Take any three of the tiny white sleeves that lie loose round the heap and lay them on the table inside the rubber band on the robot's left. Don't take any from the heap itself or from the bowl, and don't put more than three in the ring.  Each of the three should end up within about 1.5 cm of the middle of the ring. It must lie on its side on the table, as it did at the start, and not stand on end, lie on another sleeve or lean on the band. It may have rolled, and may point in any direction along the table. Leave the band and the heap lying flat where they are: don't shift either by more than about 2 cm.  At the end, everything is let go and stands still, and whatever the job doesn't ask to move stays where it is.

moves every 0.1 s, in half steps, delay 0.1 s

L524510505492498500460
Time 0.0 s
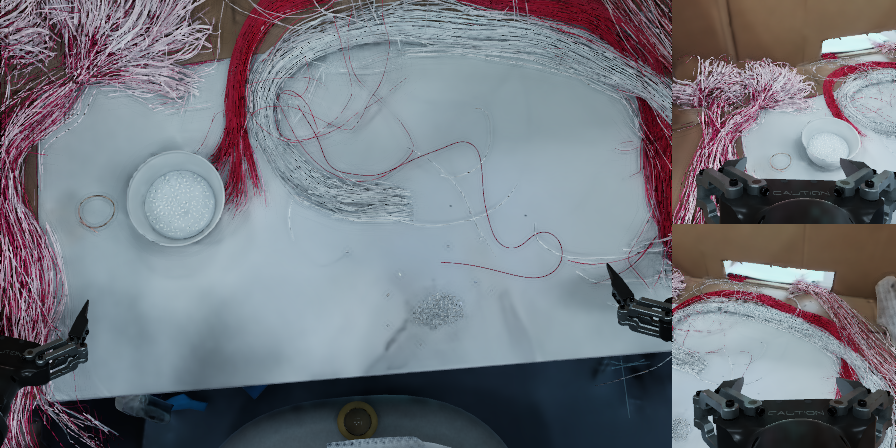C578 R583763299472559576594499535102e580728156 L420766289515561578598502480101e408691145

L547520511484494499460
L569520516484496499460
L571520516482496499460e440530563
L571520514482494499460e429530580
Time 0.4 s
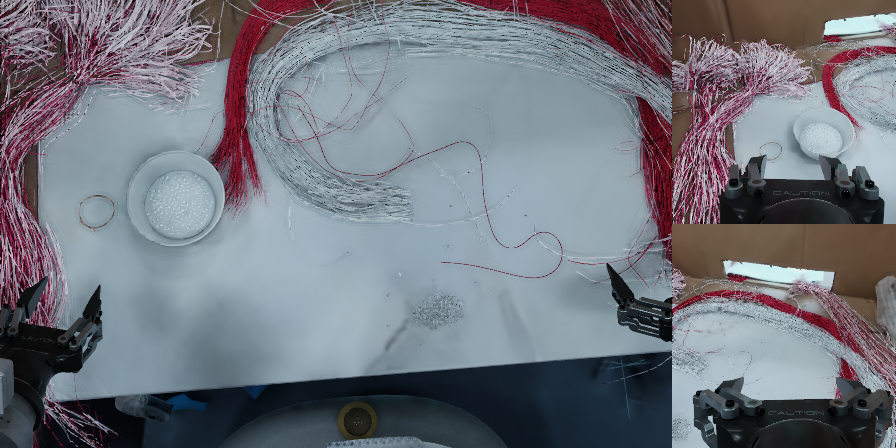C578 R583763299472559576594499535102e580728156 L428771291511570571599501485053e403698151

L571522514482496499465
L573524512482496499481
L569522514482496499493e454560609
L571522512482496497500e444542631
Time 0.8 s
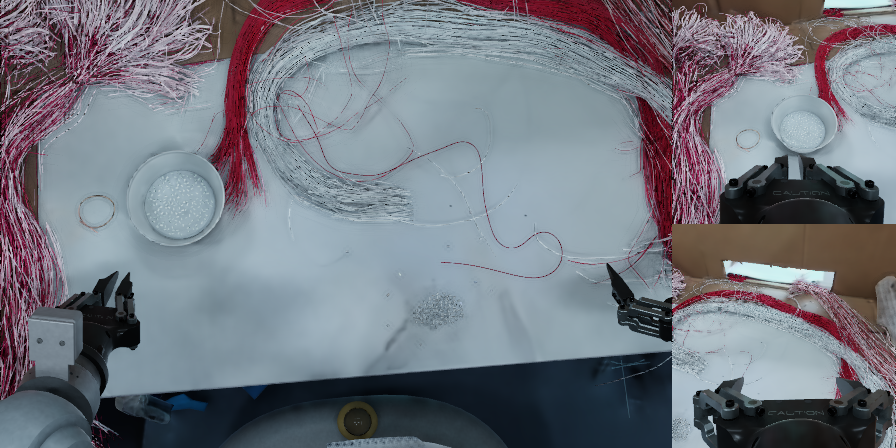C578 R583763299472559576594499535102e580728156 L442776294507579561600499491013e393710169

L563524512482496501500
L566528510480496499500
L567528512480496499500e511572619
L561528514480496501500e528574612
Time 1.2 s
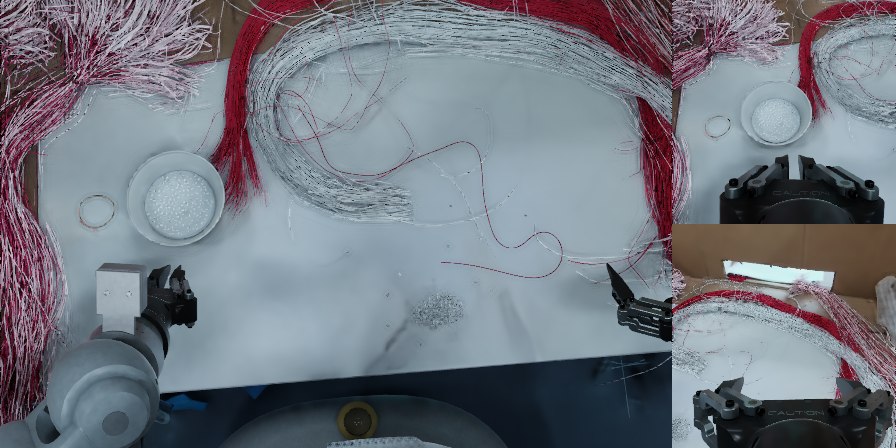C578 R583763299472559576594499535102e580728156 L455781296505587550600497495012e389723194

L565528512480494499500
L563528514482494499500
L565528514482494499500e480466671
L559528513480494501500e456410710
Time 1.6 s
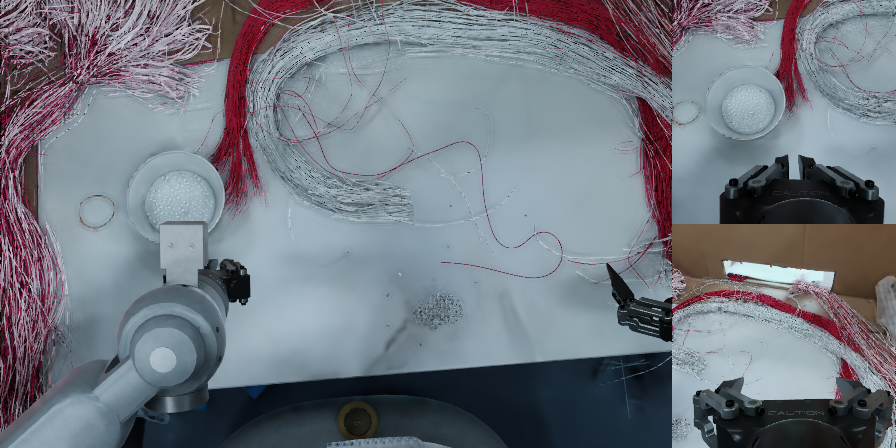C578 R583763299472559576594499535102e580728156 L469786299504593538600495501012e396735217

L545532513480494507500e485412691
L547536513480494505500
L553534511480494503500
L553532515482494503500e548474601
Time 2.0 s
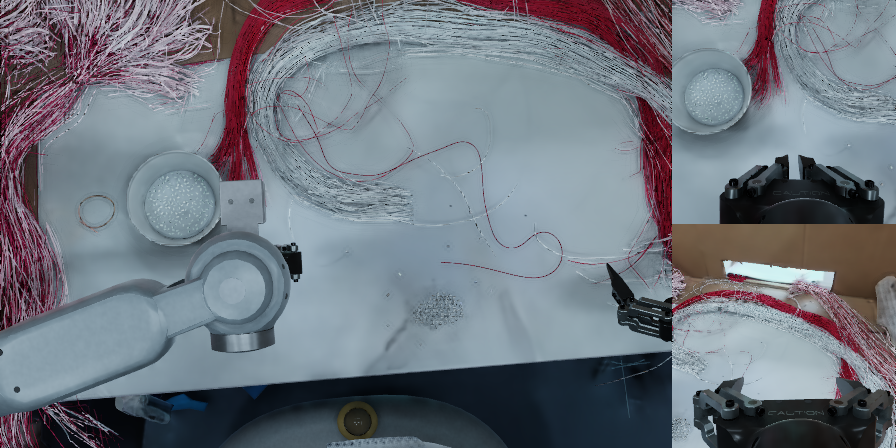C578 R583763299472559576594499535102e580728156 L481792301502597523600497506012e395723252

L553532517482494501500
L553536515480492501500
L551536515480492501500e560494564
L527520512490496501500e533478548
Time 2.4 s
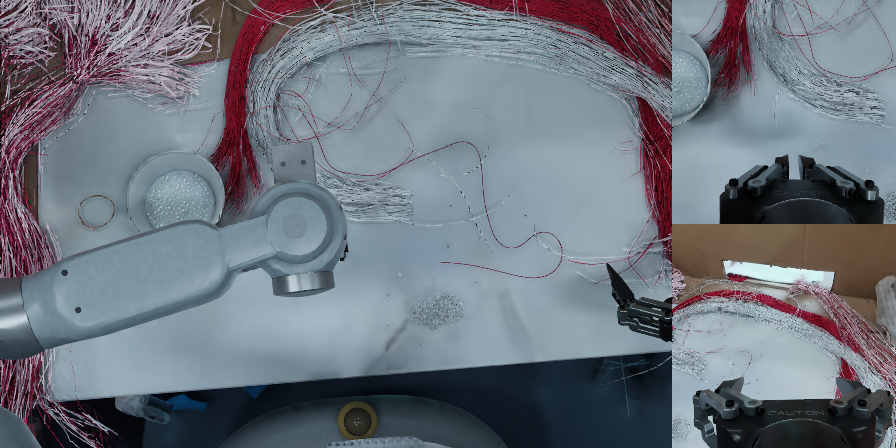C578 R583763299472559576594499535102e580728156 L493799303501600509599498511012e406721268

L521520511492496504500
L530524506488496501500
L529524510490496501500e536484536
L516516509494496502500e518468535
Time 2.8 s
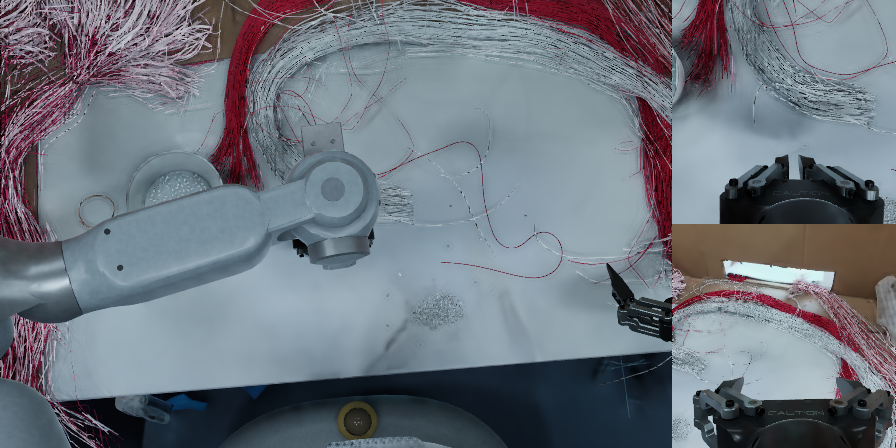C578 R583763299472559576594499535102e580728156 L499803305500600501599499514012e414719275

L510514509
L510516503
L514514501e513480521
L512512503e511470525
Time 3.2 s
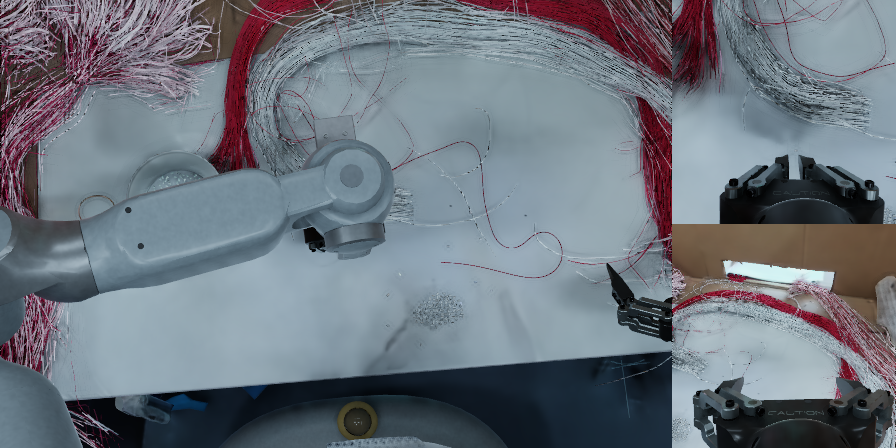C578 R583763299472559576594499535102e580728156 L502806306500600500599500515012e417716280

L506510504
L506512500
L508510500
L508510502e509484515
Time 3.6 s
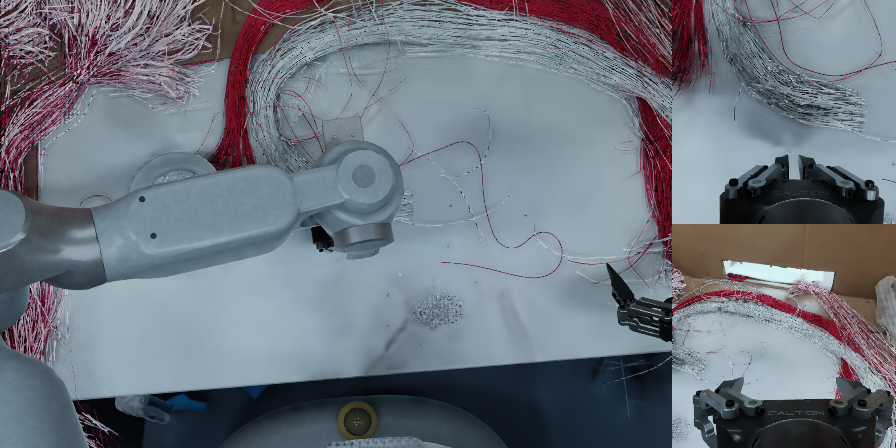C578 R583763299472559576594499535102e580728156 L504808306500600500599500515012e420713283

L506508502e507478514
hold
hold
hold
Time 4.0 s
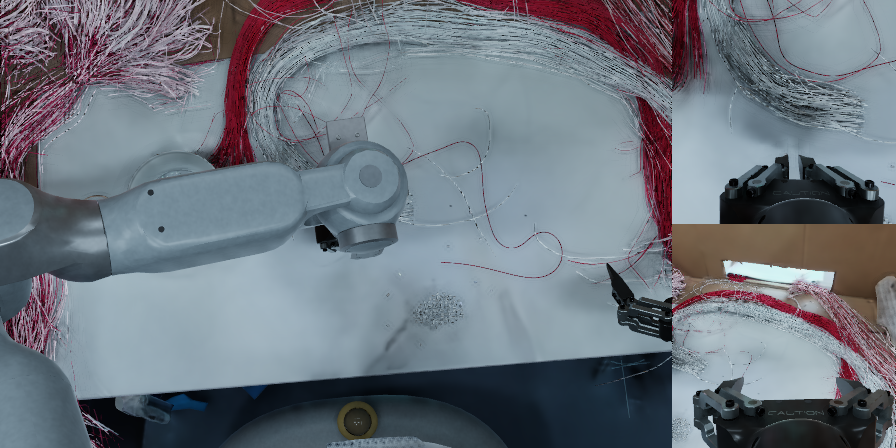C578 R583763299472559576594499535102e580728156 L505809307500600500599501515012e421711285

hold
L496504500
L492506500
L490508499
L492510498
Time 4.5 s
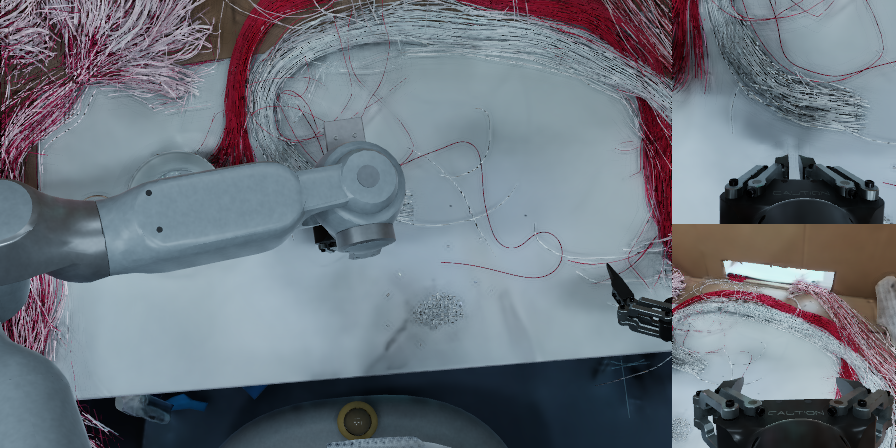C578 R583763299472559576594499535102e580728156 L504810307500600500599500515012e420711285

L494512496
L494514496e498492502
L496510498e498490504
L496506498
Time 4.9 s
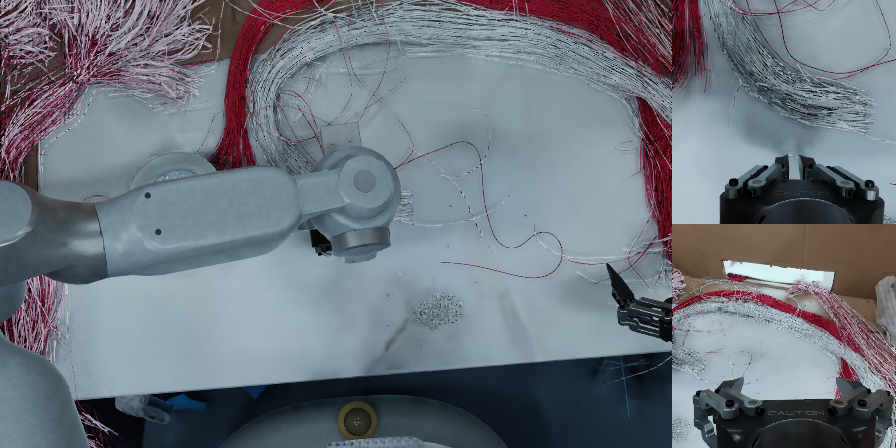C578 R583763299472559576594499535102e580728156 L503812306500600500599500515012e420711285

L500508498
L500510496
L500512496
L500512496
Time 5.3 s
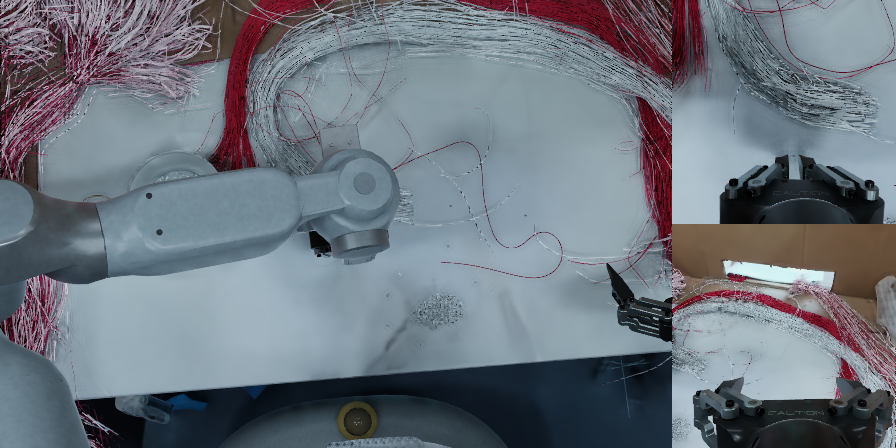C578 R583763299472559576594499535102e580728156 L503813306500600500599500515012e420711285

L500512496
L500500500
L500500500
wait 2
L500504500500500500495
L500506500500500500495
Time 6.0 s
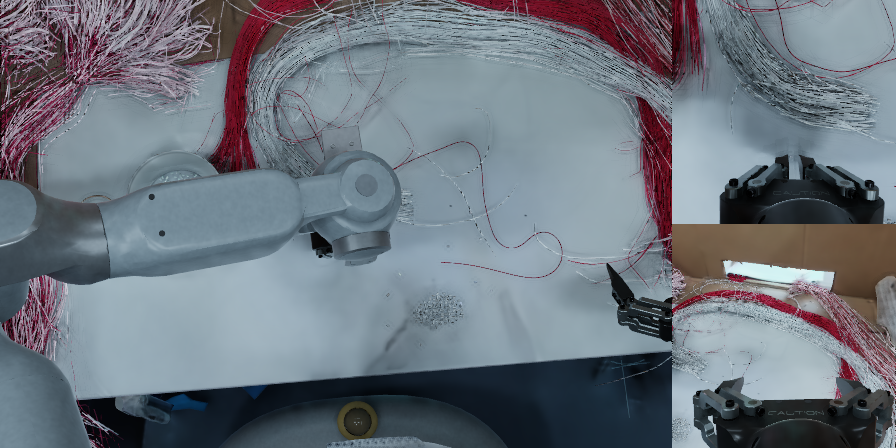C578 R583763299472559576594499535102e580728156 L504814306500600500599500515011e421711285

L500506498500500500495
L500506498500500500495
L498498498
L498492496
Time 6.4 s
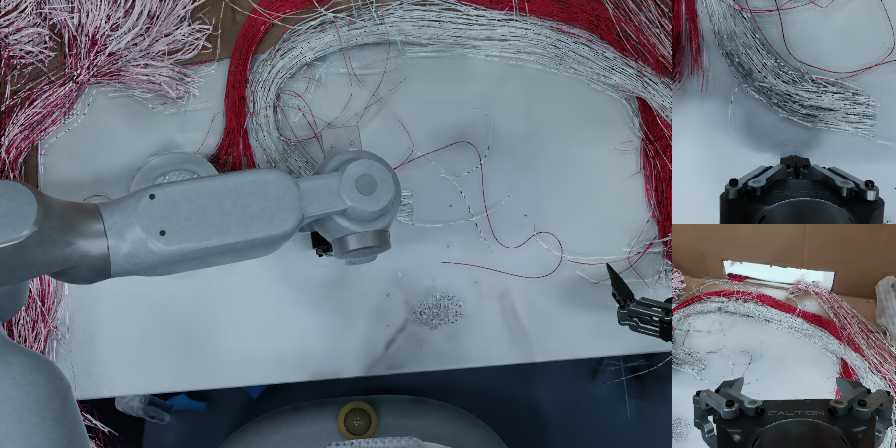C578 R583763299472559576594499535102e580728156 L504814306500600500599500515003e420711285

L500468498
L502446500
L504460504502500498508
L502488500
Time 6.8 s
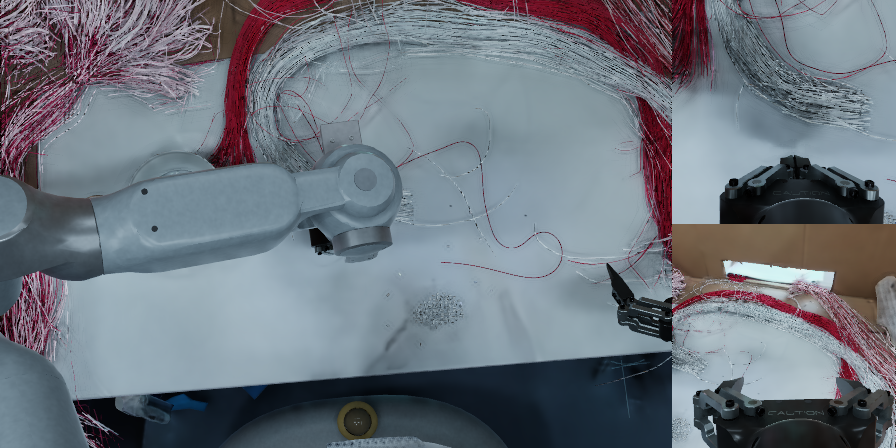C578 R583763299472559576594499535102e580728156 L504808306500600500599500515003e419709285

hold
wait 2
L474498496500512500500
L448494493500522500500
L432492494500524502500
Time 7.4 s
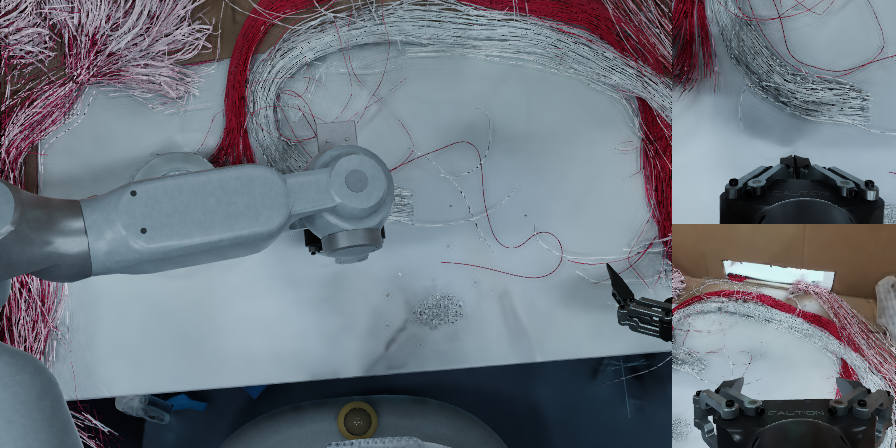C578 R583763299472559576594499535102e580728156 L500807305500600500600500510003e416707284

L436490492500526500500
L436490492500526500500
L434490492500524500500
L436492492500524500500
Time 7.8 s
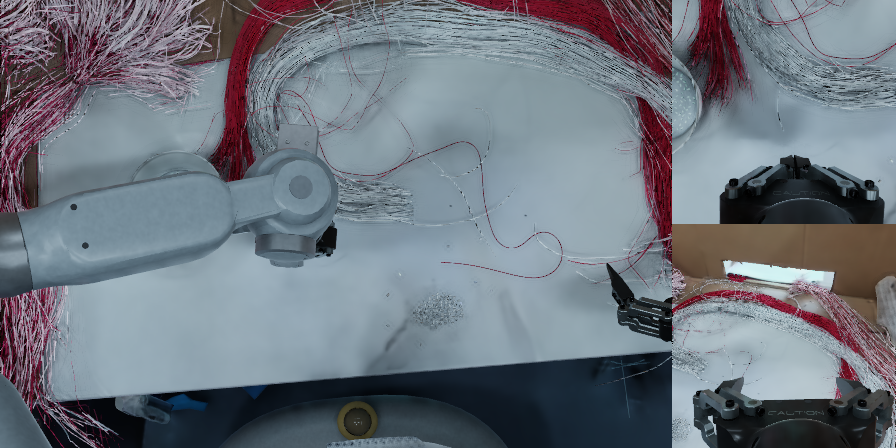C578 R583763299472559576594499535102e580728156 L486805304500600499600500491003e405701279

L434492490500526500500
L434490490500526500500
L434490492500524500500e458454469
L436492492502526500500e462450472
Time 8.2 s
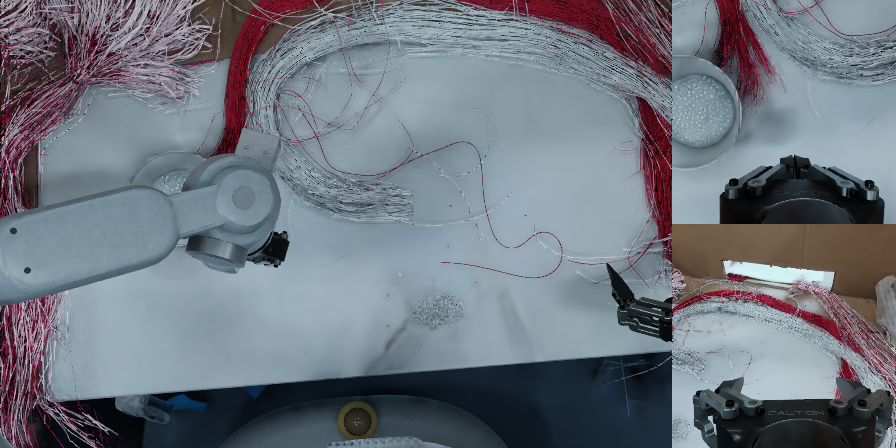C578 R583763299472559576594499535102e580728156 L473804302500600499596500473003e395694272

L432492492502526502500
L435492486498524502500
L436490490500524500500e495382510
L428492492500526502500e504380508
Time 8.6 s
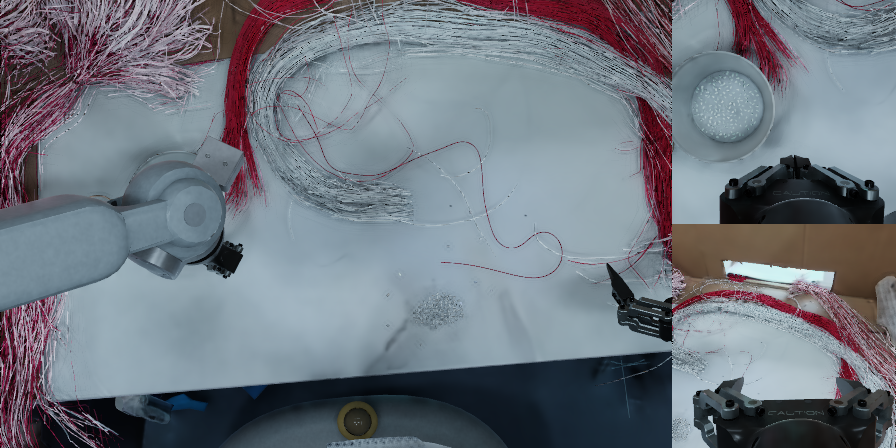C578 R583763299472559576594499535102e580728156 L460802300501600500589499455003e389682268

L425496486498526502500
L428494492500526502500
L428494496500524502500e503434490
L432496506498524502500e506444494
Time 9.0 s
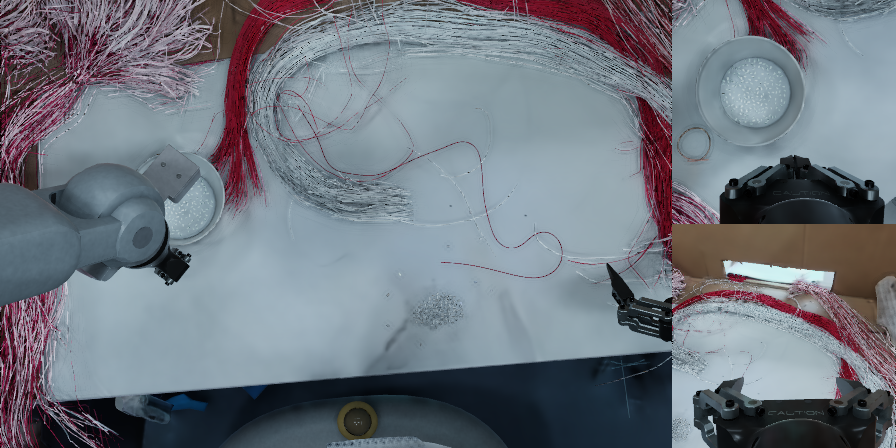C578 R583763299472559576594499535102e580728156 L446801299501600500579500438003e388663267

L431500518500524502500
L436502532500524502500
L440504541500524502500e525466519
L445504553502514502500e536464532
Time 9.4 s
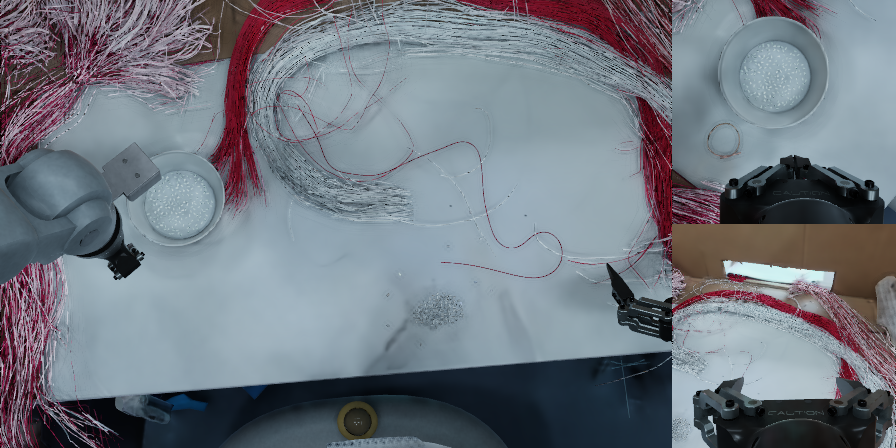C578 R583763299472559576594499535102e580728156 L434801303501600499566498425003e389656266

L447506553502506504500
L466504534
L472504530
L474508531e538482534
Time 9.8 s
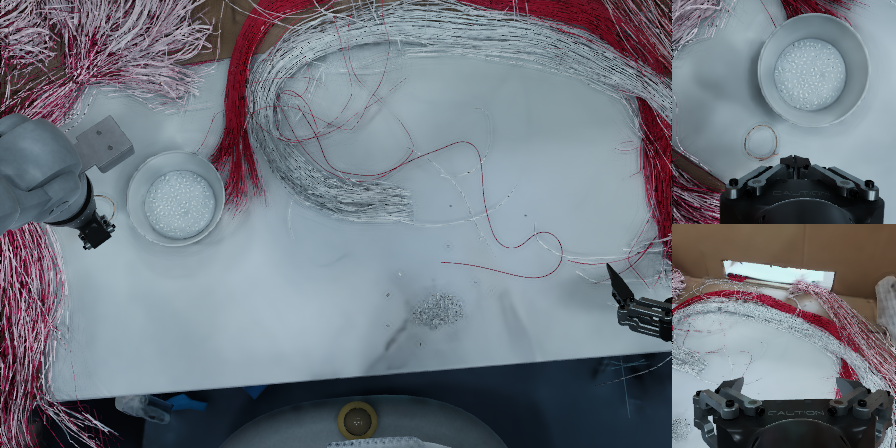C578 R583763299472559576594499535102e580728156 L427802311500600500562500421003e394652270

L470506534e546478539
L475500525
L481506519
L487510517e527496522
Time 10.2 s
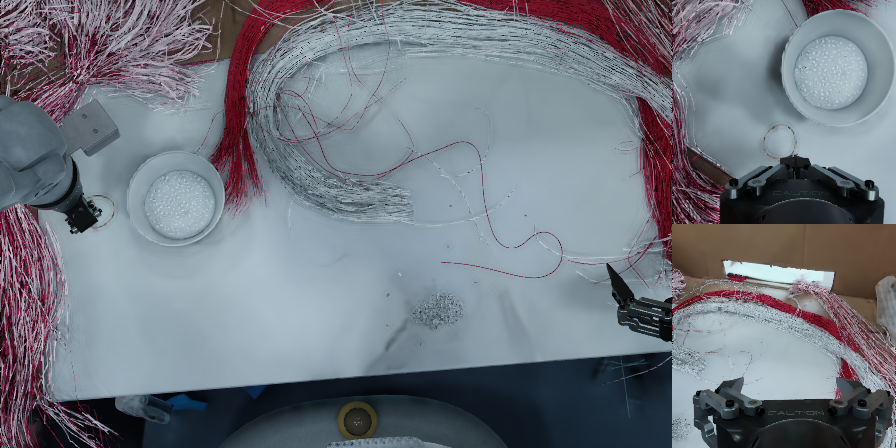C578 R583763299472559576594499535102e580728156 L422803316500600500562500421003e400649275

L489510515e531494526
L487506511
L489506509
L492506508
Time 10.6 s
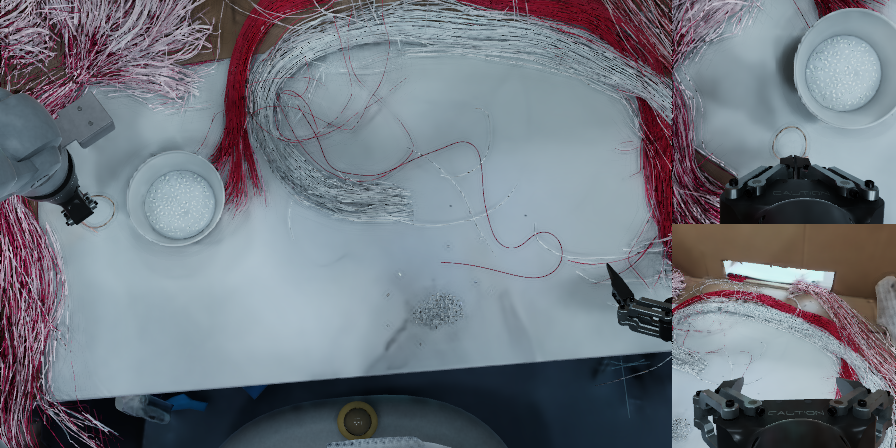C578 R583763299472559576594499535102e580728156 L420805318500600500562500421003e404649279

L491506510e521498515
L491506512e523496517
L492502506
L496500502
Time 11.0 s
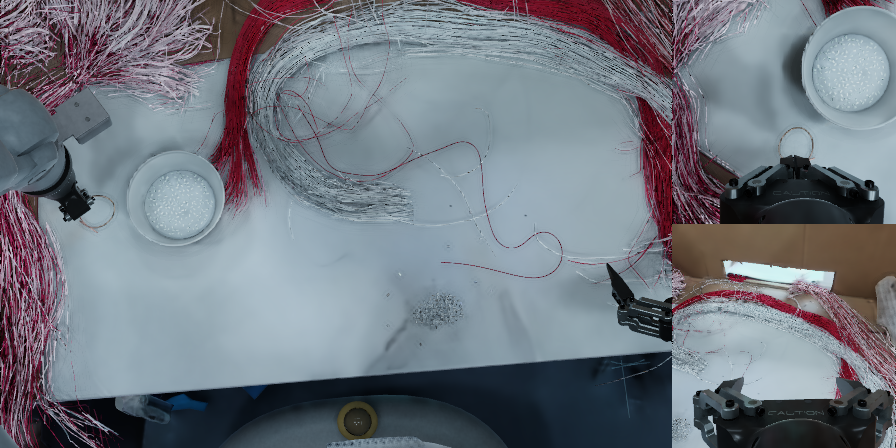C578 R583763299472559576594499535102e580728156 L419806320500600500562500421003e406649281

hold
hold
L504504500
L506506498
L508506498
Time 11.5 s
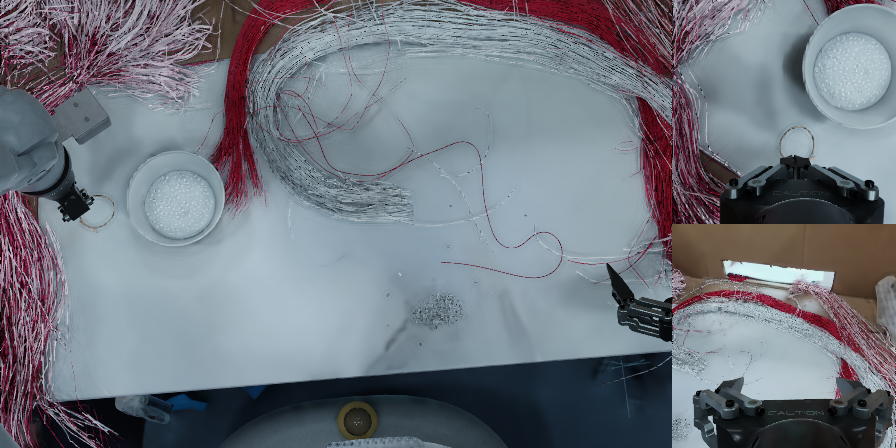C578 R583763299472559576594499535102e580728156 L419806320500600500562500421003e407650281

L510506501
L512508499e515502513
L510508497e517500513
L506508496
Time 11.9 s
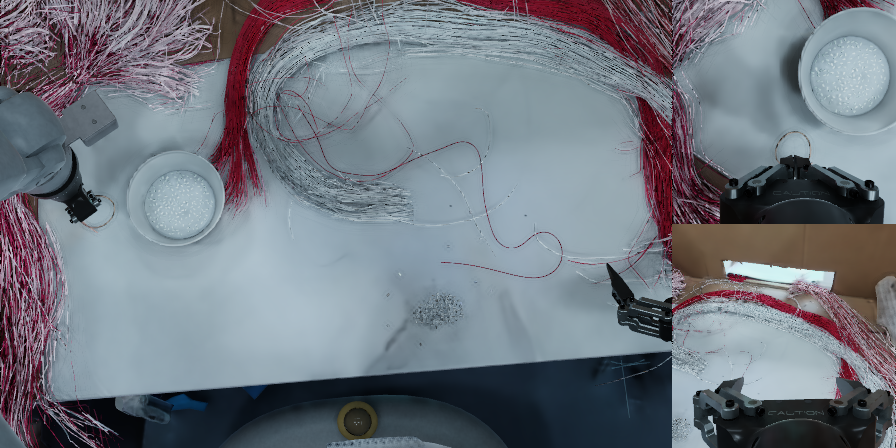C578 R583763299472559576594499535102e580728156 L421808320500600500562500421003e408650283

L504510494
L506508498
L508508500
L508510500
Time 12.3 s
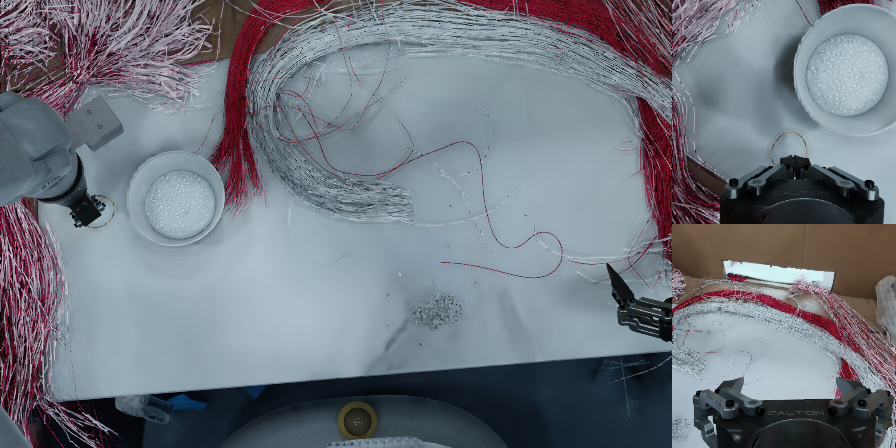C578 R583763299472559576594499535102e580728156 L422810319500600500562500421003e409651284

L506510500
L506510502
L504510504
L504508502
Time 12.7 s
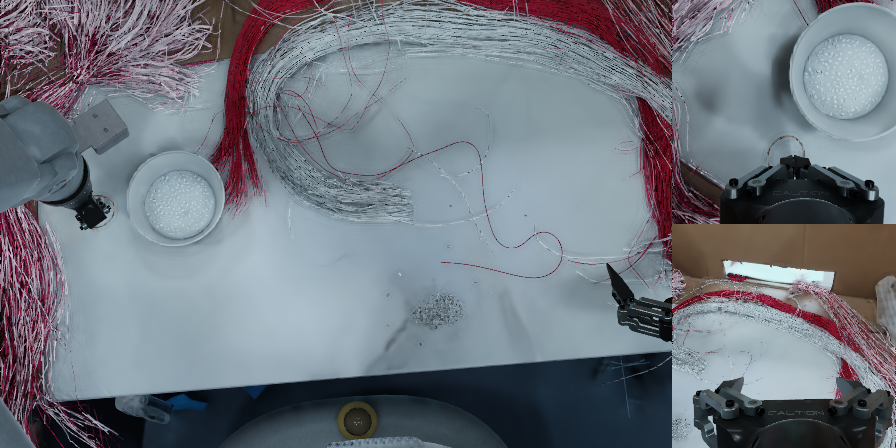C578 R583763299472559576594499535102e580728156 L423812318500600500562500421003e410653285

L502508502e512504509
L502510504e512506509
L498508502
L498506500
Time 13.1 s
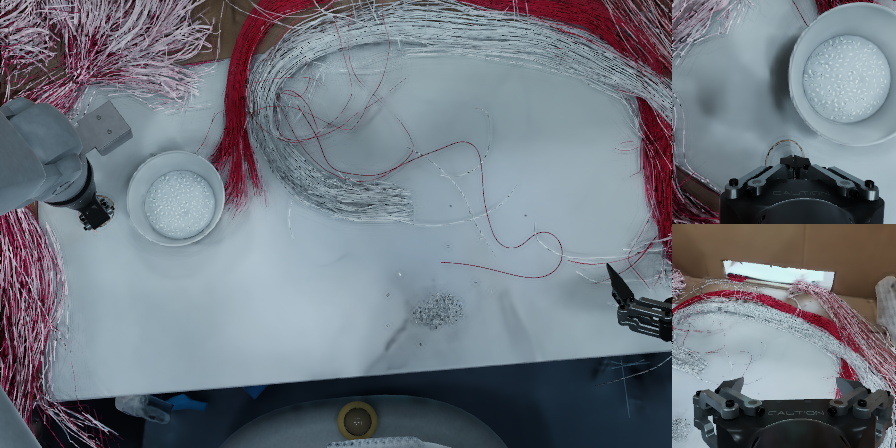C578 R583763299472559576594499535102e580728156 L423813319500600500562500421003e411654286

L500506502
L500508502
L500500500
hold
L500498500
hold
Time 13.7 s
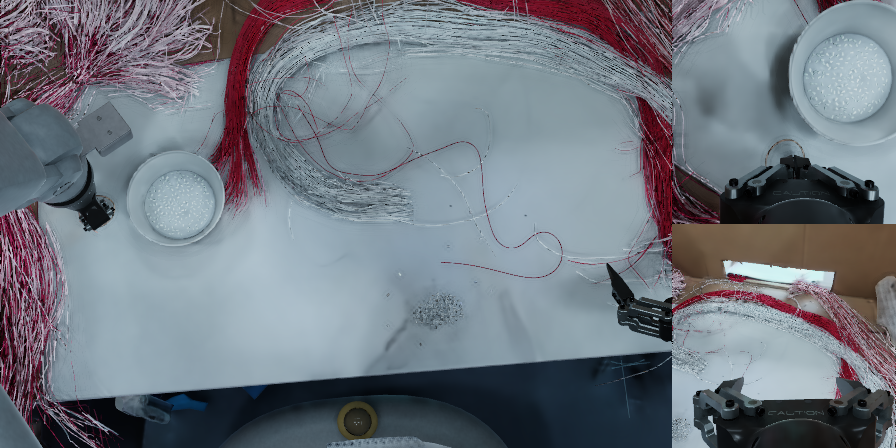C578 R583763299472559576594499535102e580728156 L423814318500600500562500421003e411654286

hold
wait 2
L498496504
L498496504
L500498502500500500514
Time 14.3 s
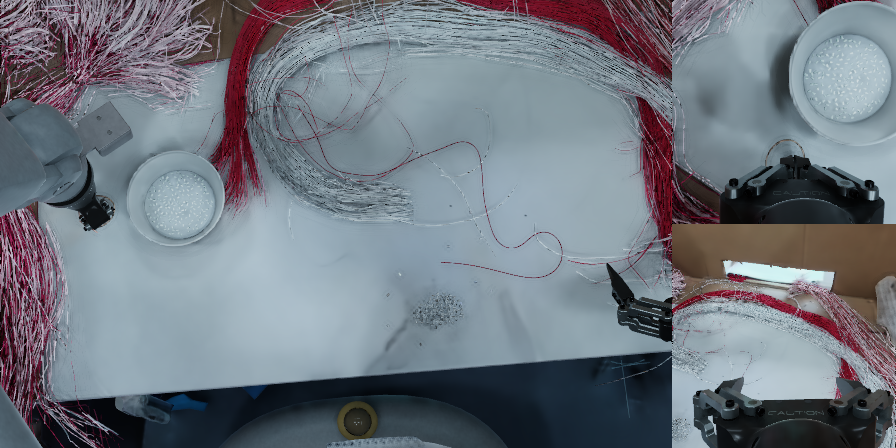C578 R583763299472559576594499535102e580728156 L423813319500600500562500421003e411654286

L500498500498500500509
L498498502500500500505
L498500504
hold
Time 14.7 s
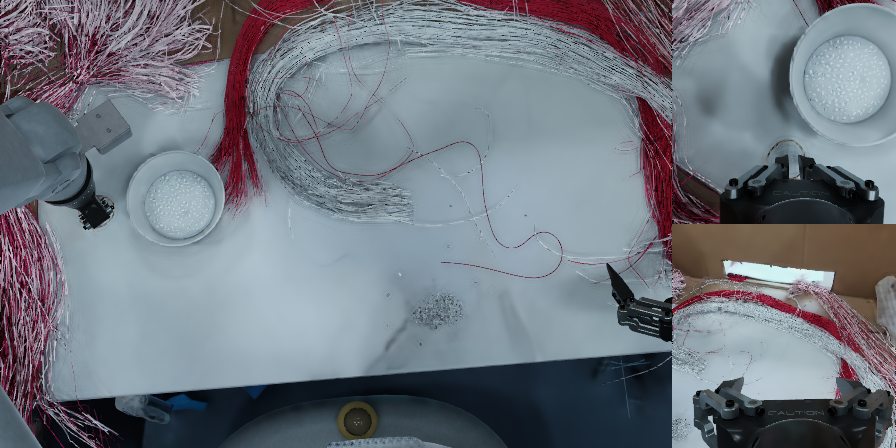C578 R583763299472559576594499535102e580728156 L423813319500600500562500421013e411654286

hold
L507482488
L511464479
L522462463
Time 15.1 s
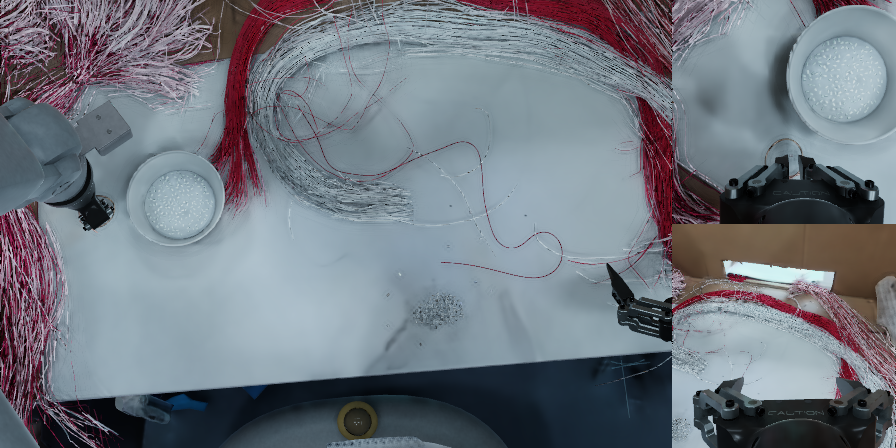C578 R583763299472559576594499535102e580728156 L424811318500600500562501421012e411652285

L531468446
L538476436
L542482438
L549486443496498500500
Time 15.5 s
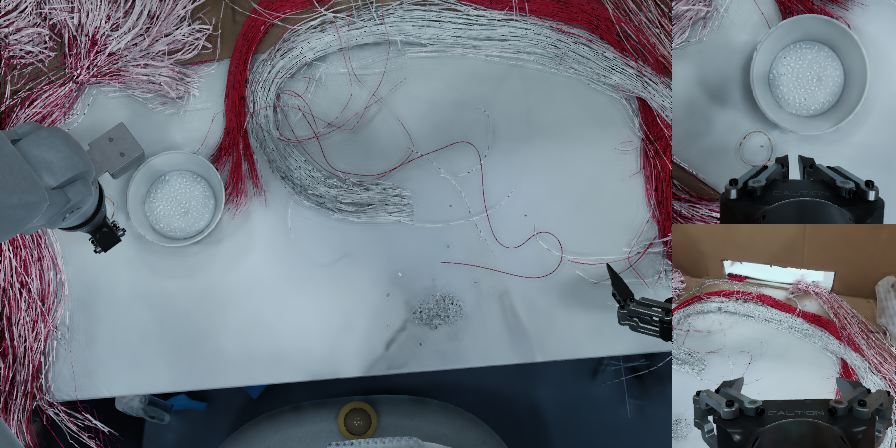C578 R583763299472559576594499535102e580728156 L430804309499600501562501421012e409645282

L557488449
L566492464500498498500
L568496470500496498500
L571502478498496500500
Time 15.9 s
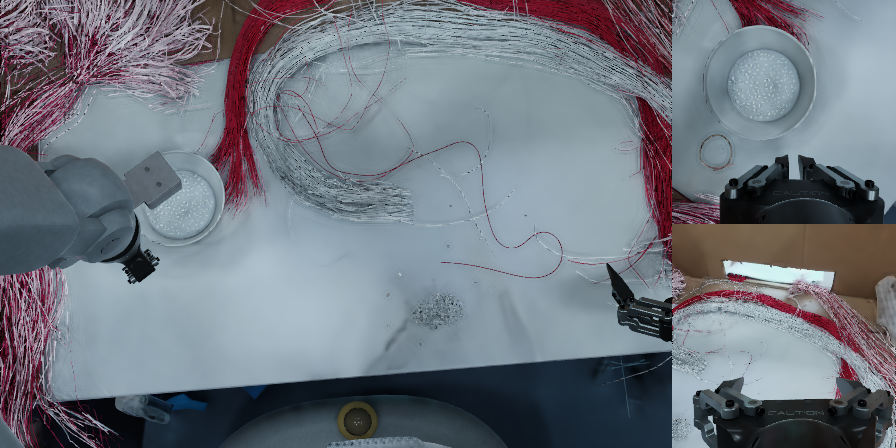C578 R583763299472559576594499535102e580728156 L441802301500600500564501423012e411643282

L573504484498496500500e540510530
L575504488500496498500e544510531
L573504490
L573506490500496500500
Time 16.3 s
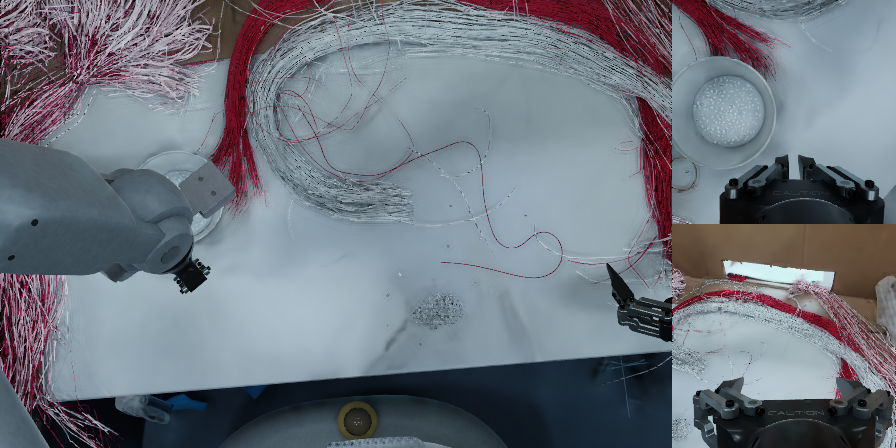C578 R583763299472559576594499535102e580728156 L455803298500600500567500426012e418646287

L573506492
L575506490500496498500
L573504492
L572504494500496500500
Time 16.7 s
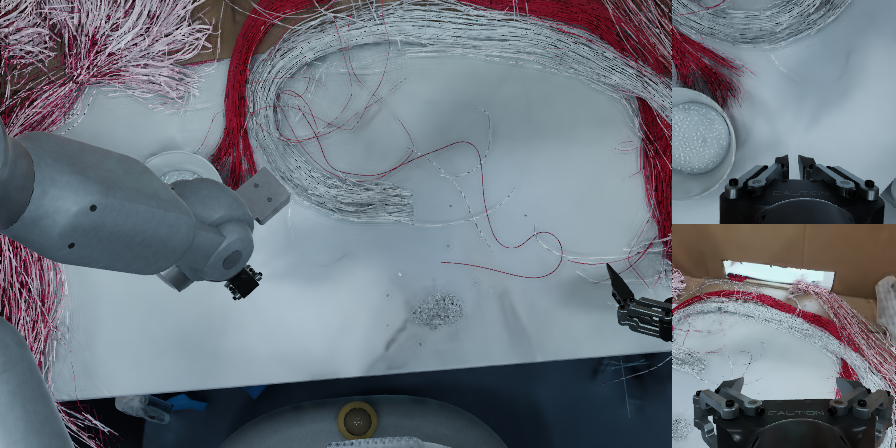C578 R583763299472559576594499535102e580728156 L470804296500600500569500428012e426650292

L572504496e521536517
L574506494500496498500e513544515
L573506492498494498500
L572504496500496500500
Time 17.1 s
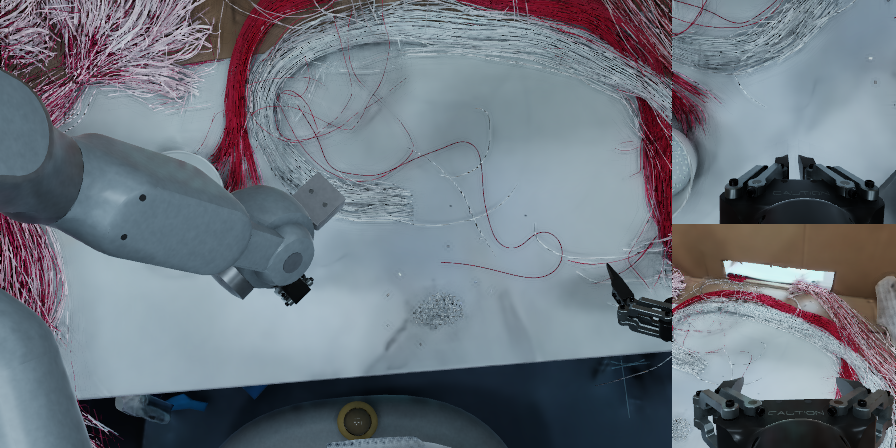C578 R583763299472559576594499535102e580728156 L484805294500600500572500430012e431657296

L574504498500496500500e519548513
L574504494500496498500e509558511
L572504494500494498500
L544502499
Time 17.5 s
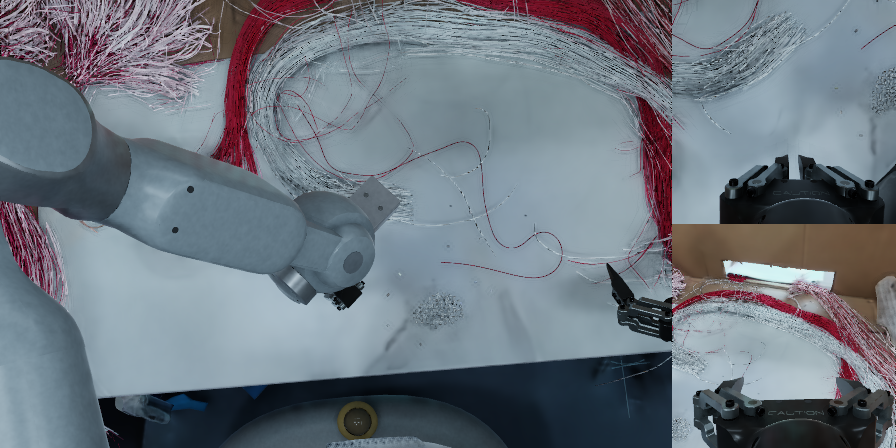C578 R583763299472559576594499535102e580728156 L498806293499600500574500432012e436665299

L538504500e500542504
L540508498500496500500e496554502
L546506495
L528502500
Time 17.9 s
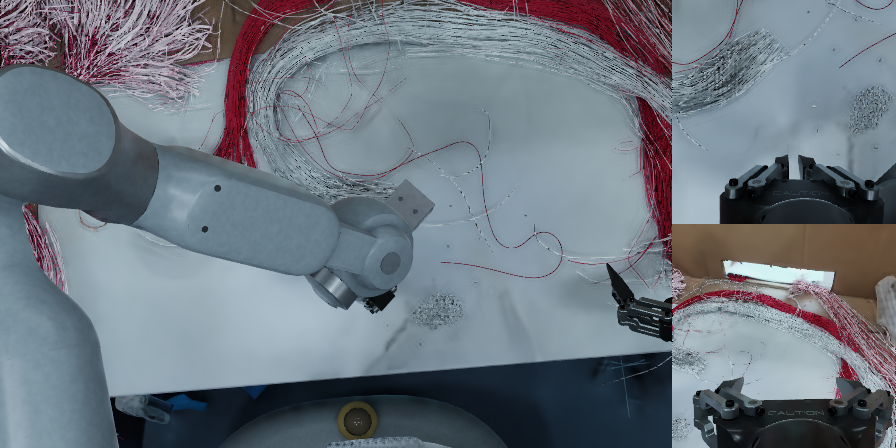C578 R583763299472559576594499535102e580728156 L507807292500600500575500434012e439673300

L522506499e496534500
L520508499e492544498
L520508497
L518506503
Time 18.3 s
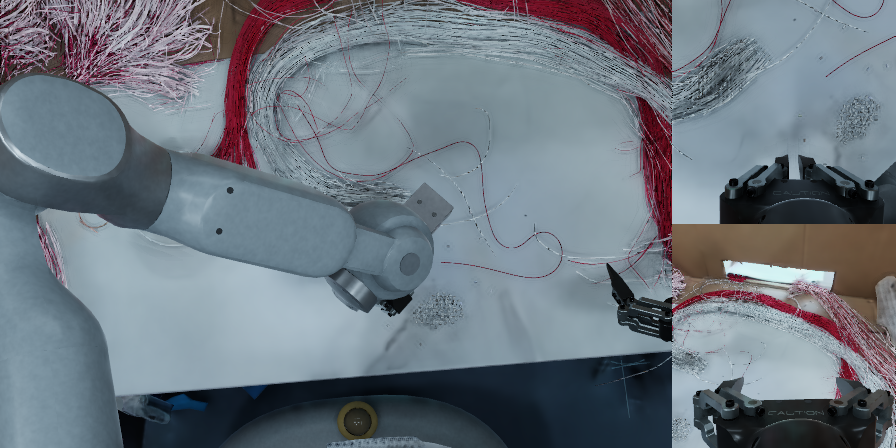C578 R583763299472559576594499535102e580728156 L511809292500600500575500434012e440679300

L514506501
L514504499e494530496
L514504499e490534495
L514506499
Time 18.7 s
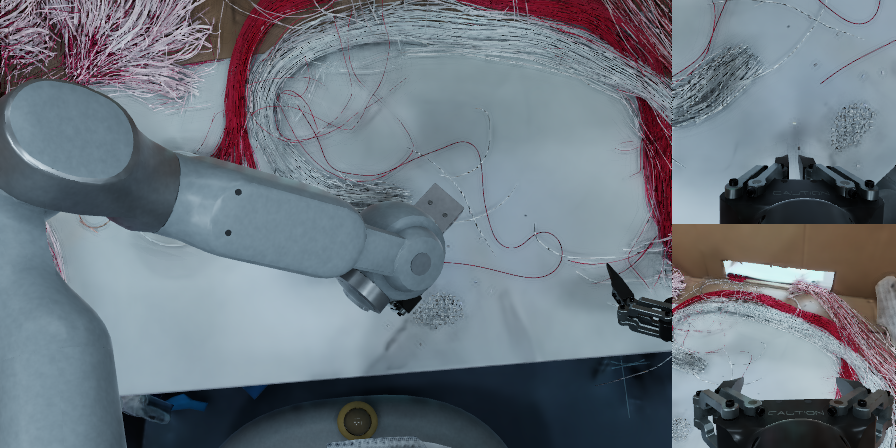C578 R583763299472559576594499535102e580728156 L514810292500600500575500434012e441682300

L510502503
L504500500
Le494508498
hold
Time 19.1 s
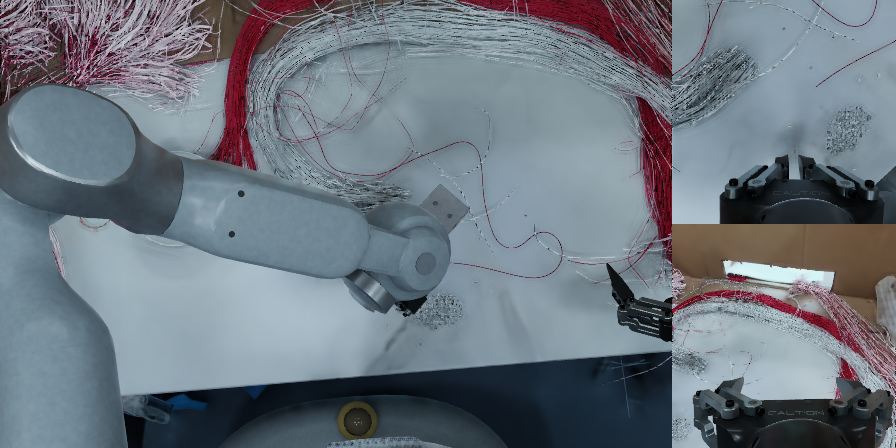C578 R583763299472559576594499535102e580728156 L515810292500600500575500434012e441684300

hold
hold
hold
L504508502
L504518502
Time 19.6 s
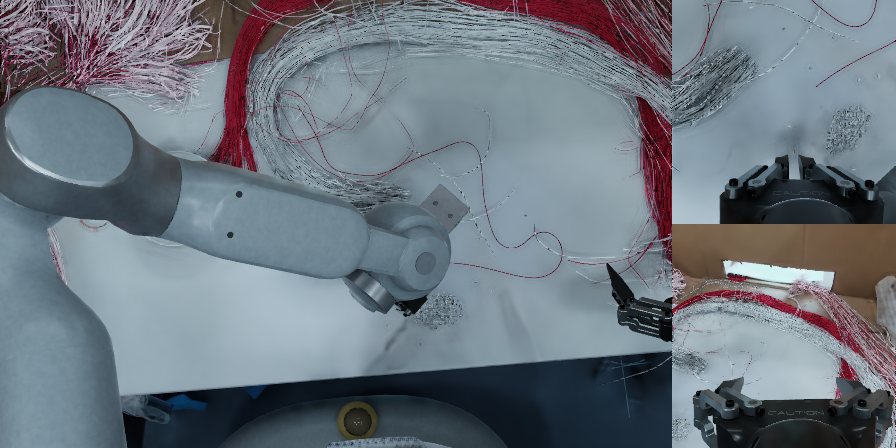C578 R583763299472559576594499535102e580728156 L515810292500600500575500434012e440685300

L502518500
L498514500
L500510500e492522496
L500510498e490524493
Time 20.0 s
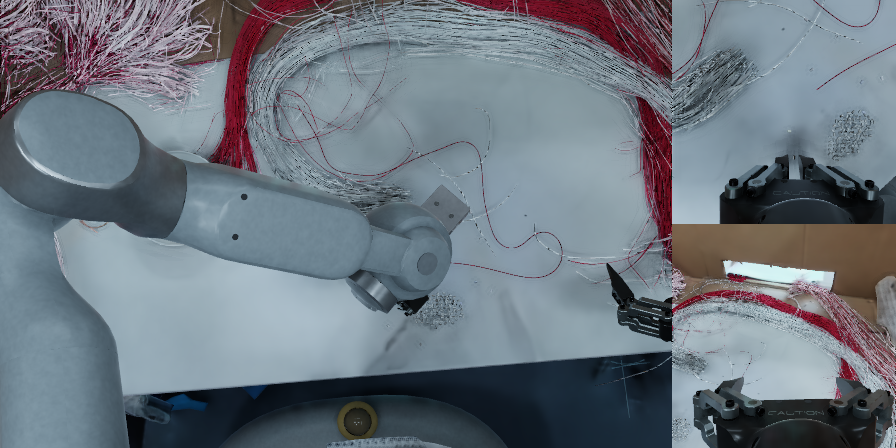C578 R583763299472559576594499535102e580728156 L516813292500600500575500434012e441688300

L500506498500498500495
L498504500500500500495
L498502500500500500495
L498502500500500500495
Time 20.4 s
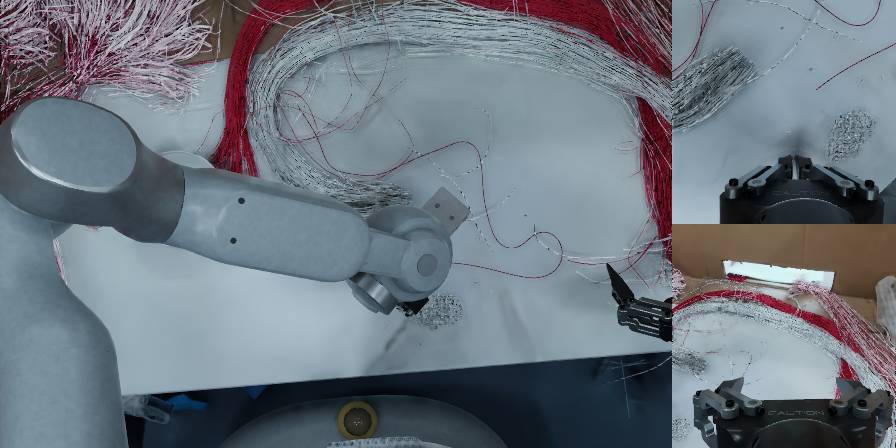C578 R583763299472559576594499535102e580728156 L516814292500600500575500434005e440690299

hold
hold
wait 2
L498494498500500500508
L498488498
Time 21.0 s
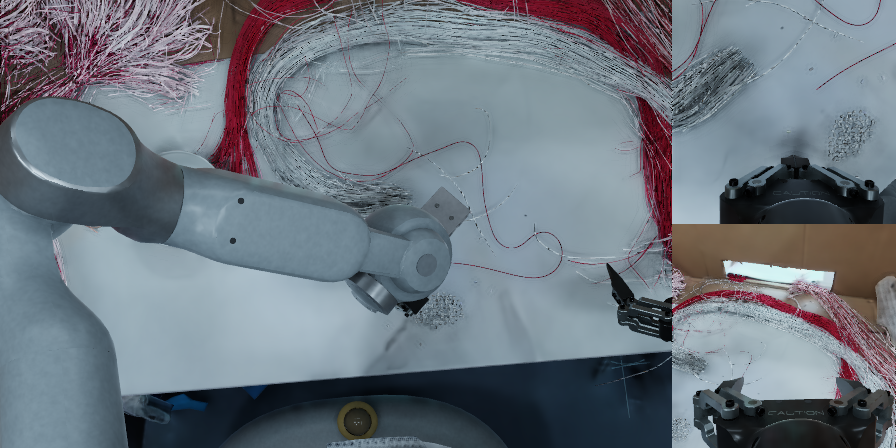C578 R583763299472559576594499535102e580728156 L516814292500600500575500434002e440690299

L502466500
L504446502
L506460502
L504486498e492502498
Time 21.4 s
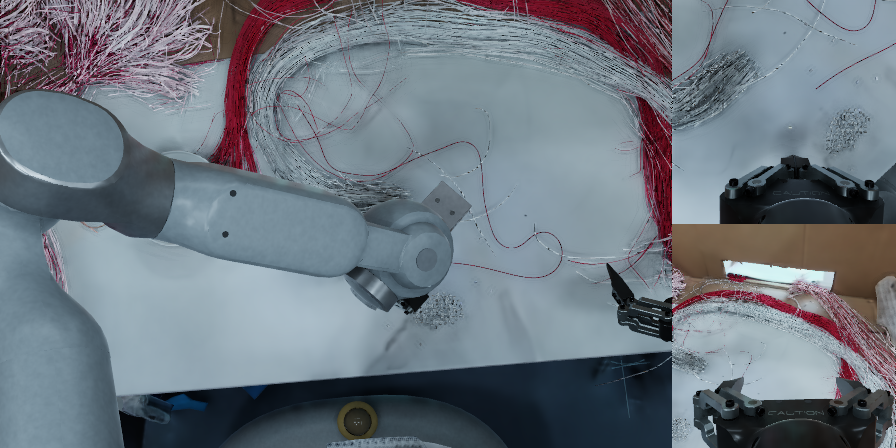C578 R583763299472559576594499535102e580728156 L516808292500600500575500434002e438686299

Le494508498
hold
L502498500
hold
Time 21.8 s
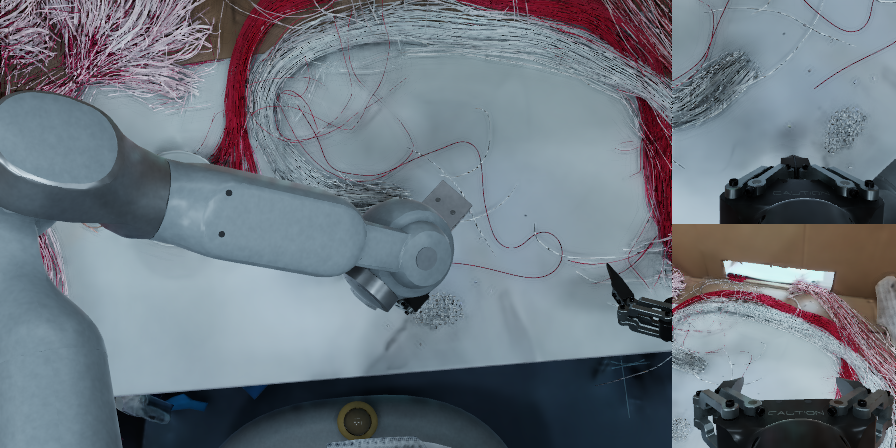C578 R583763299472559576594499535102e580728156 L516807292500600500575500434002e437686299

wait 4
L474498502
L448496505500502500500
L432496506500504502500
L432496502498504502500
L432496502500504500500
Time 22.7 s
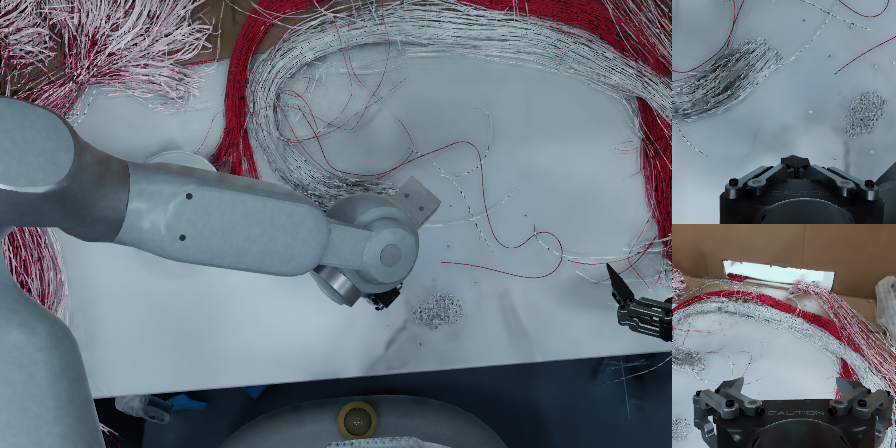C578 R583763299472559576594499535102e580728156 L506806293500600500574500433002e429683297

L432498504500504500500e459456486
L430498500498504502500e467446488
L429496508500504502500
L428498502500504500500
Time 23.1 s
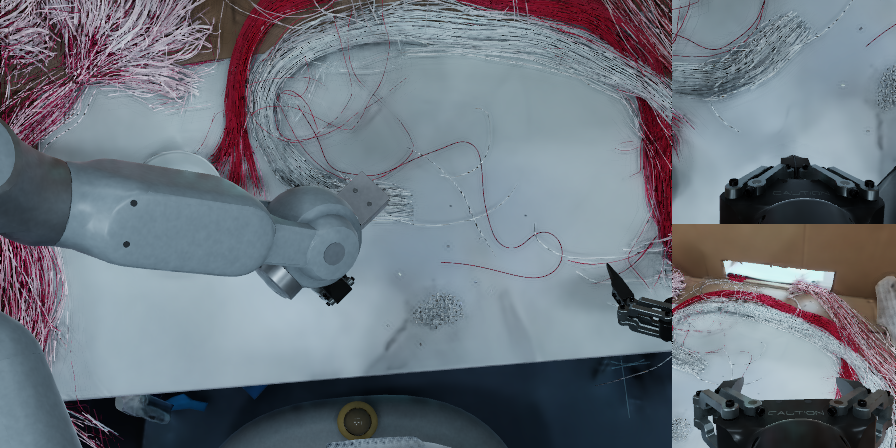C578 R583763299472559576594499535102e580728156 L492805295500600500572500430002e419675293

L430498502500504500500e465456480
L432496502e477448485
L429496508500504502500
L430498504500504502500
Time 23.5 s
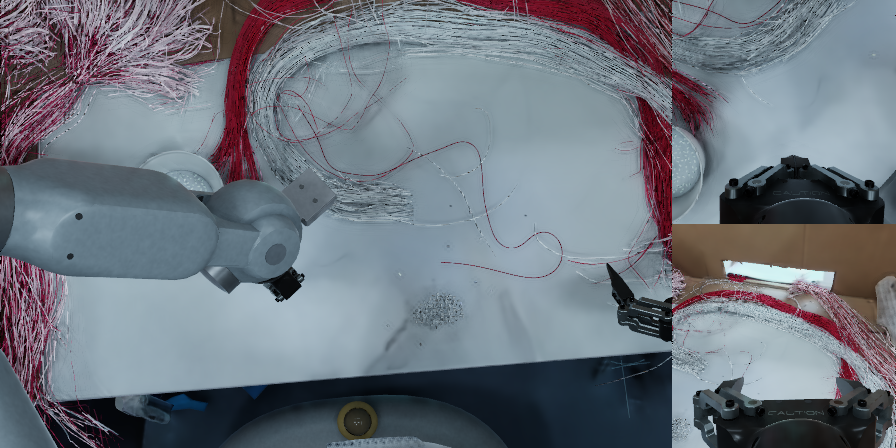C578 R583763299472559576594499535102e580728156 L478804296501600500569500428002e412667289

L430498502500504502500e473462476
L432496502e481454479
L430496506500504500500
L430498504
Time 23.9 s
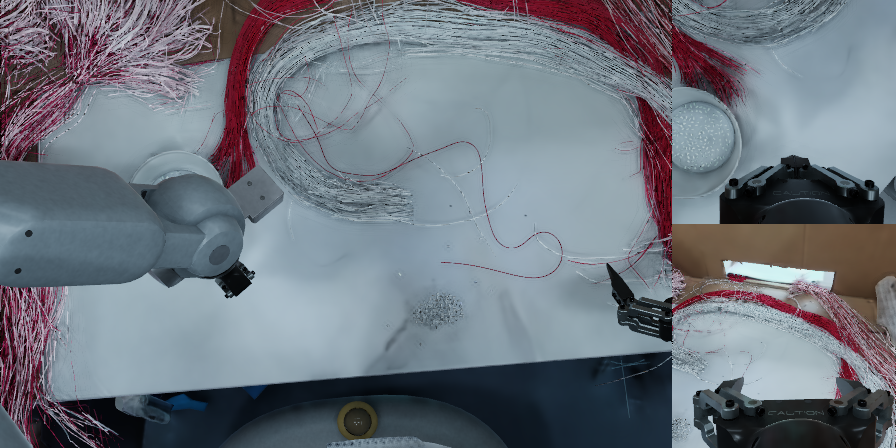C578 R583763299472559576594499535102e580728156 L464803297500600500567500425002e405660283

L428498504500502502500e485462477
L430498506e497456484
L427496508500504502500
L429498510
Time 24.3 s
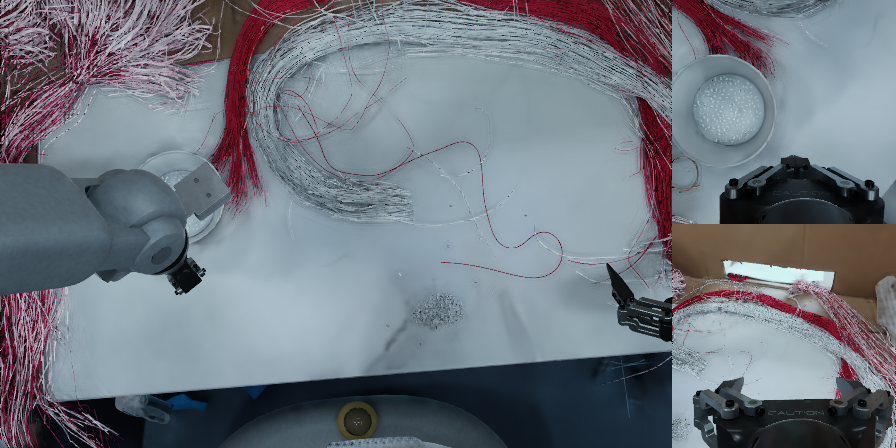C578 R583763299472559576594499535102e580728156 L451802298500600500564500423002e401654278

L431500516500502502500e501468488
L432504526502504502500e516466503
L434504536
L439508545
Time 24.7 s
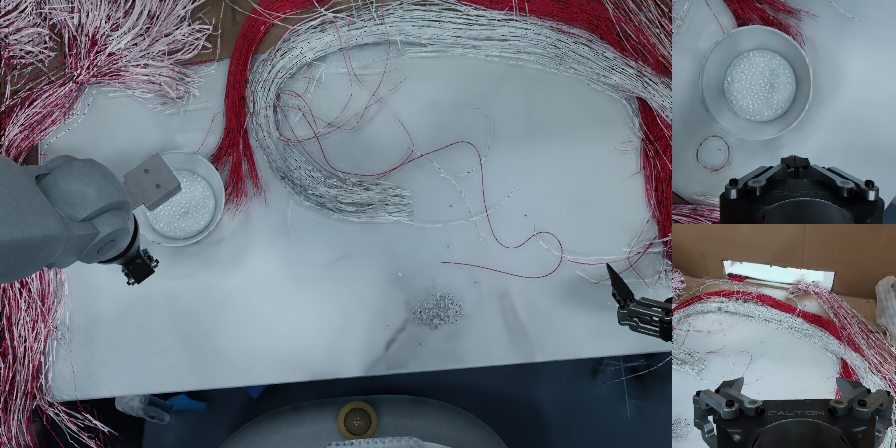C578 R583763299472559576594499535102e580728156 L438802301500600500562500421002e401649276

L447510553e523492517
L453514557e532496528
L455514557
L470510538
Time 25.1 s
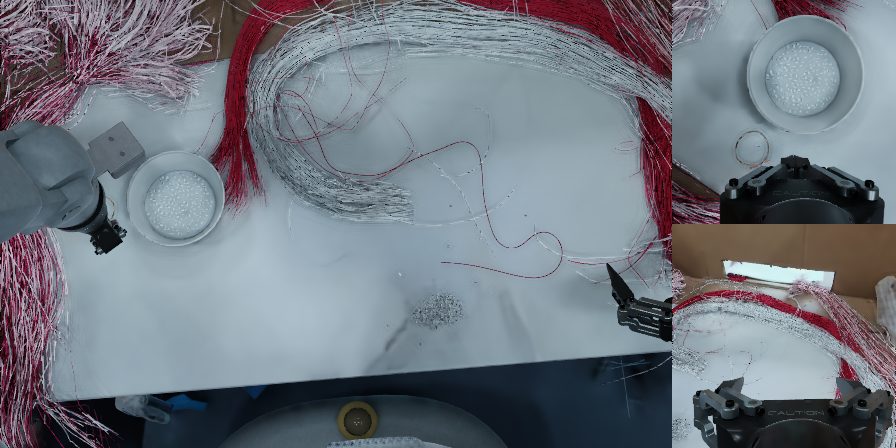C578 R583763299472559576594499535102e580728156 L429805311500600500562500421002e404648279

L474512531
L478516531e521510521
L476514535e525510521
L483508523
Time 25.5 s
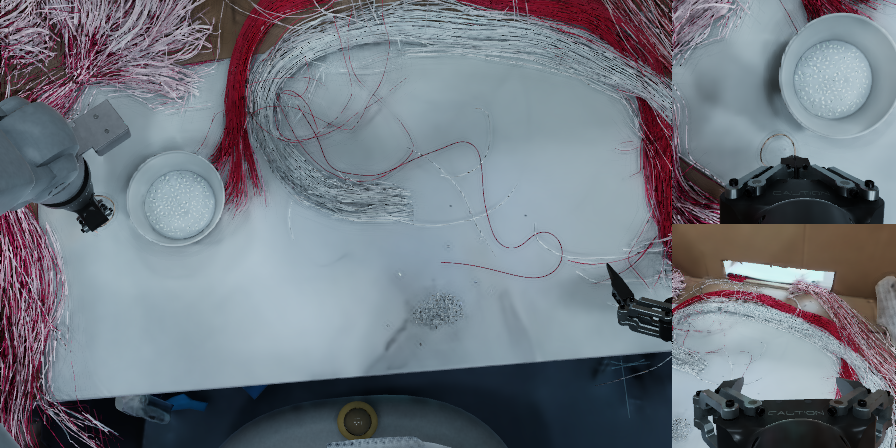C578 R583763299472559576594499535102e580728156 L424807318500600500562500421002e407650282

L487514513
L491518510
L493516510
L495510512
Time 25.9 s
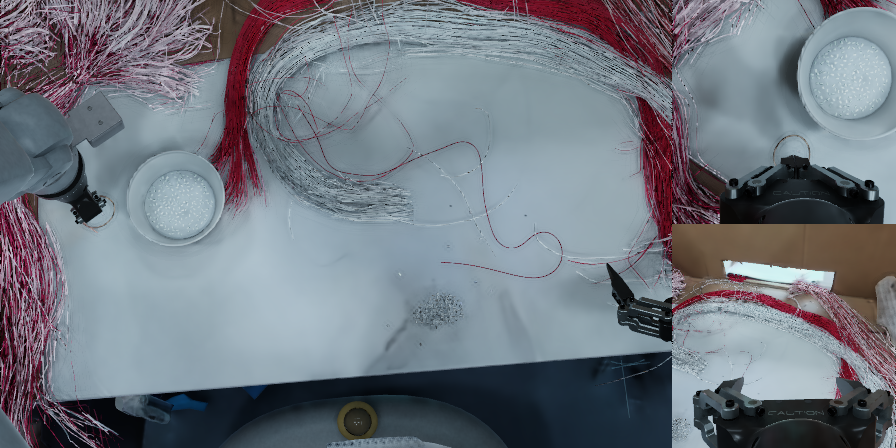C578 R583763299472559576594499535102e580728156 L422810320499600500562500422002e408652284

L497510510
L498510508e513506511
L500512504e515506511
L496510500
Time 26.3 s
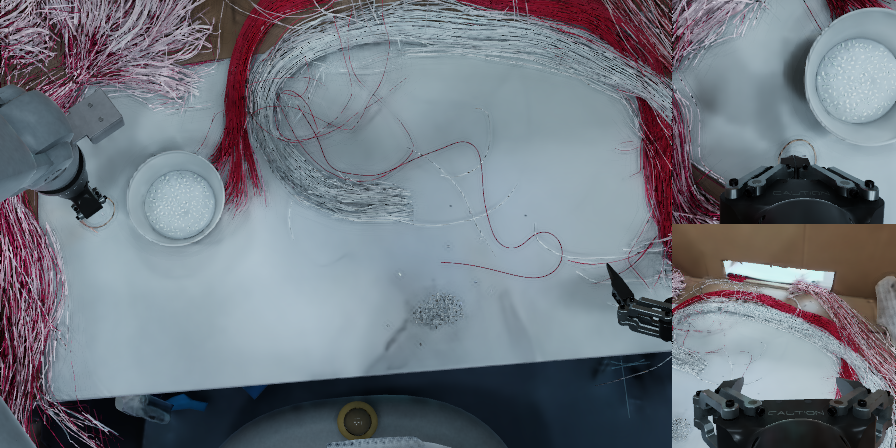C578 R583763299472559576594499535102e580728156 L422812322500600500562500422002e410654285

L496510498
L498506502
hold
hold
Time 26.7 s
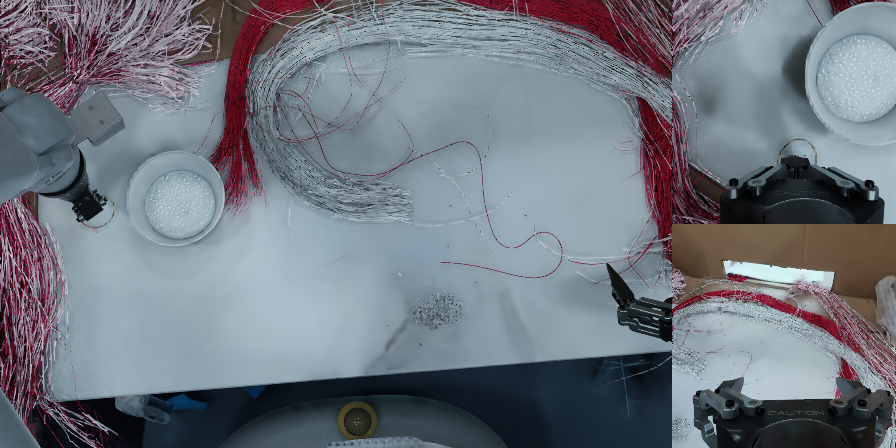C578 R583763299472559576594499535102e580728156 L421813321499600500562500422002e410655286

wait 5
L500500500500500500514
L500500500500500500510
L500500500500500500506
hold
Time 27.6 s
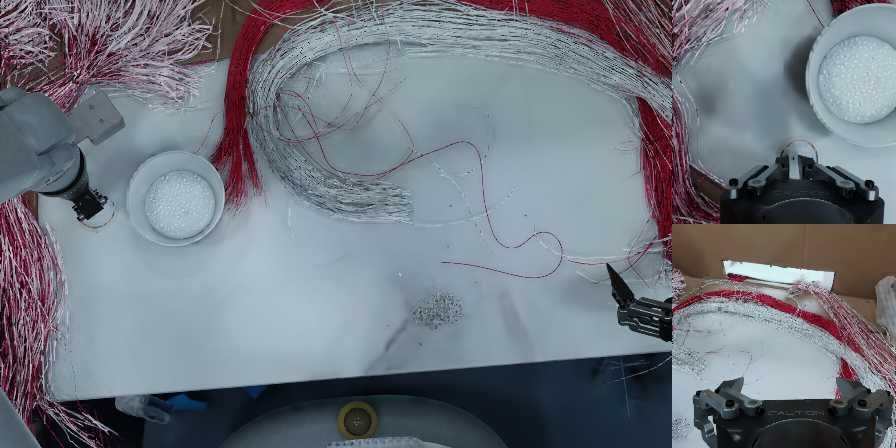C578 R583763299472559576594499535102e580728156 L421813322500600500562500422012e410655286

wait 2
L505482490
L511464481
L524460463
L533470446
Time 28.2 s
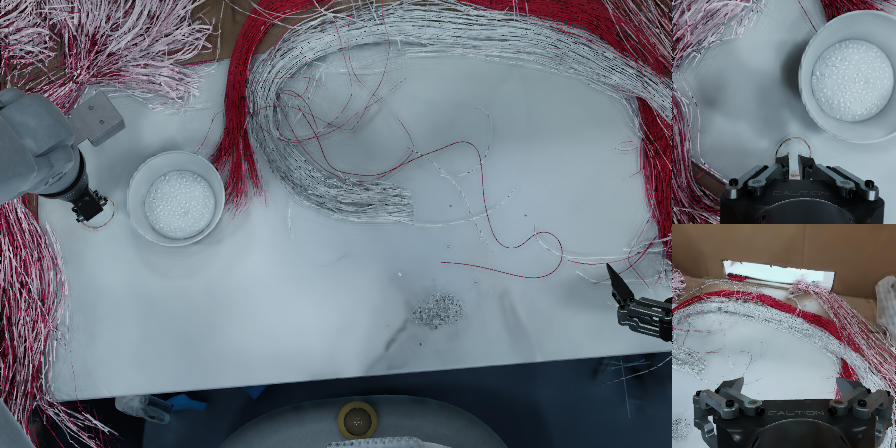C578 R583763299472559576594499535102e580728156 L423809320499600501562501422012e410651284

L540478434
L542482434
L546486437
L550488439
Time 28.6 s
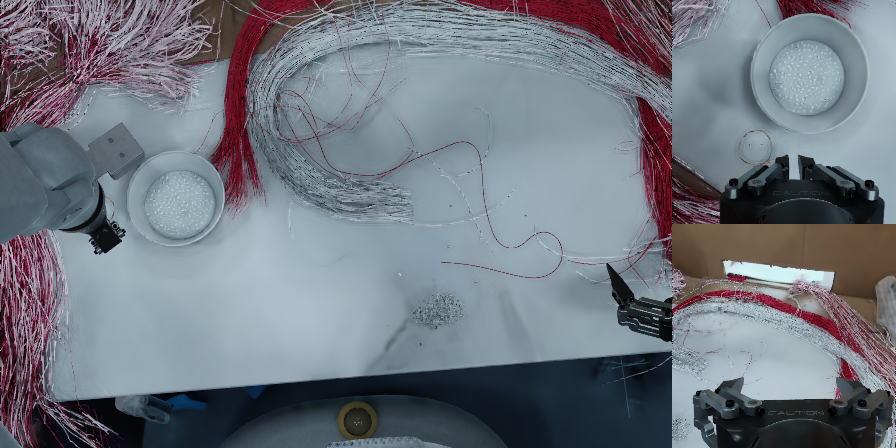C578 R583763299472559576594499535102e580728156 L430804309499600501562501422012e409645281

L559490449
L564490460498498498500
L572494474
L573500480e540502528
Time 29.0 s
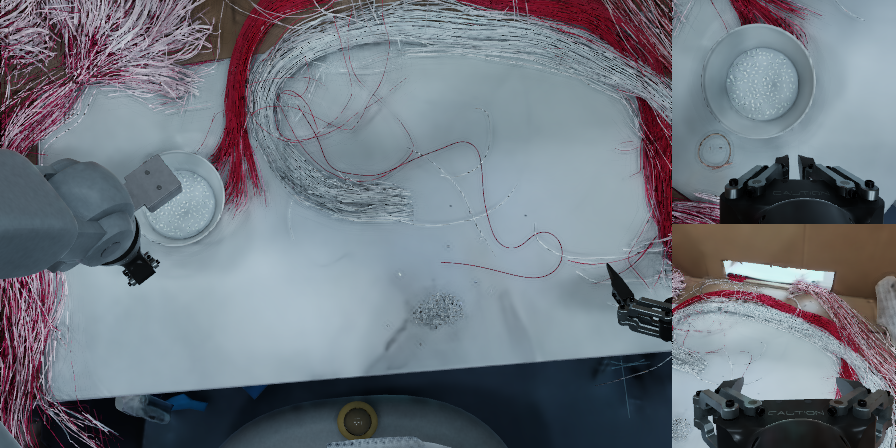C578 R583763299472559576594499535102e580728156 L441802300499600501564501423012e410644281

L575502488498500500500e546506533
L572502496
L572504498500500498500
L572504498500498498500
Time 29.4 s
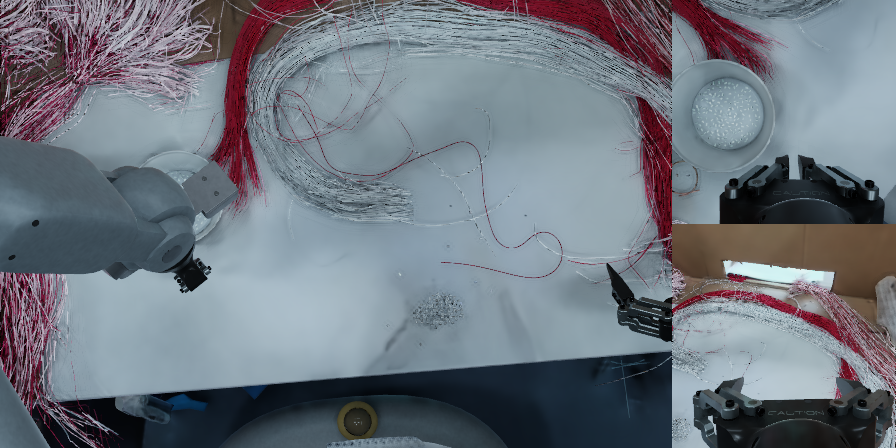C578 R583763299472559576594499535102e580728156 L455803298499600500565500424012e418646287

L574504498
L574502502e547516527
L572504502500498500500
L572504502
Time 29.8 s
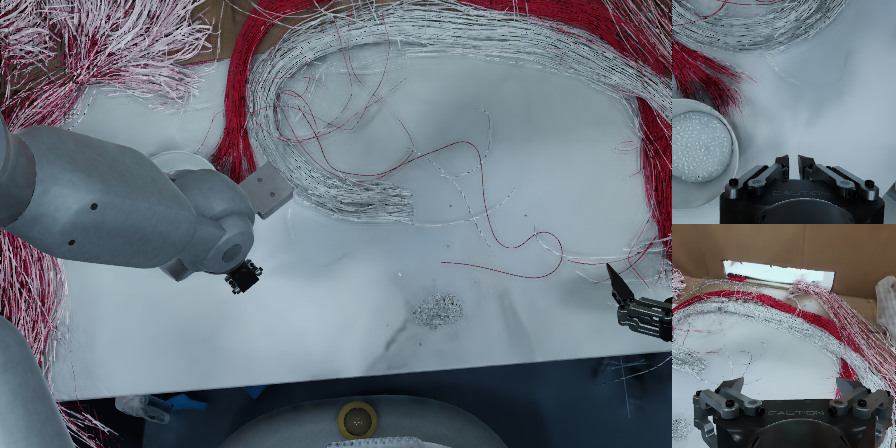C578 R583763299472559576594499535102e580728156 L470804298500600500566500425012e426650292

L574504500
L572502502500500500500e521534515
L572504502500498500500e513540515
L574504502
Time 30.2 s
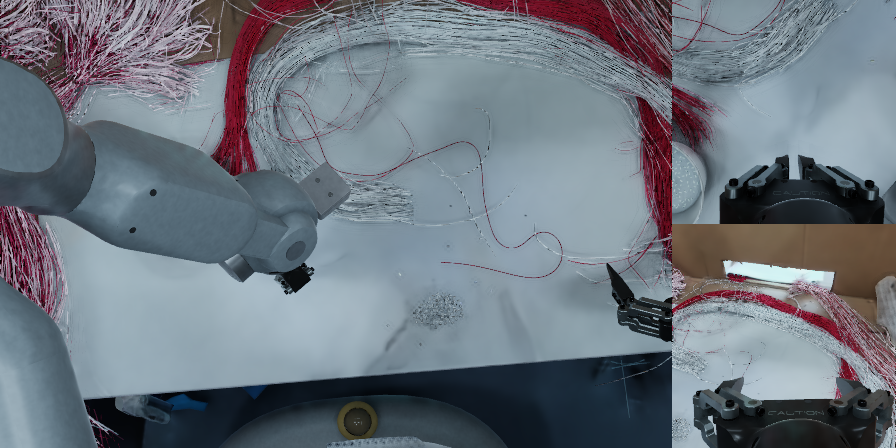C578 R583763299472559576594499535102e580728156 L484805298499600500567500426012e434655297

L574502502500498498500
L572502502e523538511
L572504504e517548511
L574504502500498498500
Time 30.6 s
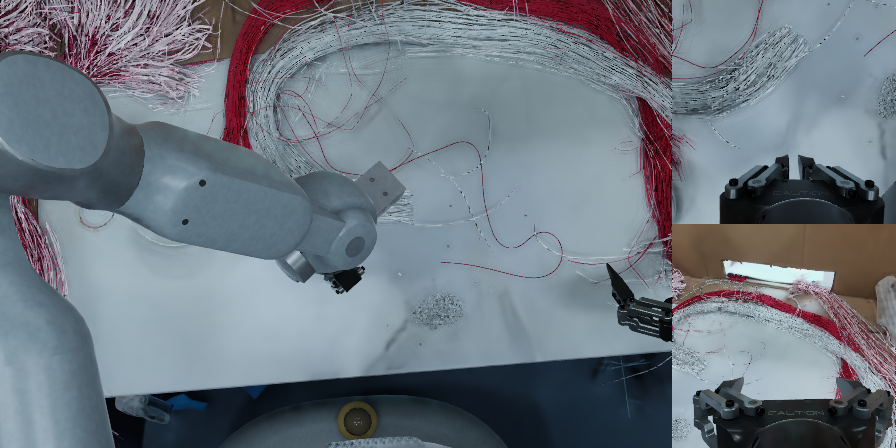C578 R583763299472559576594499535102e580728156 L499806298499600500568500427012e440662299

L546500505
L538502504e506532504
L540506502e504542504
L546504499
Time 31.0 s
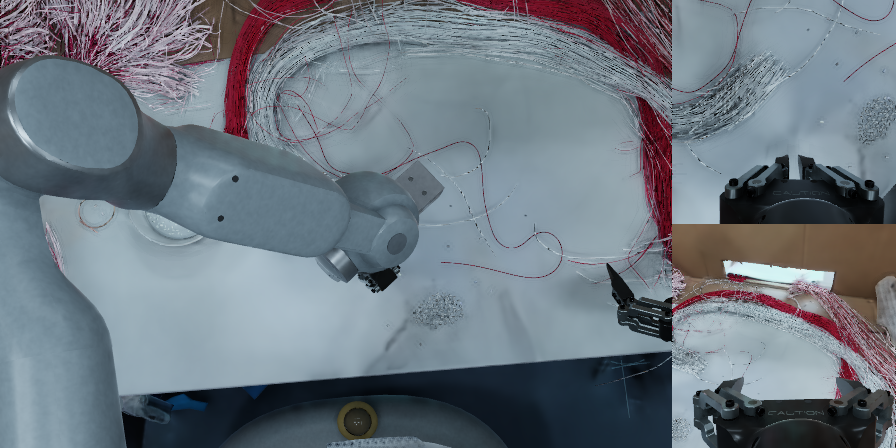C578 R583763299472559576594499535102e580728156 L508807298499600500569500427012e444669301

L530500504
L522504501e502526500
L520508499e496534500
L522506501
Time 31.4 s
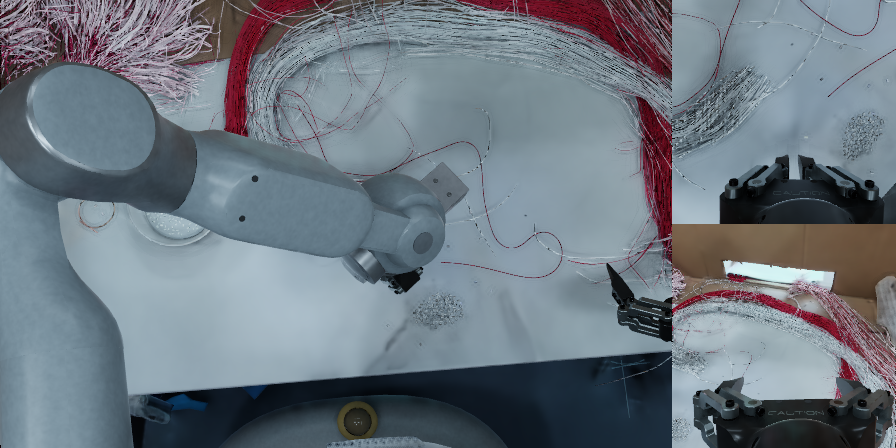C578 R583763299472559576594499535102e580728156 L514809298499600500569500427012e446674301

L518502505
L514504503
L512504501e496524498
L514504501e494526498
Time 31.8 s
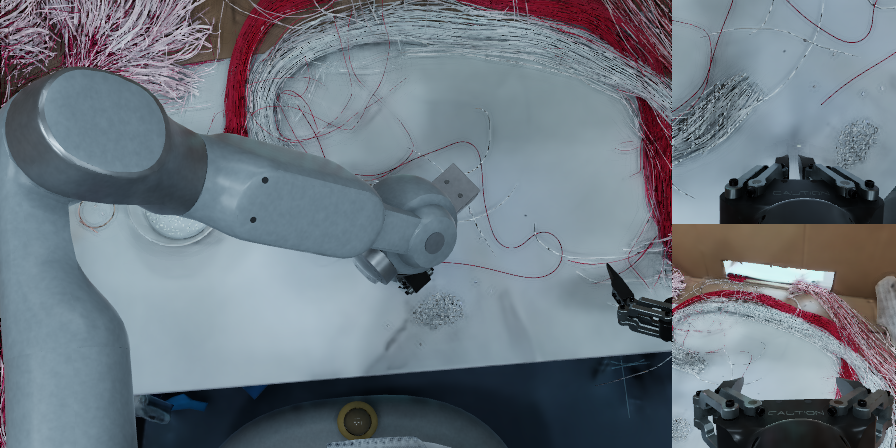C578 R583763299472559576594499535102e580728156 L517810298500600500569500427012e447677302

L514504501
L510500503
L506498502
L504498502
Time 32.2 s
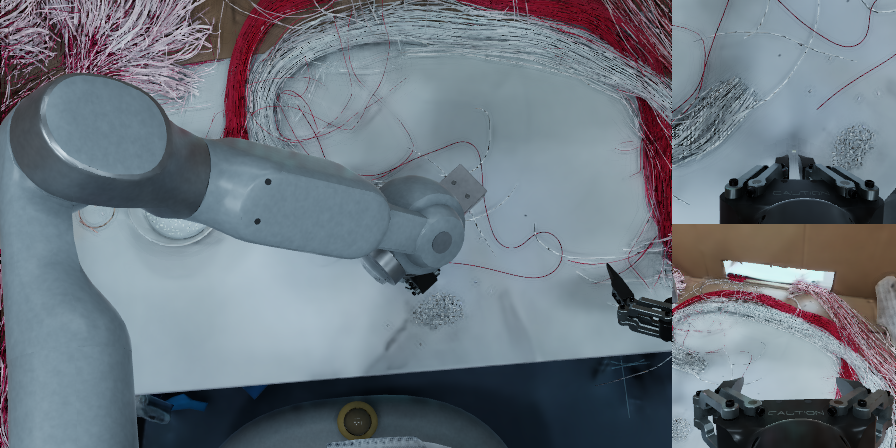C578 R583763299472559576594499535102e580728156 L519811298500600500569500428012e447681301

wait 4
L502508500
L502516502
L500516500
L498514502
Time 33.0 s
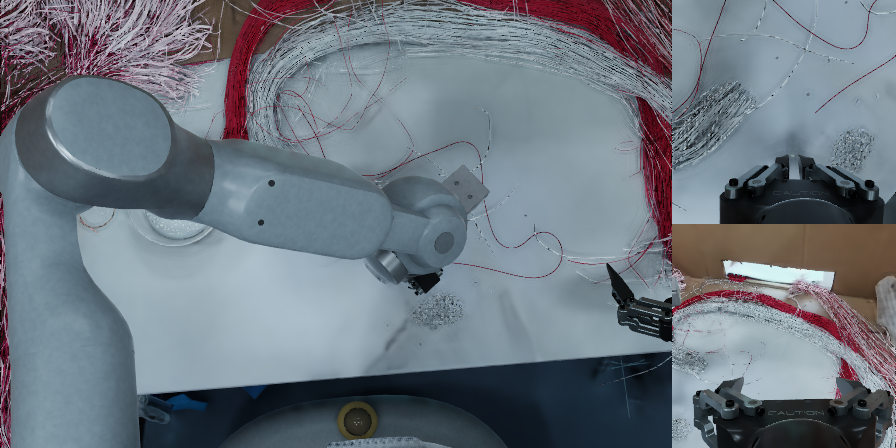C578 R583763299472559576594499535102e580728156 L520812298500600500569500427012e448682301

L498512500e492522498
L498510500e490522495
L500504500500498500495
L498504500500498500495
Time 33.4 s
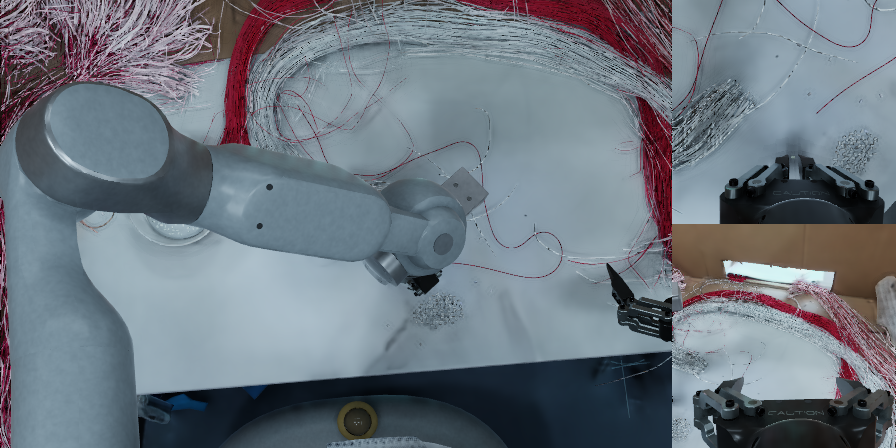C578 R583763299472559576594499535102e580728156 L520814299500600500569500427011e447685301

L498504500500498500495
L498502498500498500495
hold
hold
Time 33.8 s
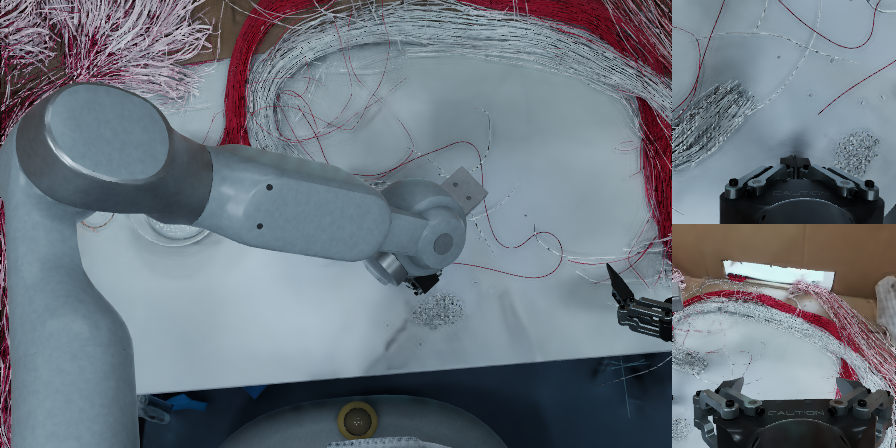C578 R583763299472559576594499535102e580728156 L520814299500600500569500428003e447685301

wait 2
L498494498500500500508
L498488498
L500466502
L502446506
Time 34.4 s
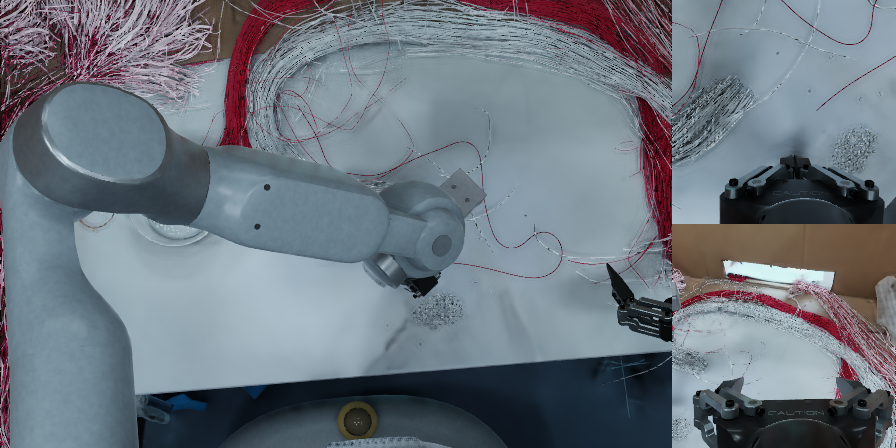C578 R583763299472559576594499535102e580728156 L519813298500600500569500428003e446684301

L506460506
L504486502e494500500
Le494506500
L502496502
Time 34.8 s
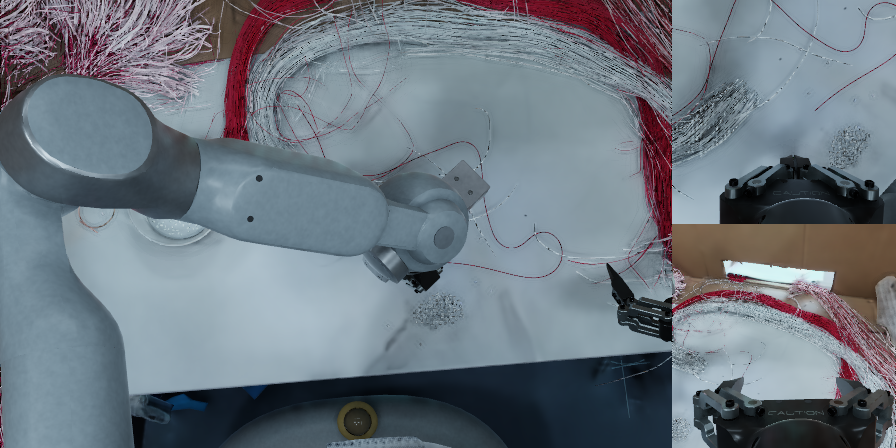C578 R583763299472559576594499535102e580728156 L519807298500600500570500428003e445681301

L504494502
L502496504
L502496504
hold
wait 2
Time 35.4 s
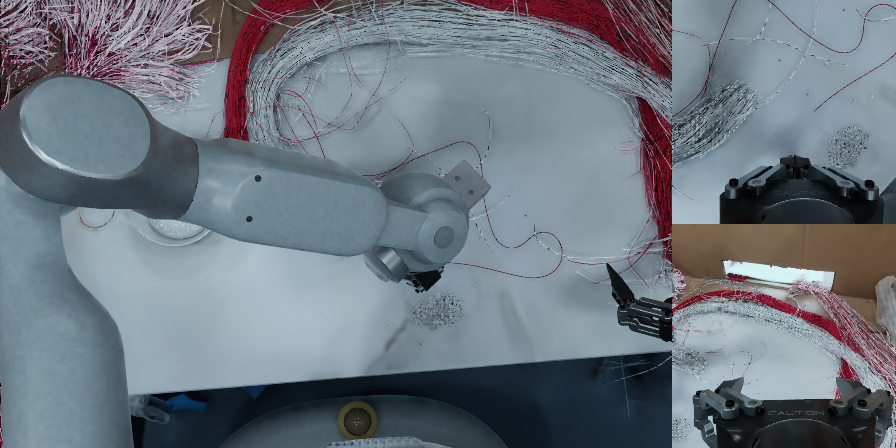C578 R583763299472559576594499535102e580728156 L520807299500600500569500428003e443681301

hold
L474498500
L446496499500502500500
L430498498
L430498492
L430498494498504500500
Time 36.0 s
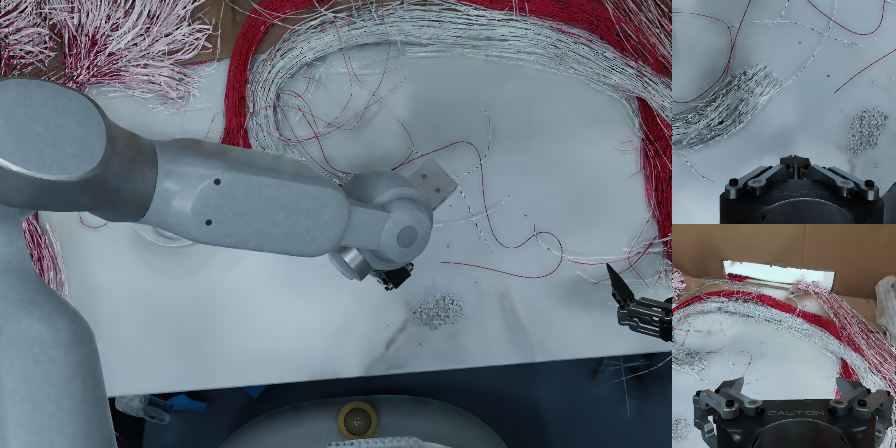C578 R583763299472559576594499535102e580728156 L509806299500600501569500427003e435678299

L430498494e459462488
L430498494e467454488
L430496496500502502500
L430498494
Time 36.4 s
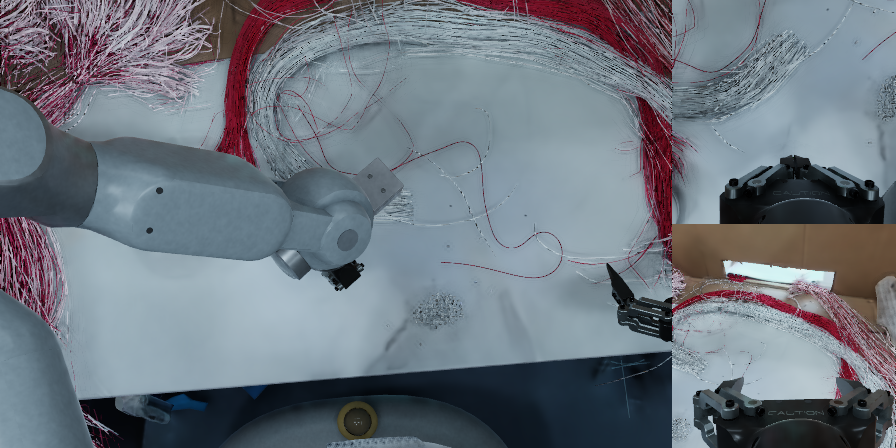C578 R583763299472559576594499535102e580728156 L495805299500600500567500426003e426671296

L430498494500502500500
L430498494e473454482
L430498494498502502500e485446485
L430496498
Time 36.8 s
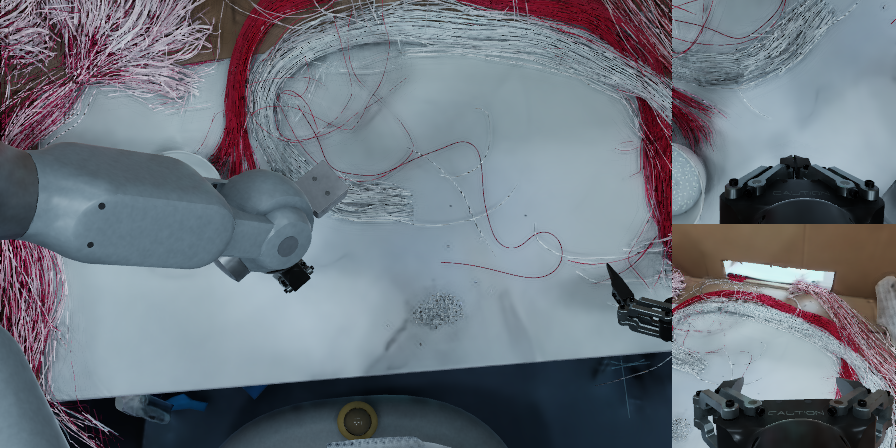C578 R583763299472559576594499535102e580728156 L481804299500600500566500425003e417665291

L428498494498502500500
L430498494e475462477
L428498496500502502500e487454481
L428496496
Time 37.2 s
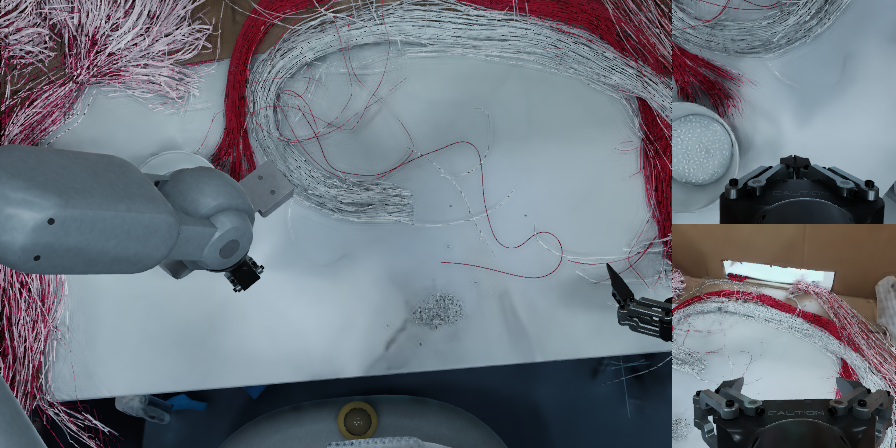C578 R583763299472559576594499535102e580728156 L467803299500600500565500424003e411657287

L430498494
L430498496498502500500e485464479
L430498496e497458484
L428498504
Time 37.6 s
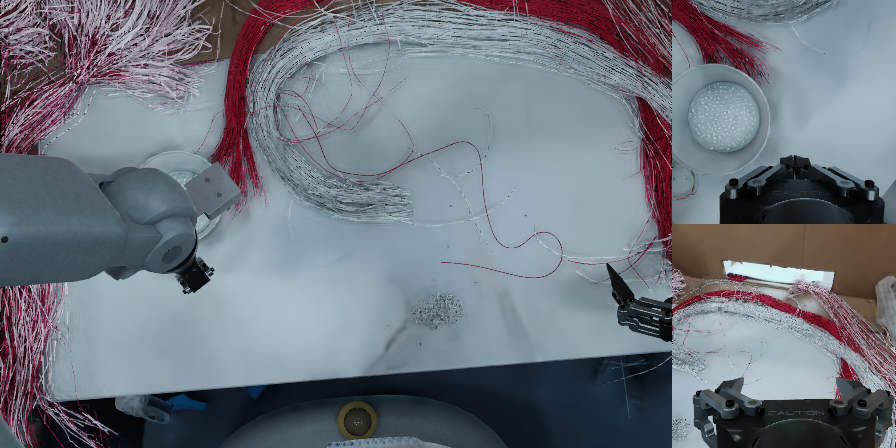C578 R583763299472559576594499535102e580728156 L453802298500600500563500422003e407651282

L429500508500500500500
L433504520e501478490
L434506528500500500500e512480501
L436508538
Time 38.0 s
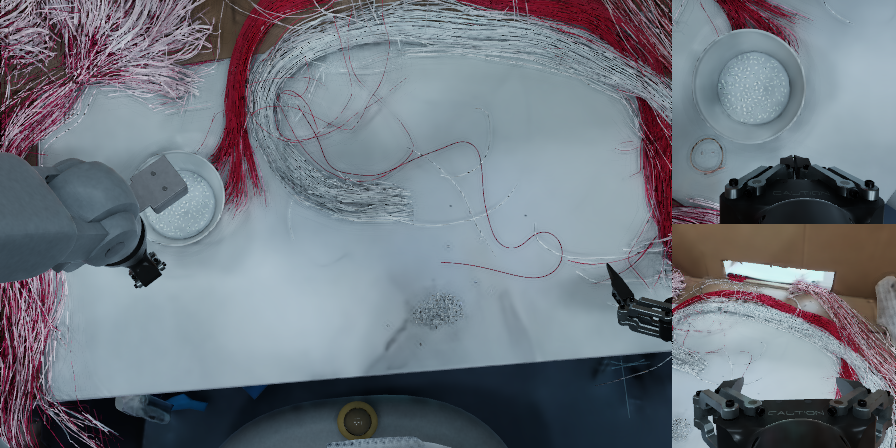C578 R583763299472559576594499535102e580728156 L440802300501600499562499422003e405646279

L439512545
L447514551
L449516549e515510515
L468510532e519502515
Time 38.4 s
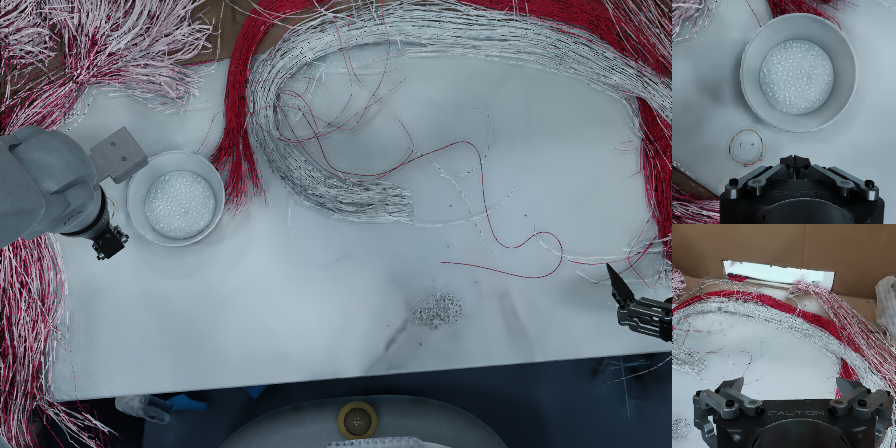C578 R583763299472559576594499535102e580728156 L429805309501600499562499422003e406647279

L472512526
L475516525
L470516528
L479510519
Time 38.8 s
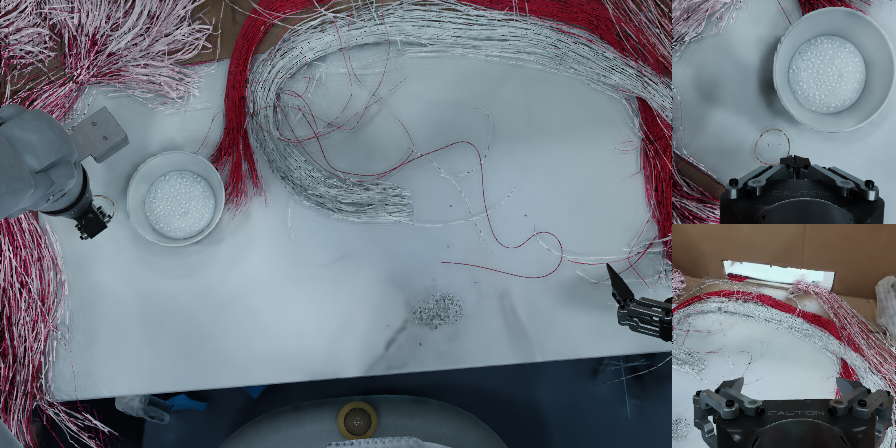C578 R583763299472559576594499535102e580728156 L424807315500600499562499422003e408649282

L487514513
L489518509
L492516508
L496512508
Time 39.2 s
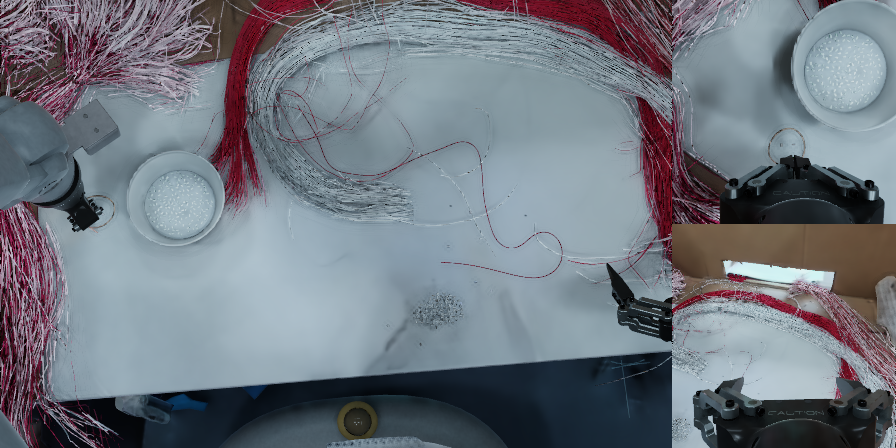C578 R583763299472559576594499535102e580728156 L421810318500600499562500422003e408651283

L498512506
L498512502
L500512502
L502510500
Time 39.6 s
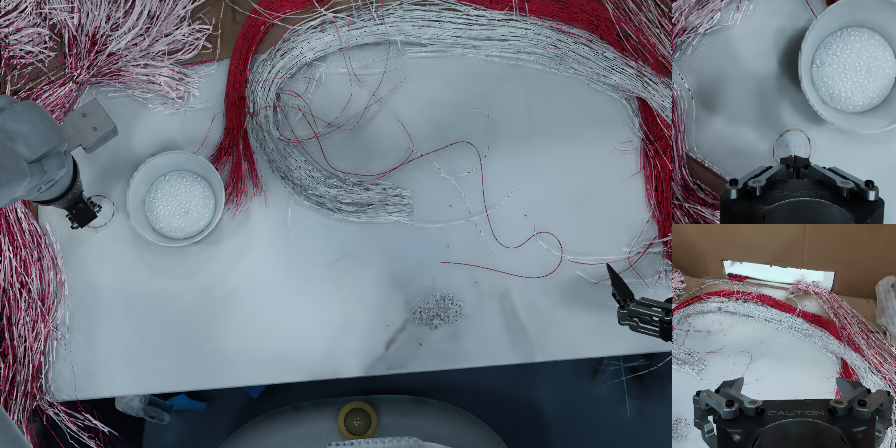C578 R583763299472559576594499535102e580728156 L420812318500600500563500422003e408653284

L502510500
L500506502
hold
hold
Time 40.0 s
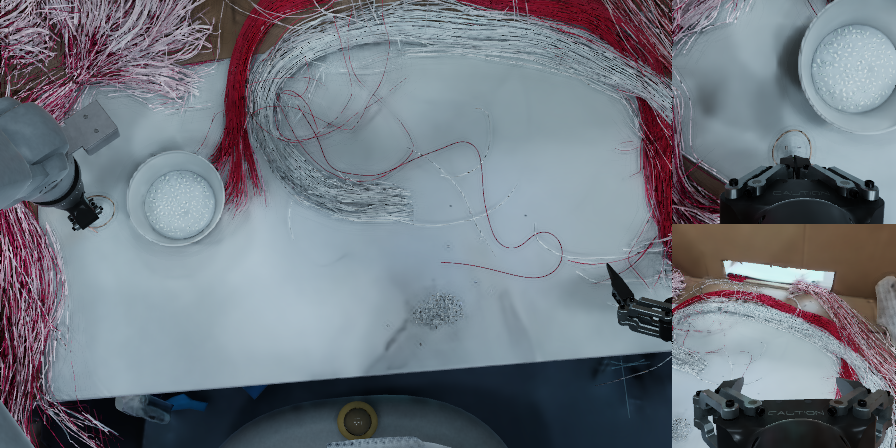C578 R583763299472559576594499535102e580728156 L420813318500600499562500422003e409654284

hold
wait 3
L500500500500502500514
L500500500500502500509
L500500500500500500505
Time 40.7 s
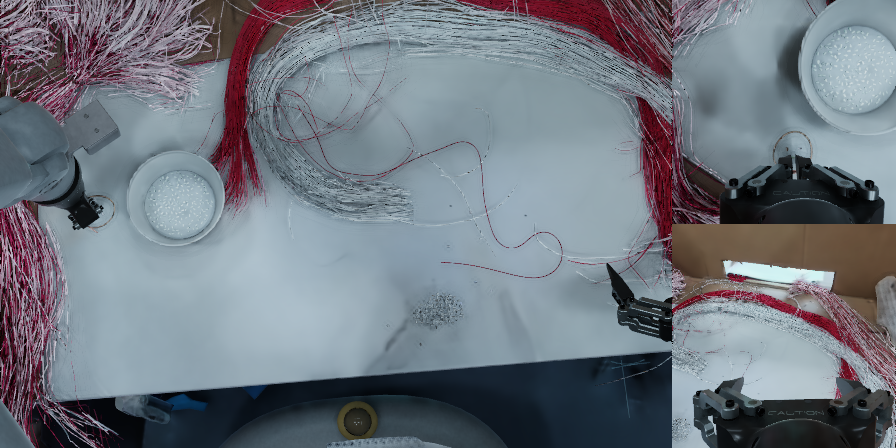C578 R583763299472559576594499535102e580728156 L420813319500600500562500421009e409654284

hold
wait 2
L500484500
L500466500
L498450498
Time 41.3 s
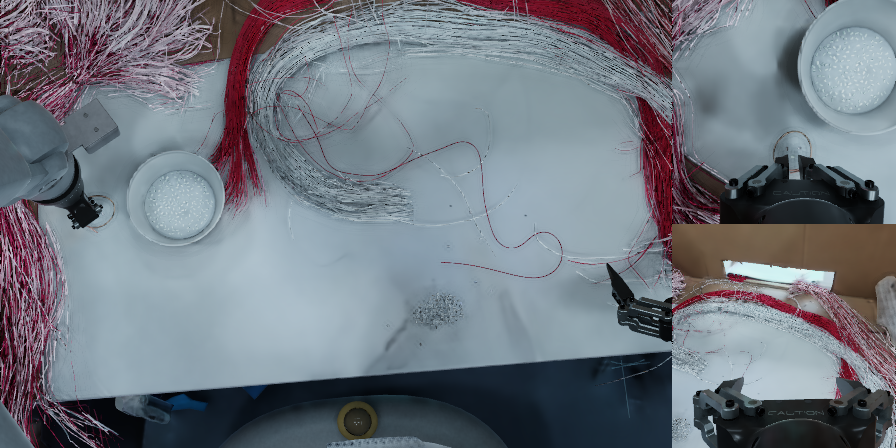C578 R583763299472559576594499535102e580728156 L420811319500600500562500421012e409653284

L496446492
L491444487500500500533
L487446485500500500533
L477450479498500502523
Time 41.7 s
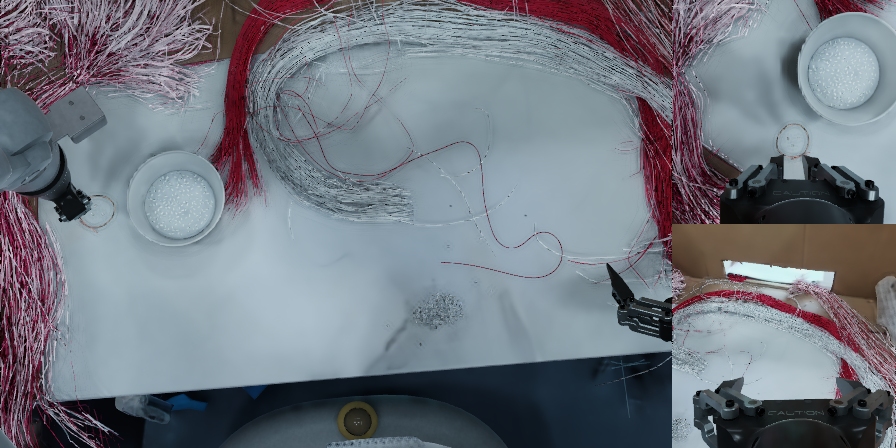C578 R583763299472559576594499535102e580728156 L419800318500600500562500421030e407644279

L473452474498500500506
L485474483
L496494492
L502500496
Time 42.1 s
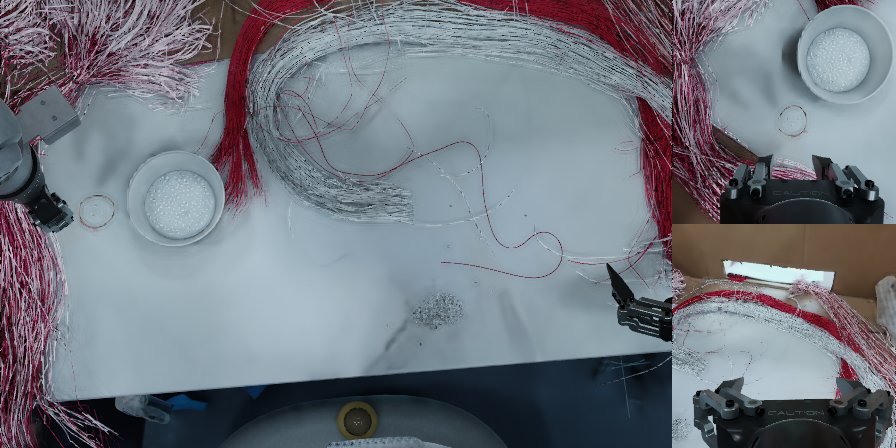C578 R583763299472559576594499535102e580728156 L415792315500600500562500422044e405637274

hold
hold
hold
hold
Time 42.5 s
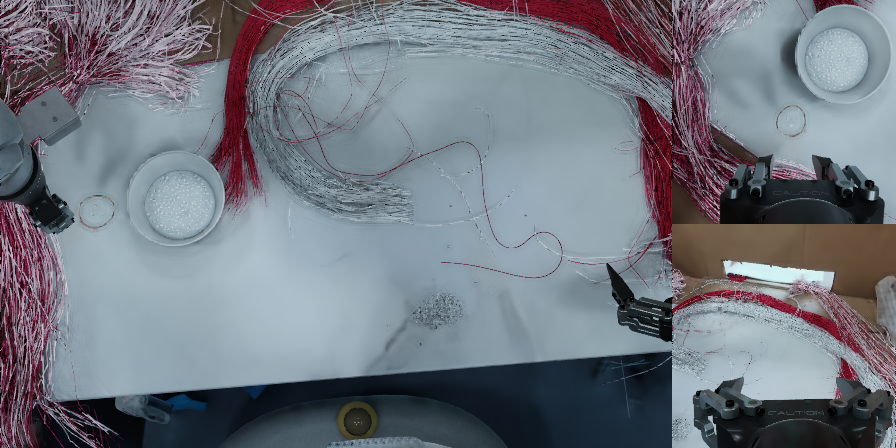C578 R583763299472559576594499535102e580728156 L415792315500600500562500422044e405637274

hold
hold
hold
hold
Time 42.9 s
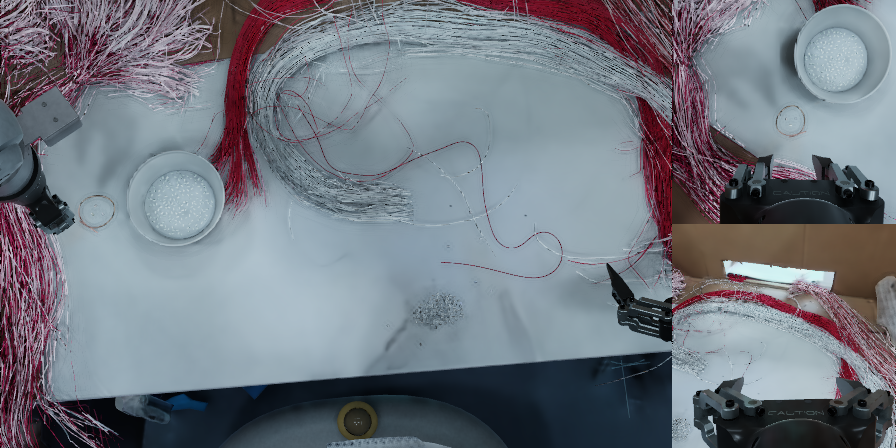C578 R583763299472559576594499535102e580728156 L415792315500600499562500422044e405637274

hold
hold
hold
hold
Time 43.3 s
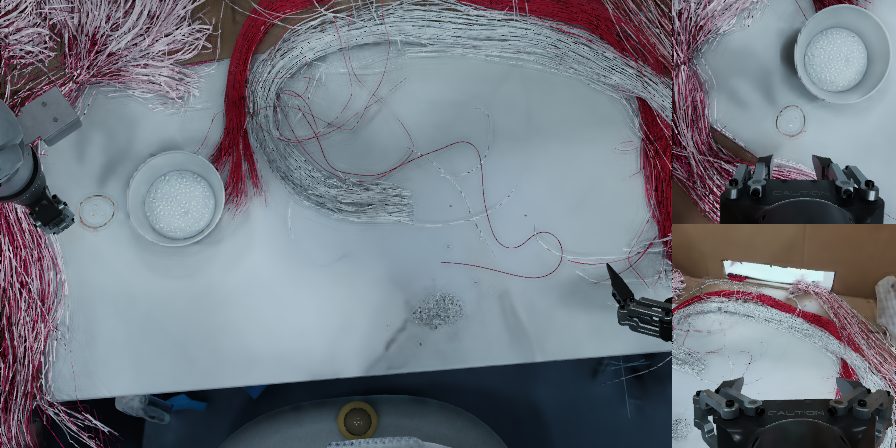C578 R583763299472559576594499535102e580728156 L415792315500600500562500422044e405637274

done
